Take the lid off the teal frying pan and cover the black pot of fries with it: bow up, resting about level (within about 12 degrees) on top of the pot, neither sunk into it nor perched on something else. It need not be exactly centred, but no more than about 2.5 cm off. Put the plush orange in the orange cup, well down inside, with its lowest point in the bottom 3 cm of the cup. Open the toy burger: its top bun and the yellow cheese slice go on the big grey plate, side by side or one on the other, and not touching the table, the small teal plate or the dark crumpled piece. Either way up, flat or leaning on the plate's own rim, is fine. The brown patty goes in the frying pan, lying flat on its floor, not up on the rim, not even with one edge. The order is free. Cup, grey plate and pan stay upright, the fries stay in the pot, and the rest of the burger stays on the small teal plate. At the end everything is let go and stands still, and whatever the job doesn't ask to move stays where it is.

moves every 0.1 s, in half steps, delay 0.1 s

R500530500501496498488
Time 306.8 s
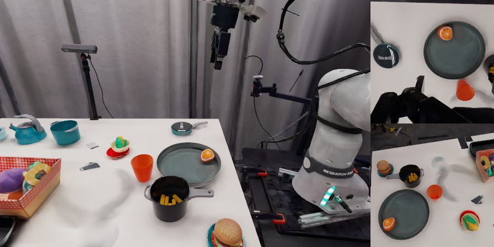C528 R530535407489599504498504400088e650469360

R498560499499490498488
R496580501499488496491
R495594503501484498500
R495600505501482498500
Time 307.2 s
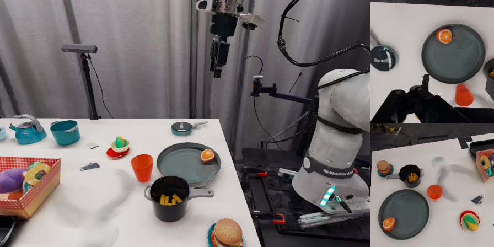C528 R531541406490599503500503400076e649469360

R495594505501482498500
R496594507501480498500
R494594507501480498500
R494590507502480499500
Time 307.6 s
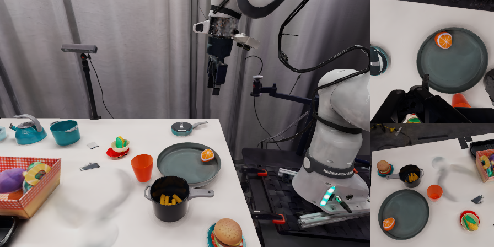C528 R530557406493600501508502400076e645467362

R496594507503480497500
R496596507503480497500
R496592507501482496500
R494594507501482496500
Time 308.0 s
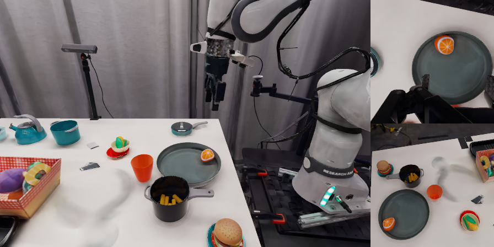C528 R530570406495600501516502401076e639465365

R494596509501480496500
R494592509501482498500
R494596509501480498500
R494594507501482498500
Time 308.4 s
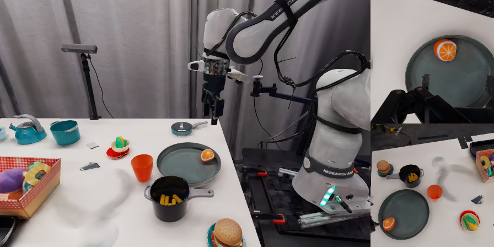C528 R529582406497600500522501402076e631463367

R494590507501482496500
R495566505501486498500
R495556505501488498500
R495546505500490500500
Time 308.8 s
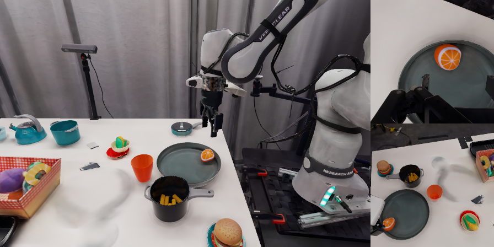C528 R529596407500600500530501405076e619462370

R493542502499490502500
R495538503498492501500
R496532501498492501500
R496528501498494501500
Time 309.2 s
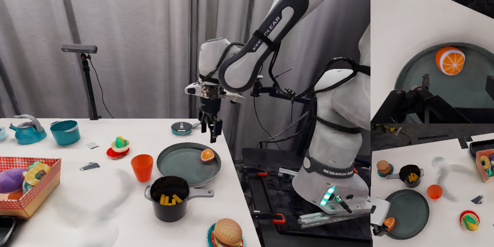C528 R529602407501600501533500406076e612462371

R494524500499494504500
R494522500499494504500
R496522501499494504500
R498518501
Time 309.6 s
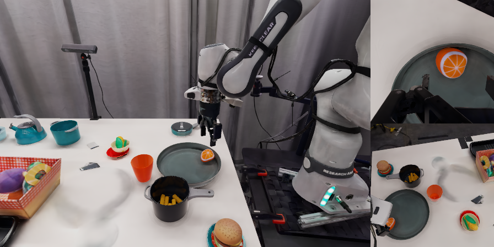C528 R529606407501600501535500406076e608462372

R498512501
R498506499
R496502499
R496500499
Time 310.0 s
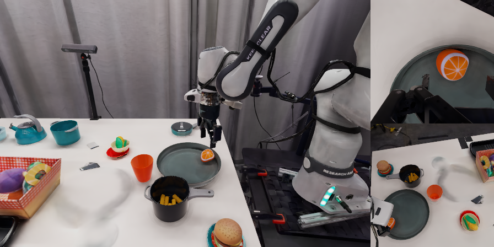C528 R529608407501600501536500407076e606462372

hold
hold
R502524499
R502542499
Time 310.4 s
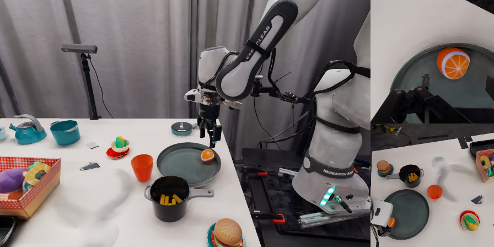C528 R528608408500600500537500407076e605463372

R504556499
R504546501
R501542502
R499536504
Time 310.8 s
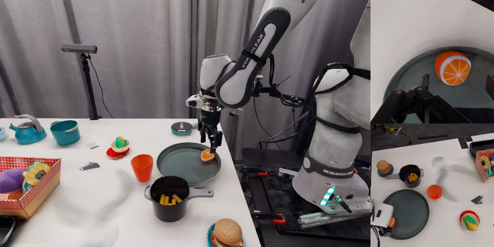C528 R529614407499600500537500407076e600463373

R497532503
R498528501
R498526501
R498524501
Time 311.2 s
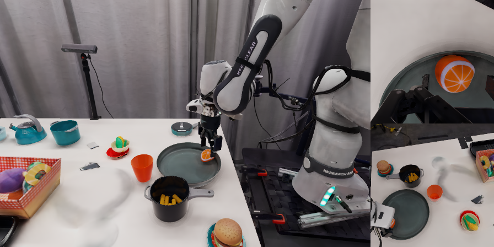C528 R530618407499600500537500407076e595464373

R496522499
R496522499
R495516497
R493512496
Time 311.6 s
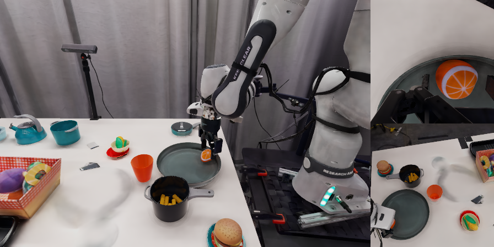C528 R530621408499600500537501407076e592465373

R491506495
R491504495
R491502495
R490502497
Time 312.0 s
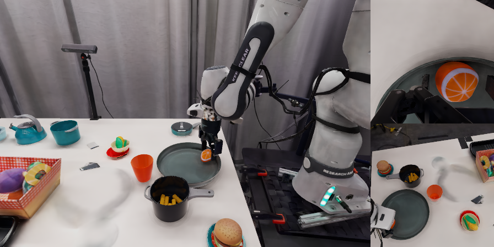C528 R530622408499600500537501407076e590466373

R490502497
R494502500
hold
R501500504
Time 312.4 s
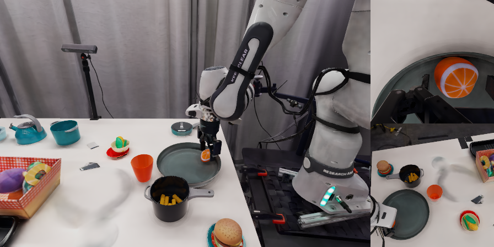C528 R529622407499600500537501407076e590466373

R503500503
R503498503
hold
hold
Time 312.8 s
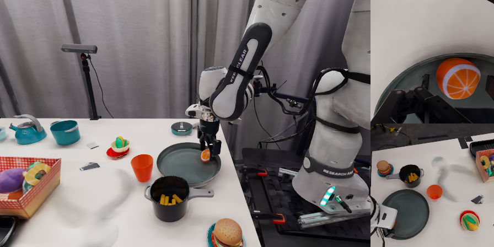C528 R529623407499600500537501407076e589466373

hold
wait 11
R501498498498500499460
R499500498498500499460
R498498499500500500460
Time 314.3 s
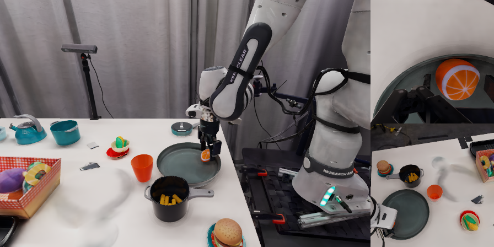C528 R529623407500600500537500407068e589466373

R498498499500500500460
R498498499500500500460
R500498500500500500460
R500500500500500500460
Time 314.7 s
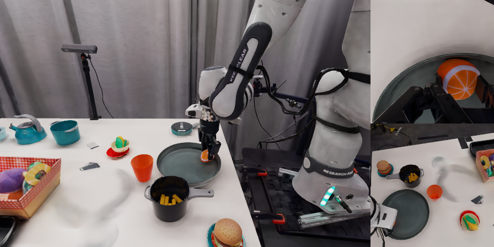C528 R529622407500600500537500407046e589466373

R500500500500500500460
R500458500500496500490
R498414499500494500490
R483378495500490500490
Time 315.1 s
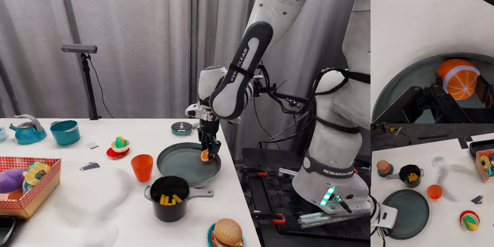C528 R529621407501600500539500408046e592466373

R468358487499486504490
R450378478499484504490
R438406471499484504490
R433440465499486502490
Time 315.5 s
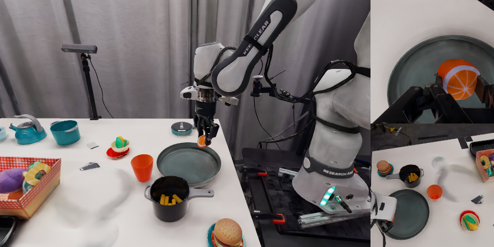C528 R525605407501600500546500411046e606462372

R422470460500484500490
R412490459501482498490
R407502460499484498490
R401512459499482496490
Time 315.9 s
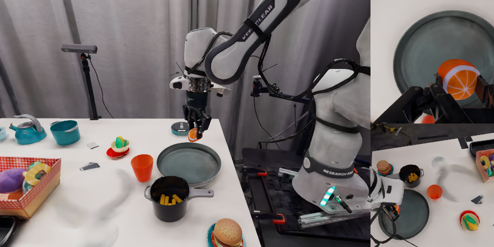C528 R514594402499600501553501415046e608462371

R397520460497482495490
R396524462497482495490
R395526461497482497490
R393526461499480498490
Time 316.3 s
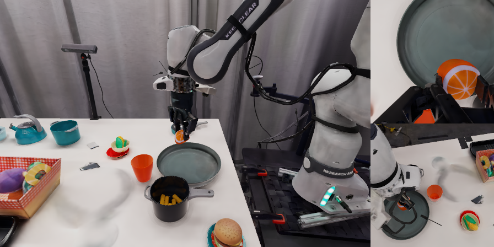C528 R502593396499600501560501420046e599463370

R395526461499480498490
R393524459497480497490
R394526457497482497490
R399526458497482497490
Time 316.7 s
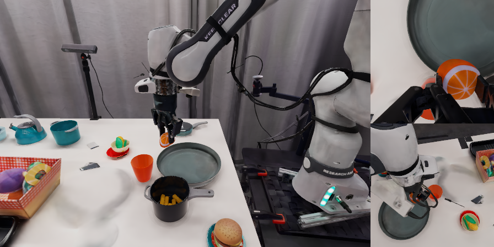C528 R489593392499600501567502426046e589466368

R422528466497486497490
R432530469497488497490
R439530473497490497490
R443528472497490497490
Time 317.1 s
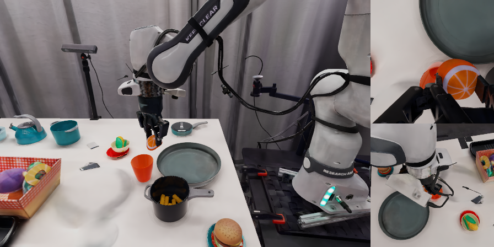C528 R479593388499600501572501430046e581469367

R447528473497490497490
R453528473496492499490
R459528474496492499490
R465528476496494499490
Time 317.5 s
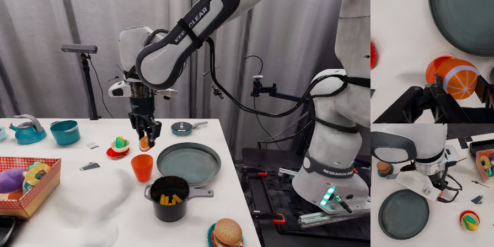C528 R473593387500600501574501433046e577471366

R468528475496494499490
R468528475496494499490
R469528475497494497490
R475528477497496497490
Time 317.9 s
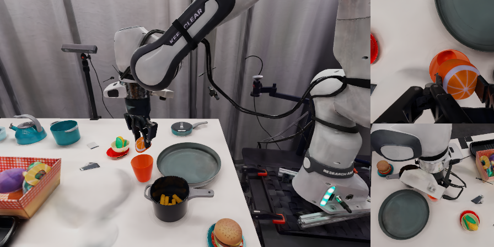C528 R470593386499600502575502434046e575472366

R480528480
R484528481
R486528482
R489526480
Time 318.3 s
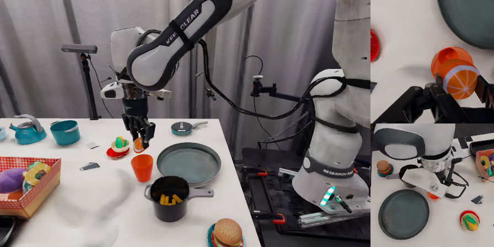C528 R469593386500600502576501435046e573473365

R490524485
R491518489
R493508496
R495502503
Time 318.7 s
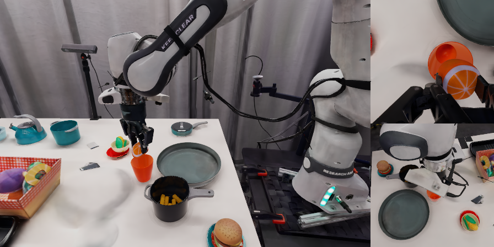C528 R468597383501600500576499435046e571475365

R499496504
R501494504
R503496505
R503496503
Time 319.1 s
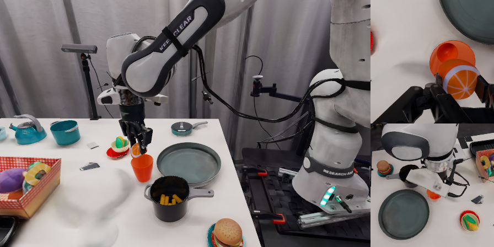C528 R467597383501600500576499435046e570475365

R504498501
R502498499
R503498497
R503498497
R502498499
R502498499
R504498499
R504498499
R504500499
hold
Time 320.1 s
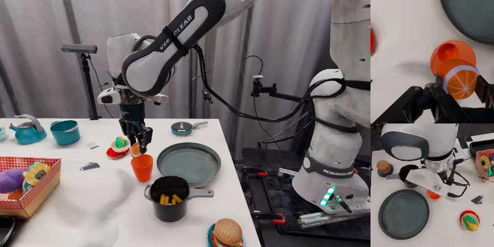C528 R467597383501600500576500435046e570475365

hold
hold
R502522501
R501538502
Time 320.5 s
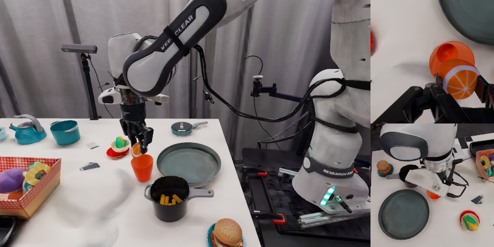C528 R467597383501600500576500435046e571475365

R501550502
R498544501
R493544502
R491540502
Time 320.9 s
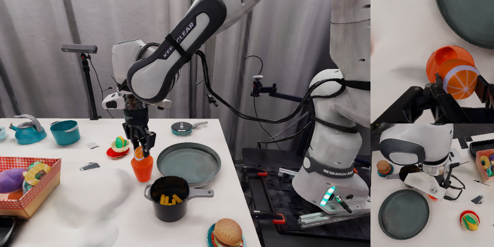C528 R469601384500600500576500435046e570475365

R491540502
R491538502
R489536501
R489534501
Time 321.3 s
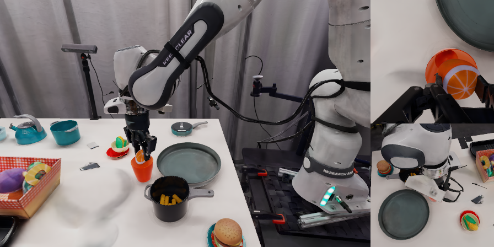C528 R469605384500600500576500435046e568476365

R490534499
R490532499
R490526499
R490520499
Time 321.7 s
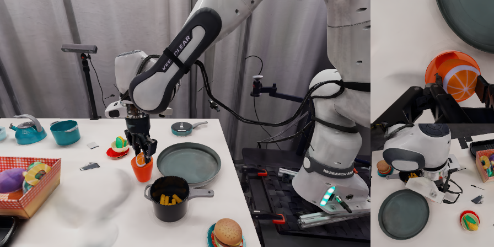C528 R469608384500600501576500435046e567477364

R488516499
R488514499
R490512499
R489510501
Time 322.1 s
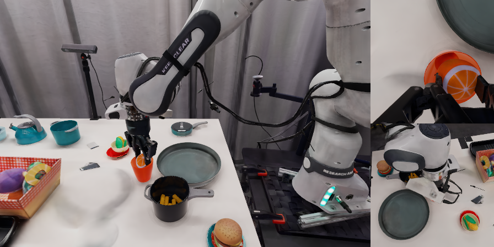C528 R469609384500600501576500435046e566478364

R491504504
R491502504
R495498503
hold
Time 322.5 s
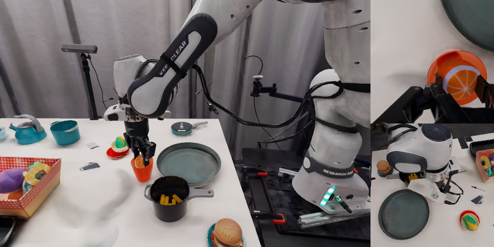C528 R468610384500600500576500435046e565479365

hold
R505498497
R505498497
R505498497
R504498499
R504498499
R504498499
R504498499
R504498499
R504498499
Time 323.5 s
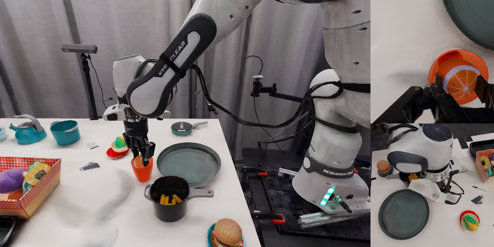C528 R468610384500600500576500435046e564479365

hold
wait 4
R502496501499500502514
R502496501499500502505
R502496501499500502505
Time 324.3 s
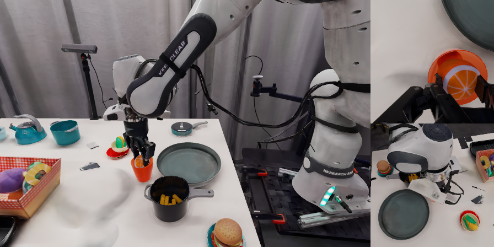C528 R468610384501600500576500435046e564479365

hold
hold
hold
hold
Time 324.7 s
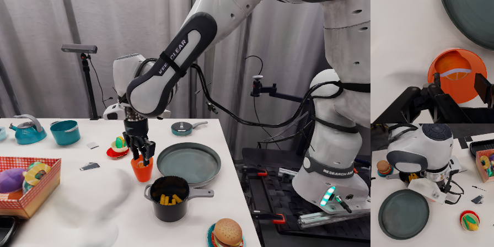C528 R468610384500600500576500435050e565479365

R507466514500496500492
R509430529500492500492
R520432555500486500494
R533444577501484498500
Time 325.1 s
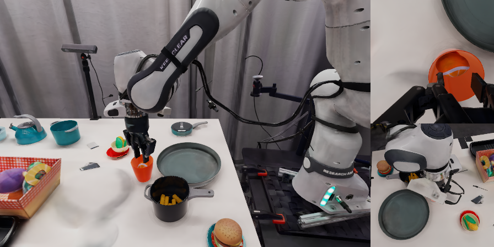C528 R468606385500600499578500437042e567477366

R541468592502482499500
R536490574503486497500
R536500572503484497500
R534504573503482497500
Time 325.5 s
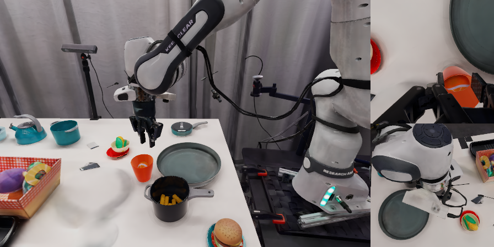C528 R473600397499600498582500442042e572474369

R536502582503478497500
R527500567504484499500
R528498572504484499500
R530496574504482499500
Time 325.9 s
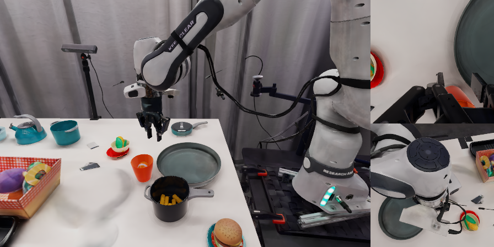C528 R477601407500600498586499449042e573474372

R531498585504480499500
R525498569504484499500
R526498573504484499500
R527498576502482499500
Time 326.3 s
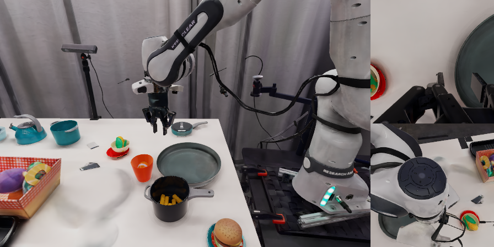C528 R482600418500600499590500456042e574473375

R530498587502480499500
R524498571502484499500
R526500573502484499500
R523500575502484499500
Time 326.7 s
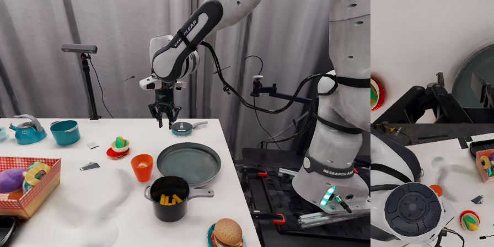C528 R487600429500600499593500464042e575473378

R526500586502482499500
R518500571502486499500
R517500575502484499500
R515502581501482498500
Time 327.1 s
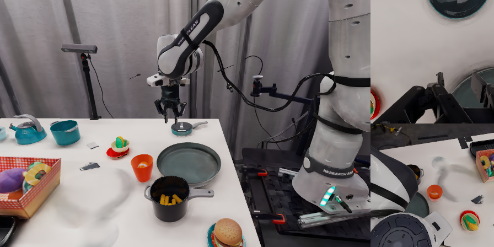C528 R492600439499600499596501471042e576473381

R519504590501480498500
R511506575501486496500
R512512580501486496500
R511518582501484496500
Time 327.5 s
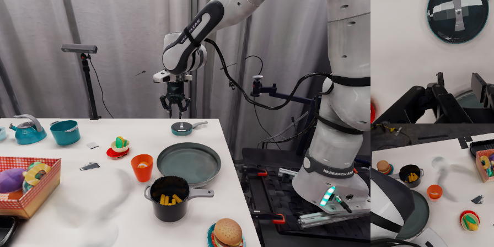C528 R497599450499600500598501479042e577474384

R512520586499482496500
R510520577499486496500
R505528566499488498500
R500534554499488498500
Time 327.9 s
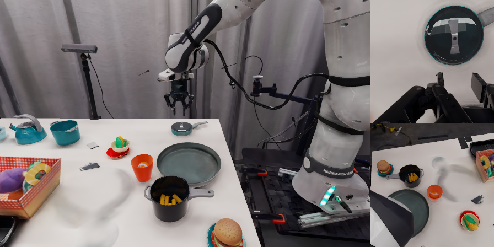C528 R501600460499600500599501487042e576475388

R496538545499490498500
R491538539501490498500
R488534536501492498500
R487530534501494498500
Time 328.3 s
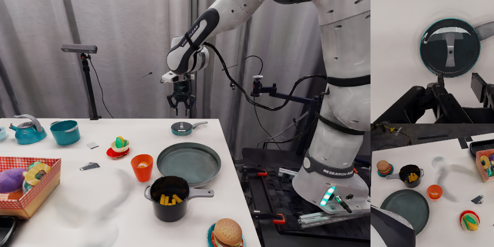C528 R504603465500600499600500492042e575477391

R485528533
R485526531502496501500
R485526531502494501500
R486526529
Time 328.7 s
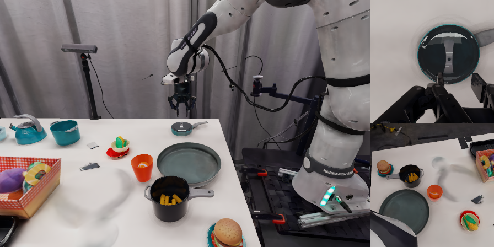C528 R504605467501600499600499494042e574479392

R483522526
R480520521
R478518519
R479516517
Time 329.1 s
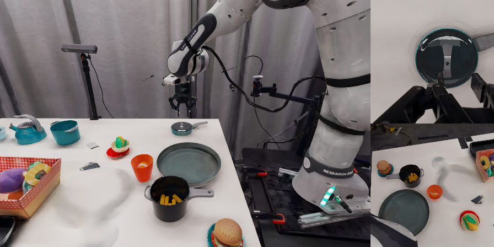C528 R505606468501600499600499496042e573480393

R479516517
R482514514
R489512511
R494506507
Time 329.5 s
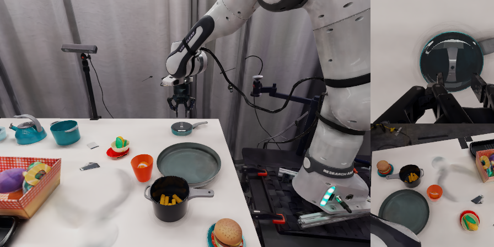C528 R503608470500600500600500496042e572481394

hold
hold
R501494496
R501496496
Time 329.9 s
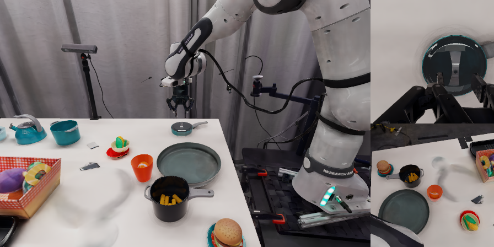C528 R502609471500600500600500496042e571482395

R503496495
R503496495
R503496497
R503496495
R503496495
R503496497
R503496495
R503496495
R503498495
R505500495
R505500495
R503500497
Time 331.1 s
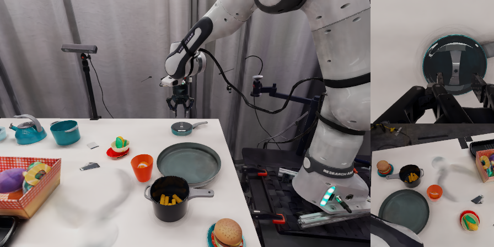C528 R502608471500600500600500496042e571482395

hold
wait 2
R502518501
R502534499
R502544499
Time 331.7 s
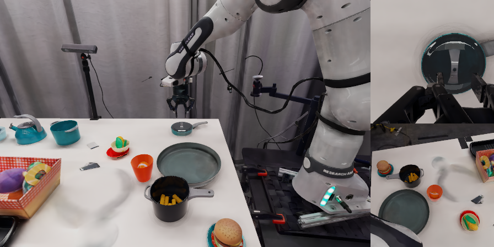C528 R503609470500600500600500496042e571482395

R499548504
R495548509
R492544512
R492540514
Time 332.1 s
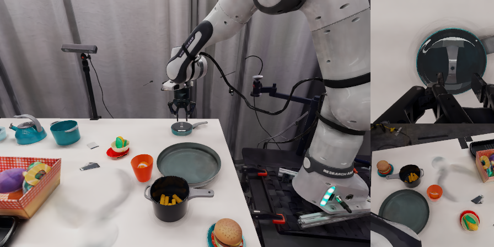C528 R504613468501600499600499496042e570482395

R492536514
R492536514
R492536514
R492530514
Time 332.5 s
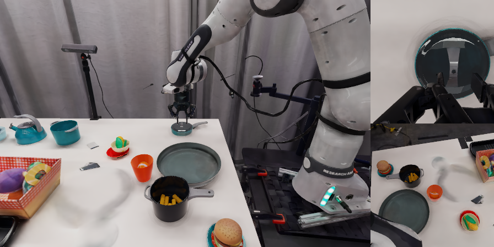C528 R504616468501600499600499496042e569484396

R492524514
R492520514
R492516514
R492514512
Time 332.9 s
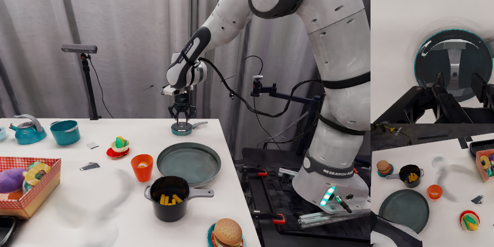C528 R504618468501600499600499496042e568485397

R493510511
R494506509
R494502507
R495498503
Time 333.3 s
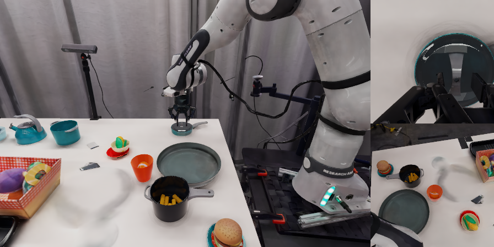C528 R504620470500600500600500496042e568486398

hold
hold
hold
hold
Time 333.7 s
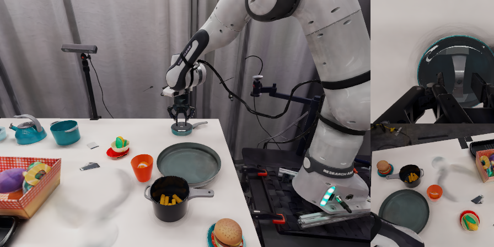C528 R503620470500600500600500496042e567486398

R503500497
R503500497
R503500497
R503500497
R503500497
R503500497
R503500497
R503500497
R503500497
hold
R502500499498500499460
R502502499498500499460
R500500500500500500462
R500498500500500500471
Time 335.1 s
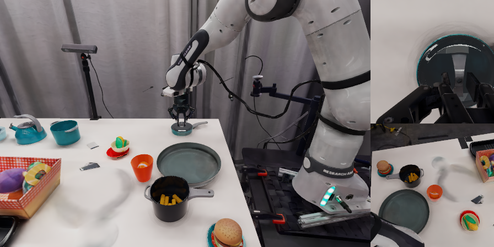C528 R503620470500600500600500496024e567486398

R502500501500500500481
R502500501500500500488
R502500501500500500488
R502500501500500500488
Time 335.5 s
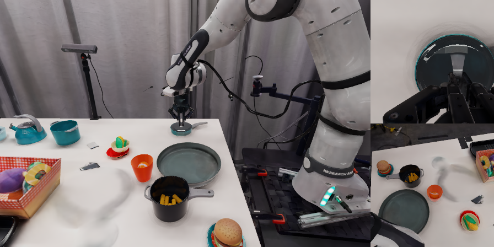C528 R503620470500600500600500496012e567486398

R501454498500502500490
R501410496500504500490
R498376470500510500490
R498354448502518501490
R501378421502520499490
R506414402505520497490
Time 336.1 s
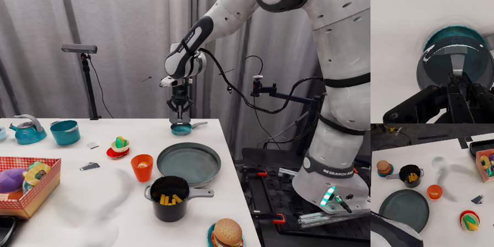C528 R501606466499600498600501492012e572480394

R512446395505520495490
R516472426505514495490
R515482428505514495490
R513486429505516497490
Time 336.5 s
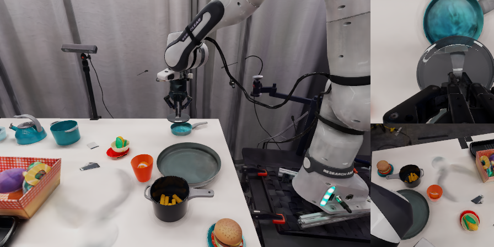C528 R500598452499600497599500486012e579474386

R510488418507518498490
R507486438506514500490
R502486432508514500490
R498486429510516503490
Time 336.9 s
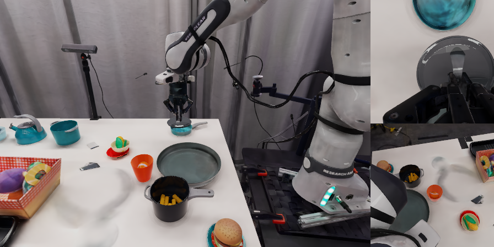C528 R501598441502600496598498480012e581471382

R497486418510518503490
R496486437509514505490
R497486433509514505490
R498486431509516505490
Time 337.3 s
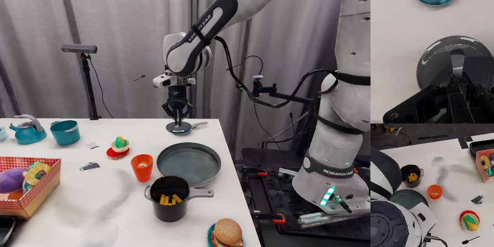C528 R500598429502600496597497474012e584469379

R497486418508518502490
R496486437507514504490
R495486434509514505490
R496486432509516505490
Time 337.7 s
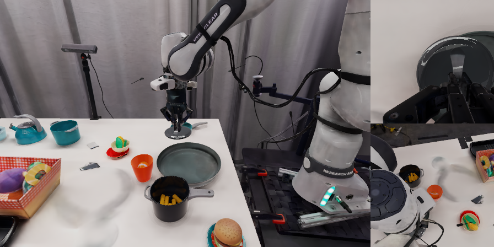C528 R499598419502600496595497469012e586468376

R495488420509518505490
R494488438507514504490
R493486434507514504490
R494486432509514506490
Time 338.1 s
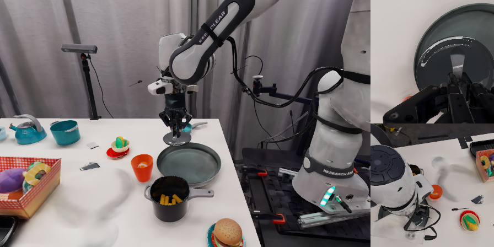C528 R499598408503600496593496463012e589466373

R492488421509516506490
R493488440509514506490
R494488436507514506490
R493486434507516506490
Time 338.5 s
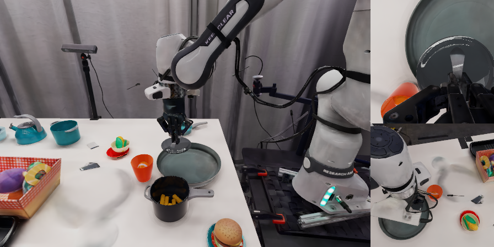C528 R498598395503600497591496458012e590466370

R490488421507518506490
R491488440507514506490
R491488435507514506490
R490488431509516506490
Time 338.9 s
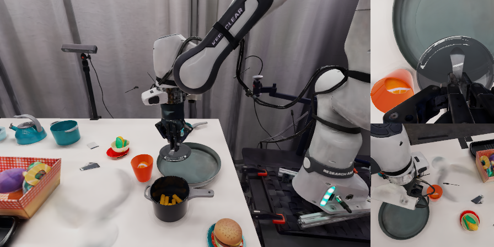C528 R497598385503600497588496453012e591465368

R488488420509518506490
R490488439507514506490
R491488435507514506490
R489488433507514506490
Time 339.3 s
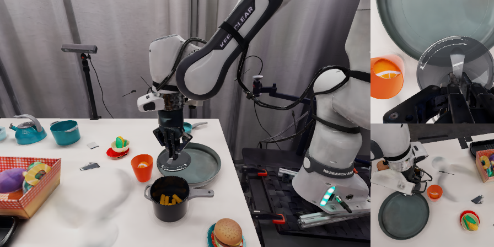C528 R497598373503600497585496448012e592465366

R489490427507516506490
R490490439506514508490
R487490447506512508490
R487492457506512508490
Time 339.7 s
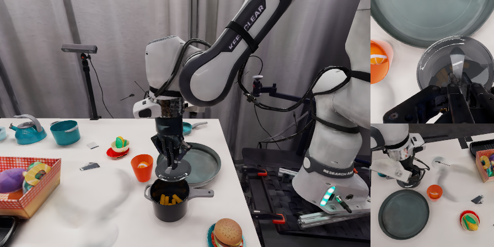C528 R496598362503600497582496443012e592465364

R487492463506512508490
R487492465506510508490
R487494472507508506490
R485494477507508506490
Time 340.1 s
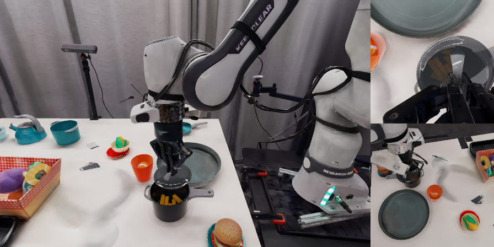C528 R496598356503600497580496440012e592465363

R486494482505508505490
R484494483505508505490
R484494481504506507490
R482496481504506507490
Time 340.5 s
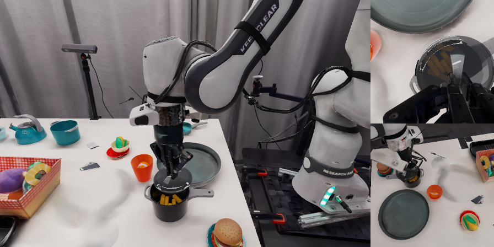C528 R496598352503600498579496439012e592465362

R481496485504506507490
R482496491505506505490
R483496495505506505490
R482496497505504505490
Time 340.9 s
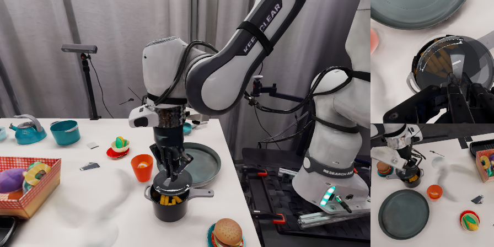C528 R496598350503600498578496438012e592465362

R482496499505504505490
R482496499505504505490
R484496498505502505490
R488498499
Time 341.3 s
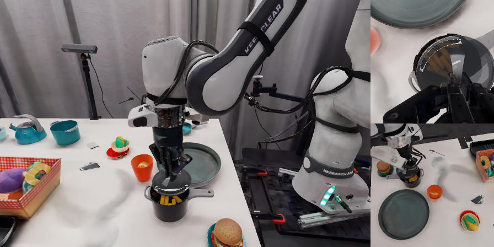C528 R495597350501600499578498437012e592465362

R493500502
R497502503
R498502506
R499502504
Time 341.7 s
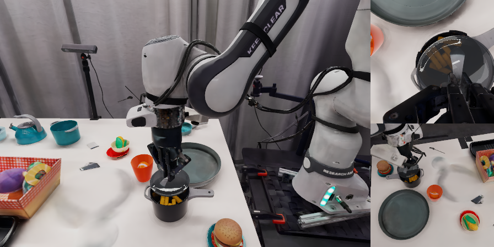C528 R494597350500600500577500437012e592465361

hold
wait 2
R500512500
R500522500
R500530500
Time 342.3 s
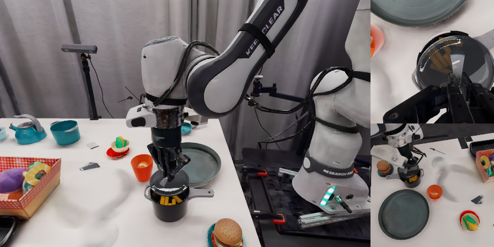C528 R494597350500600500577500437012e592465361

R502532501
R504528501
R504524501
R504522501
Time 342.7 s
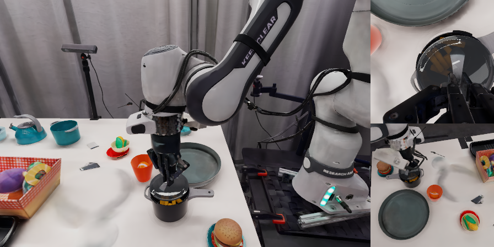C528 R494601350500600500578500437012e588466361

R504520501
R506516502
R506510502
R506506502
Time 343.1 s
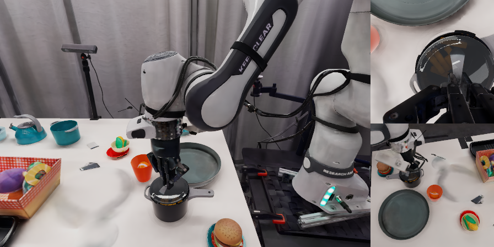C528 R493605350500600500578500437012e586467361

R506502502
R506500502
R506500502
R506500502
R506500502
R506500502
R506498502
R506498502
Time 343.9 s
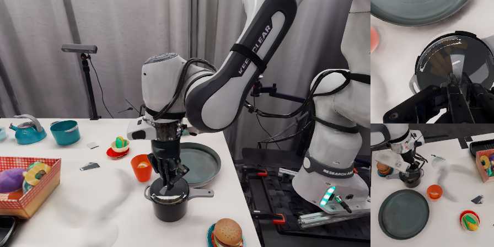C528 R494605350500600500578500437012e586467361

R506498502
R506498502
R506498502
R504498501
R500496500
R498494499
R498494499
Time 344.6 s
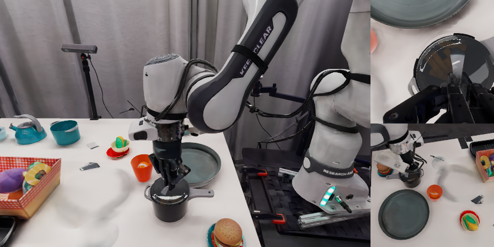C528 R494606350500600500578500437012e586467361

R498496499
hold
hold
R501500498498500499516
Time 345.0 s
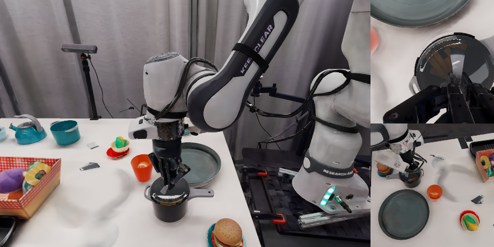C528 R494605350500600500578500437012e586467361

R501498498498500499516
R501498498498500499516
R501498498498500499507
hold
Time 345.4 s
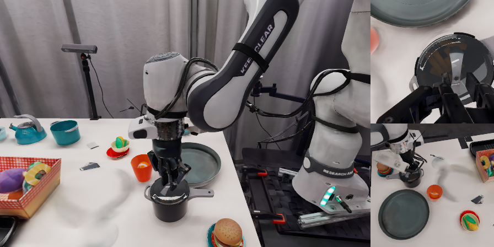C528 R494605350500600500578500437028e586467361

hold
R518474488498504499540
R535450476498508499540
R560452460499512498540
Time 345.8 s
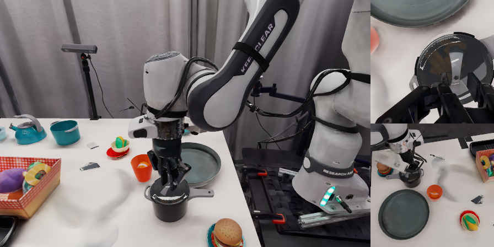C528 R494604350500600500577500436036e588466361

R579462447501516498540
R591478438501518498539
R573490453501514498530
R574496456500514500521
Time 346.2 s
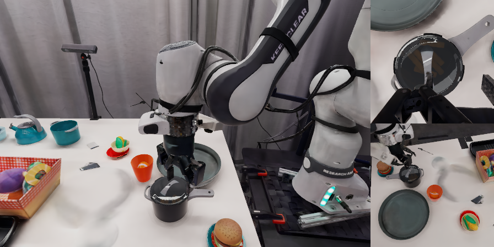C528 R503599343500600500573500431071e597464360

R572496457500514500512
R580498449500516500500
R559496458499512502500
R562500455499514504500
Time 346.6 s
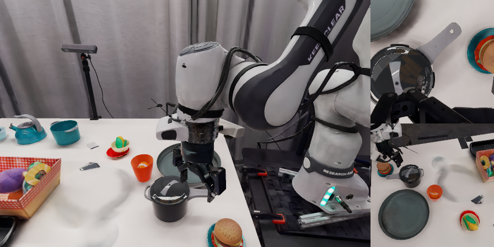C528 R514599337502600500568499427088e604462360

R562502455499516504500
R565506451499516504500
R555506457499514504500
R543514464499512504500
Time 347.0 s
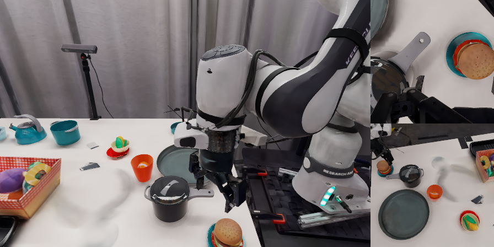C528 R524600331502600501563499423088e611462359

R530520473499510504500
R523526477499510504500
R516526478497510503500
R513524476497508503500
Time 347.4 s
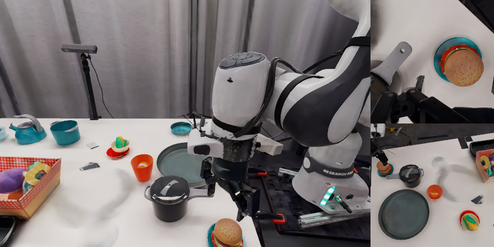C528 R529603328501600501560500420088e613462359

R508520477497506503500
R506520477498506501500
R506520477
R506522477
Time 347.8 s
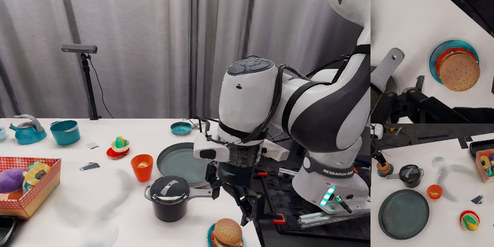C528 R532605327501600501558500418088e613462358

R504522476498504501500
R502518478
R497514481
R495510482
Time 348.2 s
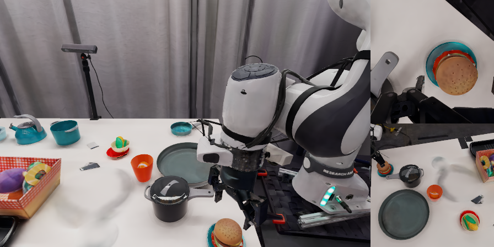C528 R533607327501600501557500418088e613462358

R495508482
R494508484
R494508484
R496508484
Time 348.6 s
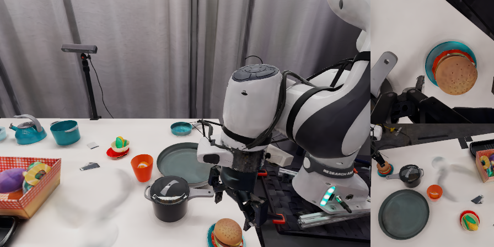C528 R533607326500600500556500417088e612462358

R497506489
R496502493
R495498495
R495496497
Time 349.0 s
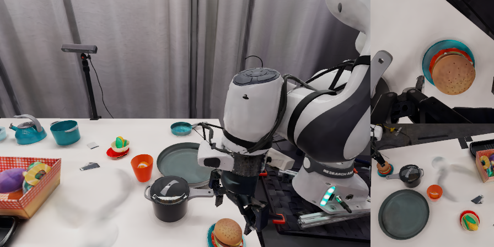C528 R533608325500600500556500417088e611462357

R496498499
hold
hold
hold
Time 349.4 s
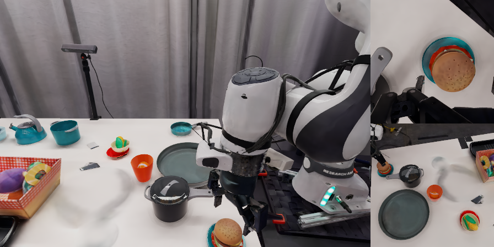C528 R532608324500600499556499417088e610462357

R499514498
R494528492
R494542492
R493546494
R494546500
R493532502
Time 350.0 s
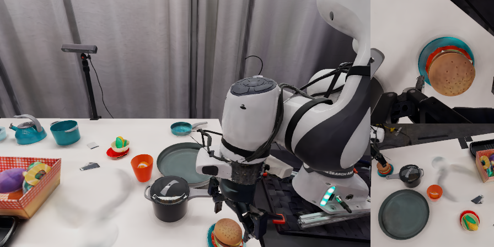C528 R533613323501600499555499417088e605463356

R490526506
R490520506
R490520508
R492522508
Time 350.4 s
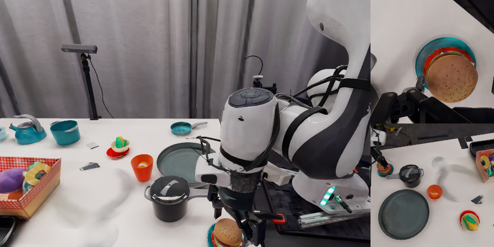C528 R533616322501600499555498417088e600464355

R494522509
R494520509
R494514509
R492508508
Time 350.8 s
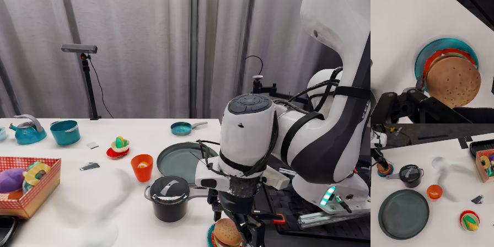C528 R533619322501600499555498417088e596464354

R492504508
R492500508
R493500511
R493500511
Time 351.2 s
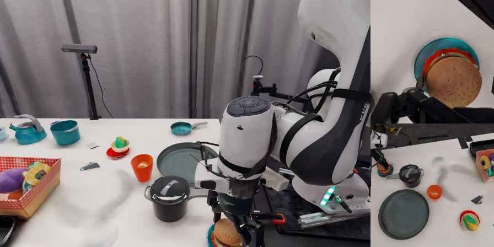C528 R532620322501600499555498417088e595465354

R495500509
R498500506
hold
hold
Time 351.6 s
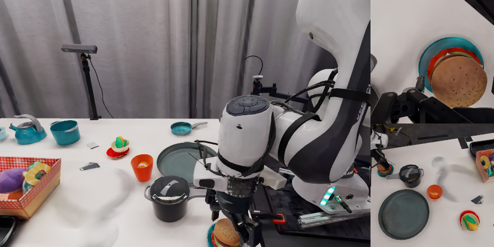C528 R531620323500600499556499417088e595465355

R502502499502500501460
R502504501502500501460
R502502501500500500460
R502500501500500500460
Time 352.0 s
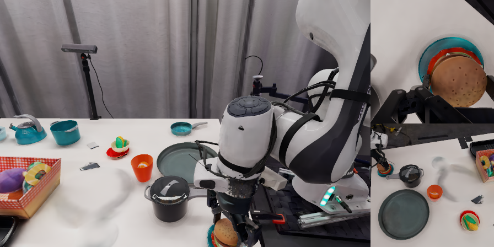C528 R531620323500600500556500417075e595465355

R502500501500500500460
R502500501500500500460
R502500501500500500460
hold
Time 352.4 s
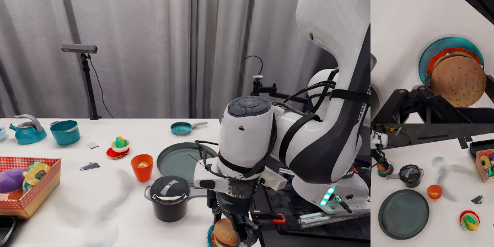C528 R531620323500600500556500417071e595465355

R501456504
R500410508
R493398535
R486394560
R485408579
R485436593
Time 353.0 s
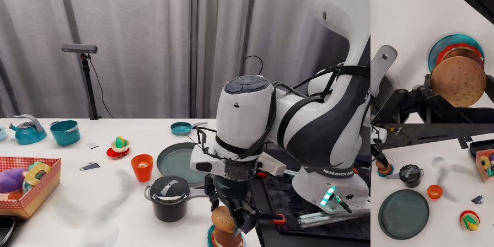C528 R529610327499600501555501416071e605463357

R488458598
R488472598497496495490
R496480569497496495490
R494484569497496495490
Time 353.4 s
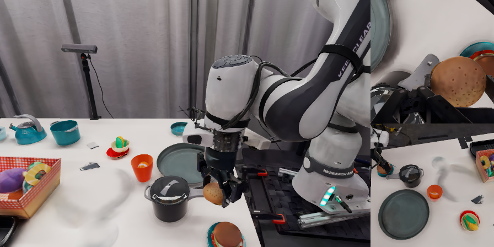C528 R525605339498600501554502416071e611462359

R489484572499494498490
R485484587499494498490
R487484569499494498490
R485486572499494498490
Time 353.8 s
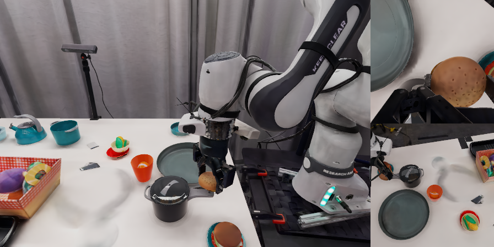C528 R523605352499600500553501415071e611462361

R480486575499492498490
R475486586499492498490
R479488569499494496490
R477492570499494496490
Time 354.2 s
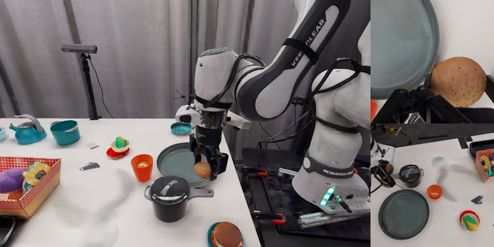C528 R520604363498600500553501415071e610462363

R476496574500494494490
R473498586500492494490
R477498570500494494490
R476508572497494495490
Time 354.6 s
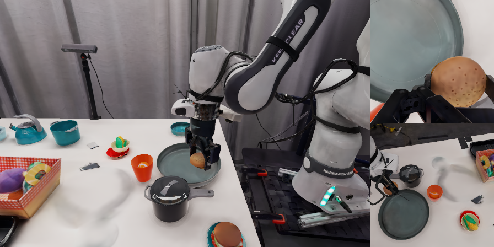C528 R517603373498600501553502415071e607462365

R476516574497494495490
R473524584497492495490
R474520565499494496490
R474538557499494498490
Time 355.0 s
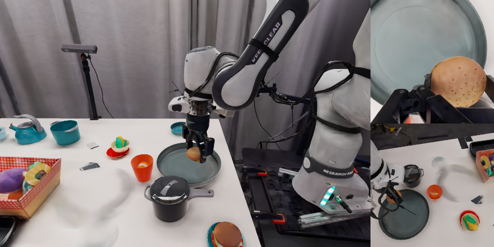C528 R515606384499600501553501415071e602463367

R472556548498494499490
R474568549498494499490
R479560540
R480558530
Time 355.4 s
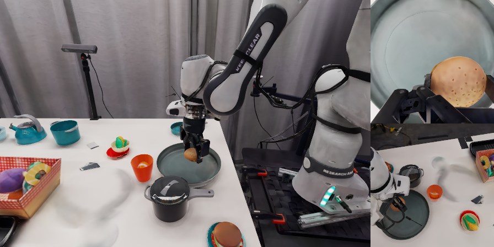C528 R513613391500600501554501416071e593465369

R481550518
R482544512
R485538508
R485532508
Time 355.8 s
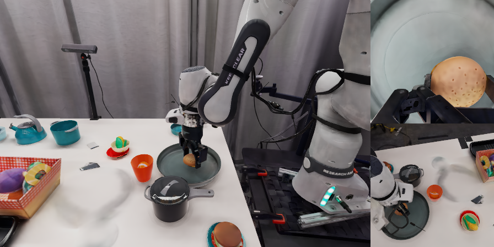C528 R513621393501600501554500416071e584468371

R486526507
R486522507
R486520505
R486518505
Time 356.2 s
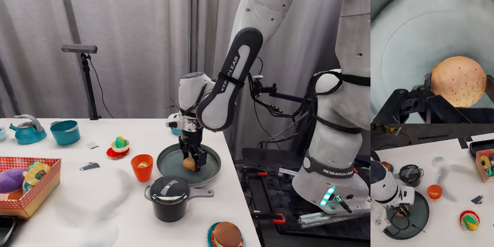C528 R513625394501600501554500416071e580470371

R486518505
R486512505
R489508503
R489502503
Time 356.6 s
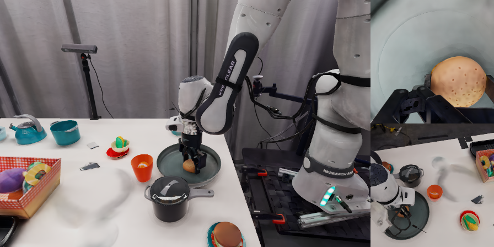C528 R512628394501600501554500416071e578471372

R489498503
R489498503
R489496503
R491498504
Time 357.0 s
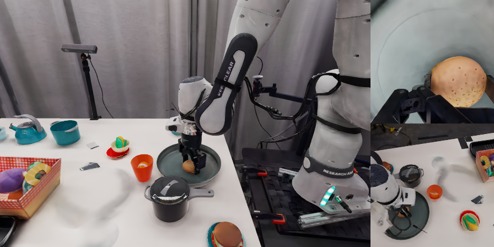C528 R512628394500600500554500416071e577471372

R493500502
hold
hold
hold
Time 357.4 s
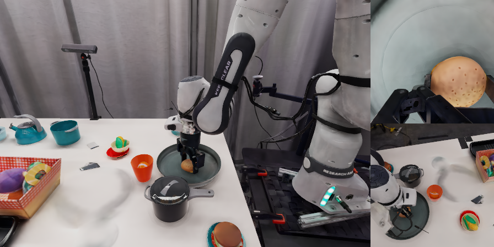C528 R511628394500600500555500417071e577472372

hold
hold
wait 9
R502496499500500500514
R502496501500500500509
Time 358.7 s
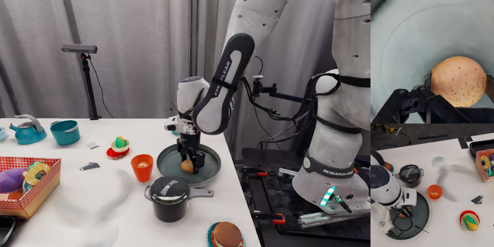C528 R511628394500600500556500417071e576472372

R500496500500500500509
R500496500
R500496500
R502496501
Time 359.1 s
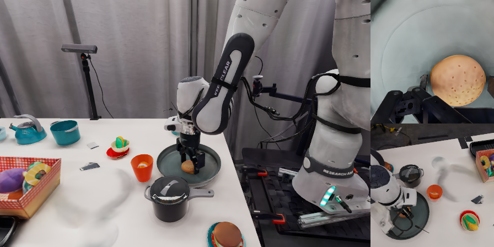C528 R511628394500600500556500417080e576472372

R502496499
R502496499
R502496501
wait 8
R502454499500500500508
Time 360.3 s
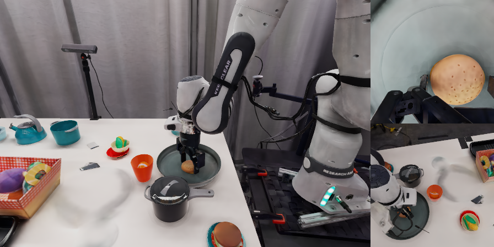C528 R511627394500600500556499417080e578471372

R501406496500500500508
R507372473502500501505
R516354448
R525382422
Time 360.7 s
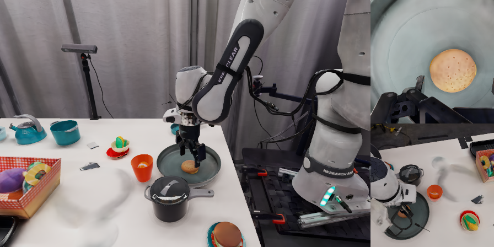C528 R511620394501600499556498417088e583468371

R534418406
R537452400
R528476427
R524490428
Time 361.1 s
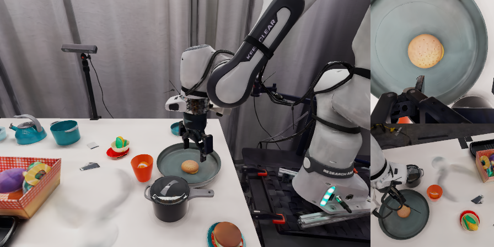C528 R515604381500600499556499417088e602463367

R522496425
R524498413
R517498428
R517496424
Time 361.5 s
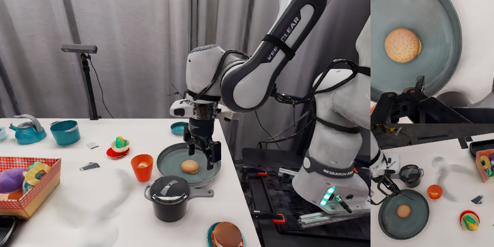C528 R519603370501600500557499418088e607462365

R518496420
R521496408
R515496421
R516496417
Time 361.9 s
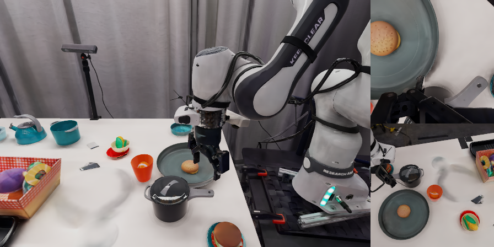C528 R522603361501600501557500418088e610462363

R517496413
R520496402
R516496419
R517498415
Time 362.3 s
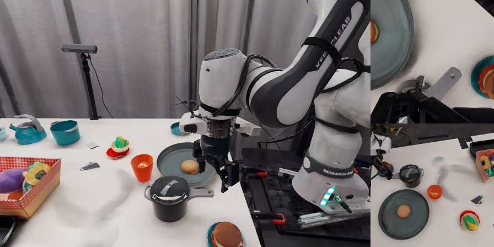C528 R525603350501600501557500418088e613462361

R517500413
R519502408
R516504417
R513512429
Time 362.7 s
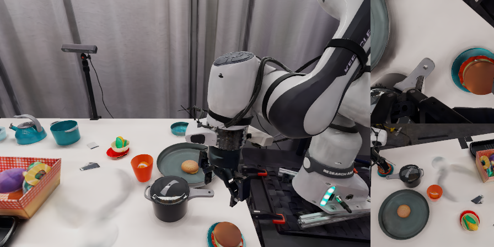C528 R528603338501600501557500418088e614462360

R508518440497504503500
R504524445495504503500
R501526449495504503500
R499528452495504503500
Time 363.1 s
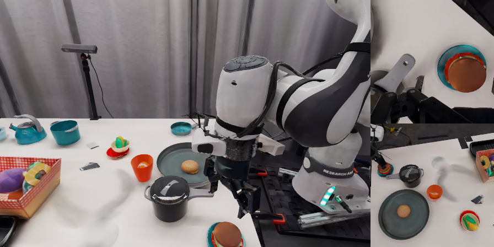C528 R531604331501600502557501418088e614462359

R496526455495504503500
R495524457495504503500
R494522459496504501500
R494522459496504501500
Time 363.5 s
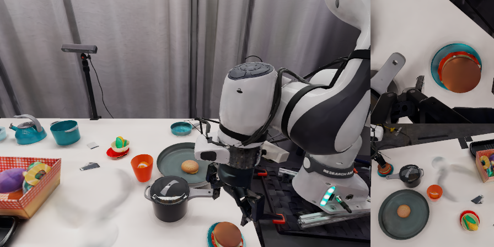C528 R532607329501600502557501418088e612462358

R493520459495504503500
R490518462495504503500
R490514466495504503500
R489512470
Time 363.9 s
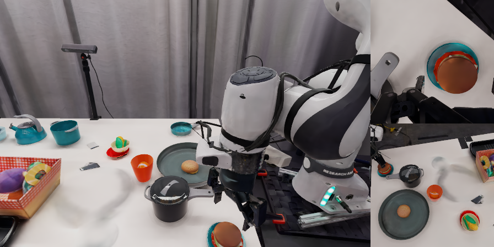C528 R533608327501600502557501418088e611462357

R489510470
R489510472
R489510472
R490510475
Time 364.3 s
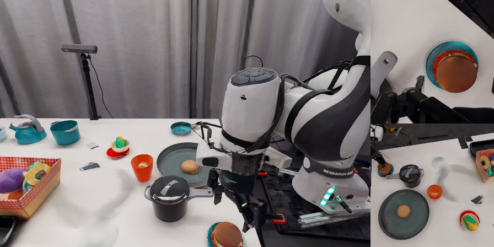C528 R533608326500600501556501417088e610462357

R493508481
R492504490
R495500497
hold
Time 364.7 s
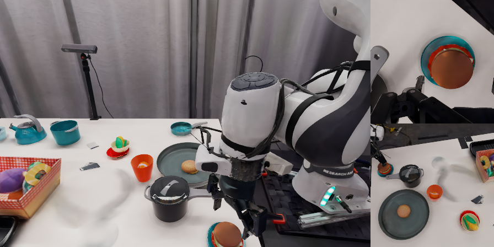C528 R532610323500600499556500417088e607462357

hold
R501498504
R501498504
R501498504
R501498504
R501498504
R501498504
R501498504
R501498504
R501498504
R501498504
R501498504
R501498504
R503498505
R503516503
R503532503
R501542502
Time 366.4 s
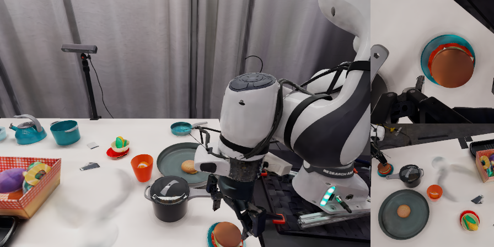C528 R531610323500600499555499417088e607462356

R499548502
R498548499
R497546497
R495540495
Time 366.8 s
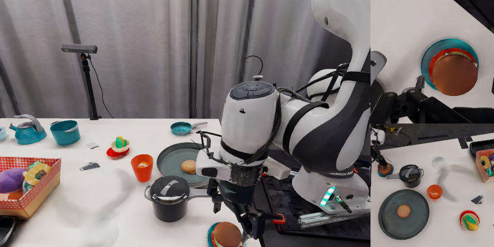C528 R532614324500600499555499417088e603463356

R495538495
R495536495
R495534495
R493528494
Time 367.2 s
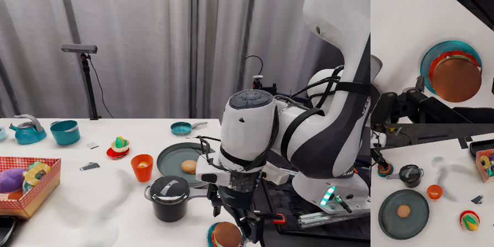C528 R532618324500600500556500417088e599464355

R494522492
R494518492
R494514492
R491514494
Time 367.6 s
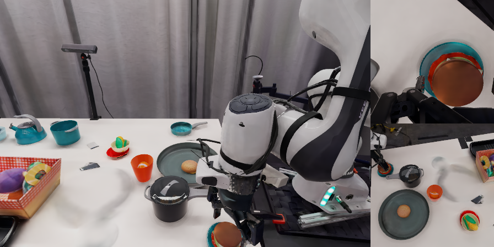C528 R533619324500600500556500417088e597464355

R491512494
R493512494
R495510495
R495506497
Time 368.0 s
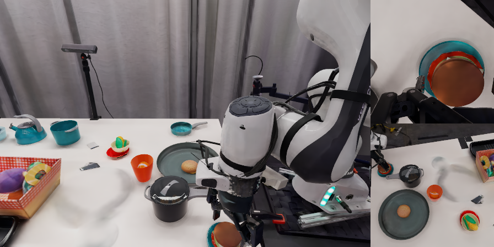C528 R532621324500600500556500417088e595465355

R496502499
hold
hold
hold
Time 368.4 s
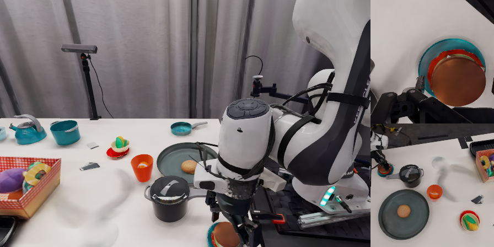C528 R531621323500600499555499417088e593465354

R502498501
R502498501
R502498501
R502498501
R502498501
R502498501
R502498501
R502498501
R502498501
R502498501
R502498501
R502498501
R502498501
R502498501502500501460
R502500501502500501460
R502498501500500500460
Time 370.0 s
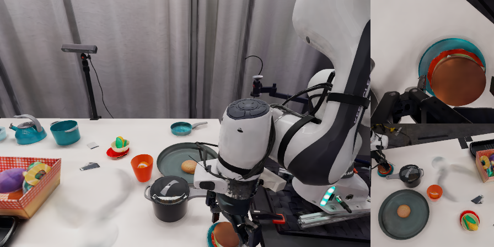C528 R531621323500600500556500417080e593465354

R502498501500500500460
R504498501501500498460
R504498501501500498460
R504498501501500498460
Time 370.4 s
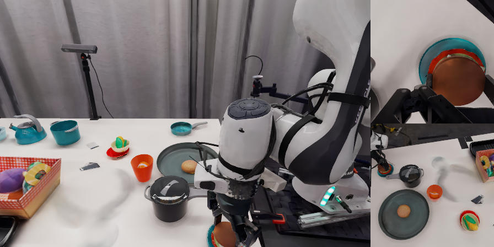C528 R531621323500600500556500417068e593465354

hold
hold
R501454504
R500410506
R490390539
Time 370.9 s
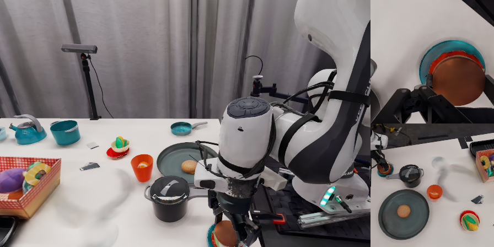C528 R532620324501600500555500416068e596465355

R481384569
R479414592499496504490
R482448605
R485476608
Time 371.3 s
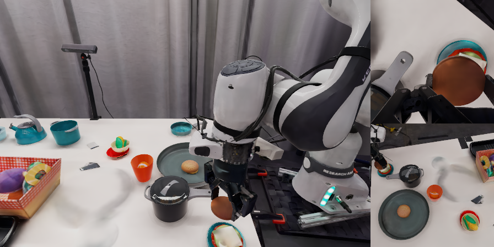C528 R529605333500600501554500416068e612462359

R486494606
R482500605
R478502604
R478502606502494501490
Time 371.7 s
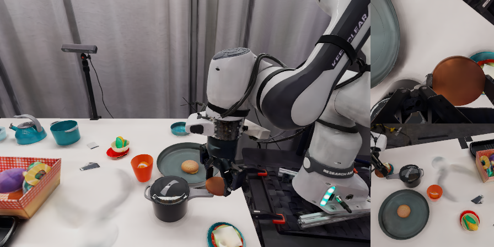C528 R527602347500600499553499415068e616462362

R477502608502494501490
R475504607502494501490
R473504609502494499490
R470504610502494499490
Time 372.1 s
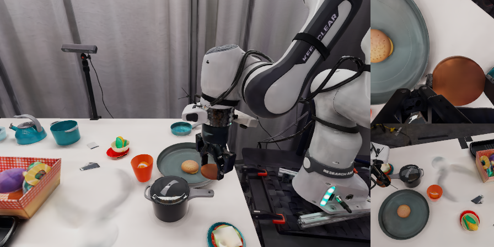C528 R526602362500600499553499415068e616462364

R466506611502494499490
R466508611502494499490
R465510613503494497490
R465512615503494497490
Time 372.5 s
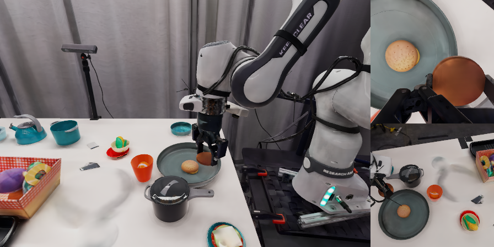C528 R523601376498600498553499415068e614462365

R465514615505494495490
R466514617505494495490
R466516617503494495490
R468516620503494495490
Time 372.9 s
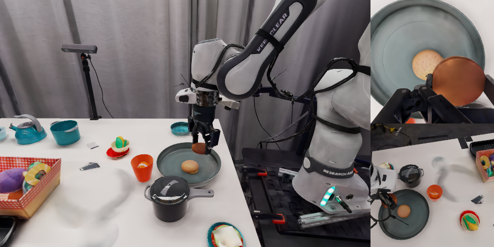C528 R520601390498600499553500415068e610462368

R467516622503494495490
R468516620503494497490
R468516620503494497490
R468518618501494496490
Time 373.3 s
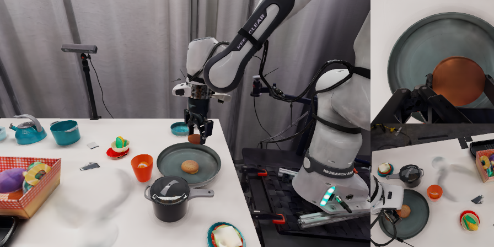C528 R517601403498600499554500416068e605462370

R468518618501496496490
R466518617501496496490
R466520617501496496490
R466522617501496496490
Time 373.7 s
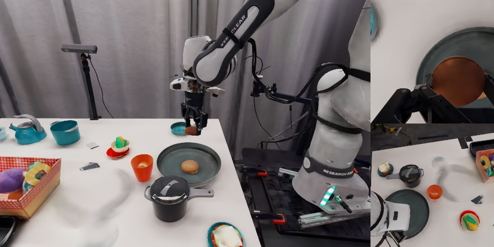C528 R514600419498600500554501416068e598464374

R468522618499496496490
R468524620499496496490
R468524620499496496490
R468526620501496496490
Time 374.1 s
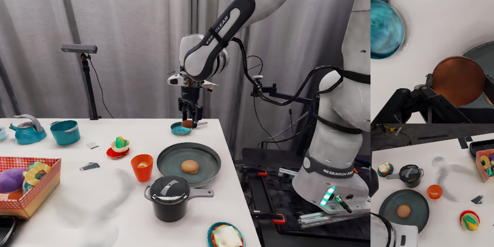C528 R511600434498600500554501416068e591466377

R468528620501496496490
R469528620501494496490
R469536620499494496490
R470544618499496496490
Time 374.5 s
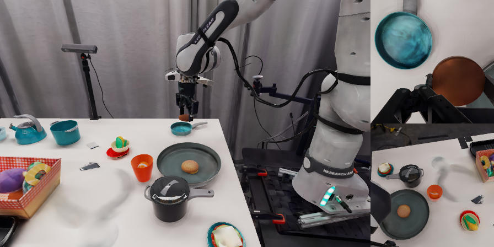C528 R508600448498600500554501416068e584470382

R472550611499496496490
R474550588501496496490
R477560568499494496490
R482564551499494496490
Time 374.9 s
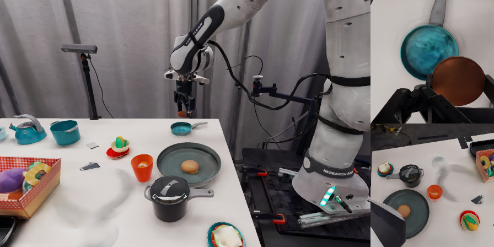C528 R506601460499600500554501416068e578474387

R484566543
R486564538
R487558534
R487554532
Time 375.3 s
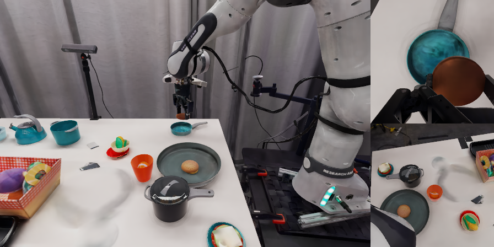C528 R505607465501600500554500416068e573478390

R488550530
R488548530
R488548530
R488548528
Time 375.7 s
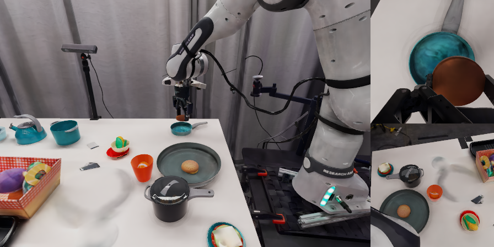C528 R505610467501600500554499416068e571481392

R487544525
R488540522
R488536520
R488534520
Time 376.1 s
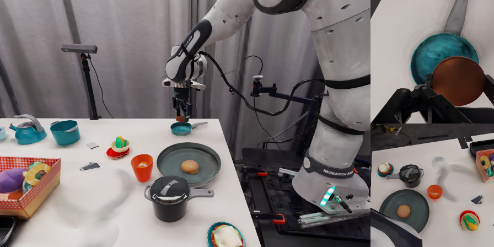C528 R504611468502600499554499416068e569482393

R491532518
R491532518
R493530519
R494524515
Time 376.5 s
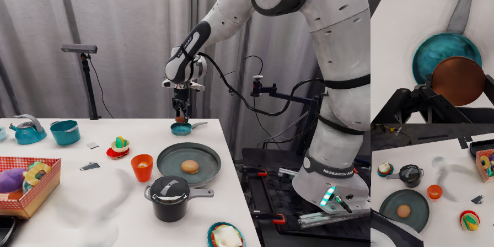C528 R504613469501600499555499417068e569483394

R495512509
R495502503
R497494497
R499492496
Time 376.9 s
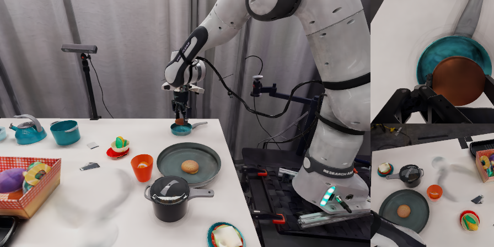C528 R503616470501600500556499417068e567485396

R503492497
R505494495
R505494495
R505494495
R505494495
R505494495
R505496495
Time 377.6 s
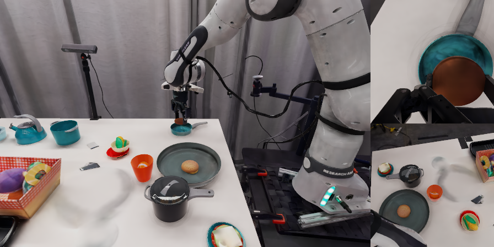C528 R502616471500600500556500417068e567485396

R506498493
R506500493
R505500495
hold
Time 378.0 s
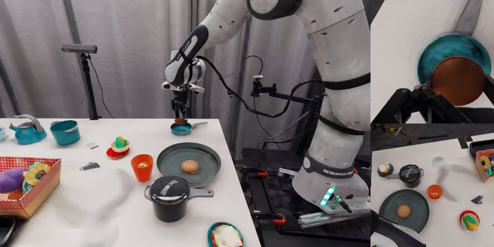C528 R503616470500600500556500417068e567485395

hold
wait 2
R499520502
R498536501
R497548503
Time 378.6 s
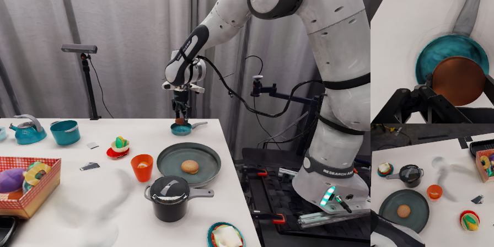C528 R503616470500600500556499417068e568484395

R492544506
R490546508
R487544509
R487542511
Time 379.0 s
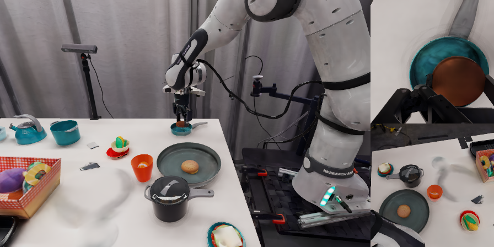C528 R505620469502600499555498417068e566486396

R486540513
R488540513
R486538513
R486538515
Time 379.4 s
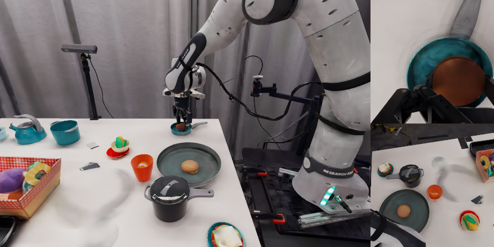C528 R505623468502600499555498417068e565487396

R486532515
R486526515
R485522517
R485518517
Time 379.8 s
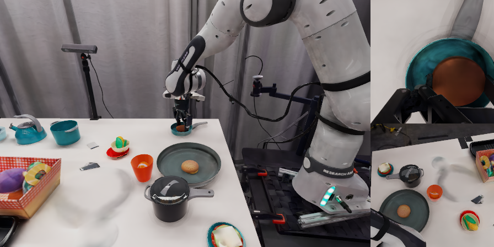C528 R505626468502600499555498417068e564488397

R488516515
R491512512
R494508507
R495502503
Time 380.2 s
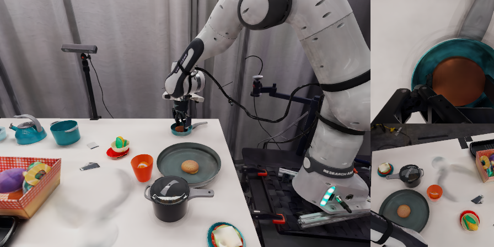C528 R503628470501600500556499417068e563490399

hold
R501498498
R503498497
R503498497
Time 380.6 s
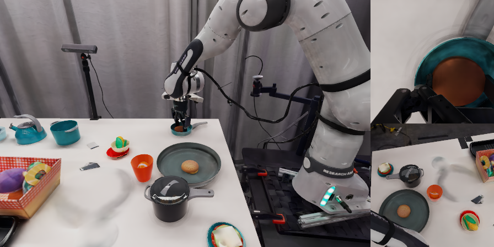C528 R502628471500600500556500417068e563491399

R503498497
R503498497
R503498497
R503498497
R503498497
R503498497
R503498497
R503498497
R503498497
R503498497
R503498497
R503498497
R503498497
R503498497
R503496497500500500514
R501496498500500500510
R501494498500500500510
R500494500
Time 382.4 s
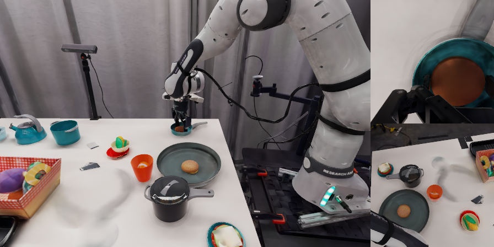C528 R503628470501600500556499417076e563491399

R500494500
R500494500
R500448500
R500400500
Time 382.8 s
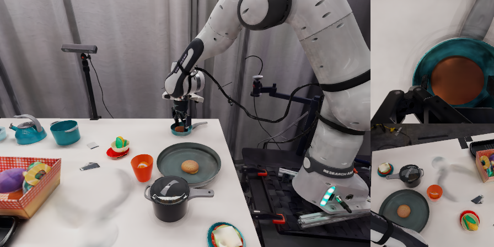C528 R503627470500600500556500417078e564490398

R502358499
R506332500
R511372499
R513424499
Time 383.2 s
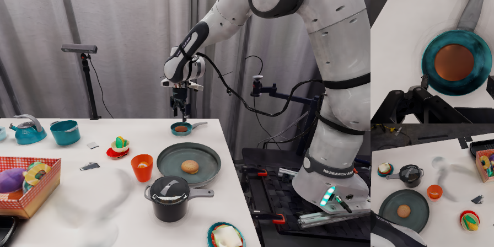C528 R501609470498600499557500418078e569483395

R515474500503504495500
R514506502504504493500
R511512505504504493500
R508508508504504493500
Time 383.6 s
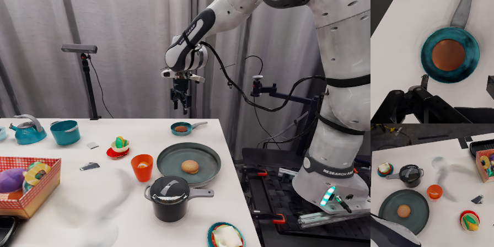C528 R502602469498600498557500418078e573479392

R503504511503504495500
R499504512
R497504510
R495504509
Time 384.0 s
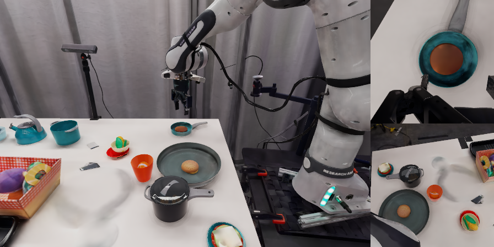C528 R503603469500600500555500417078e573479392

R494502507
R494500507
R495500503
hold
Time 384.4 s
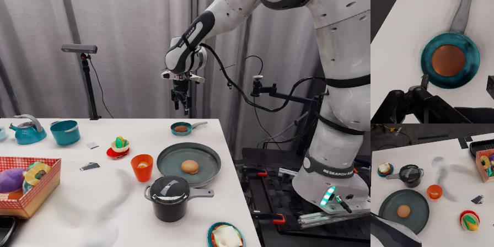C528 R503603470500600500555500417078e572480392

hold
hold
hold
hold
hold
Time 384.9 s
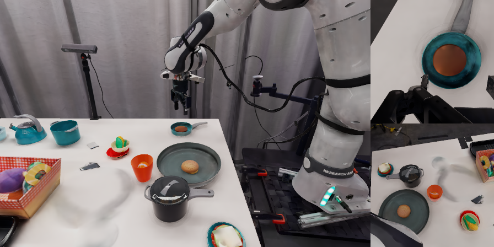C528 R503603470501600500555500417078e572480393

hold
hold
hold
hold
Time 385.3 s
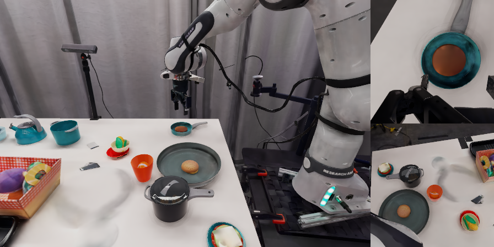C528 R503603470501600500555499417078e572480393

hold
hold
hold
hold
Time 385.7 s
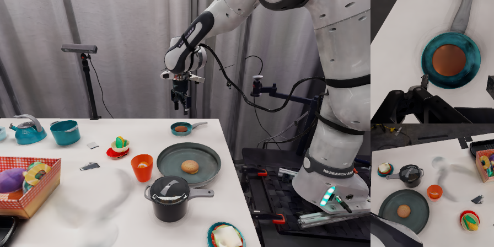C528 R503603470501600500555499417078e572480393

hold
hold
hold
hold
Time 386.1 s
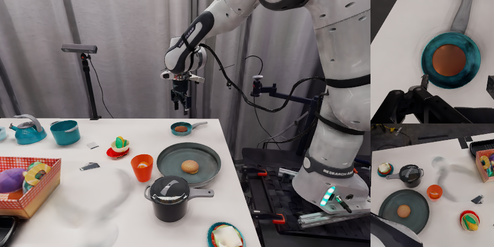C528 R503603470501600500555499417078e572480393

done
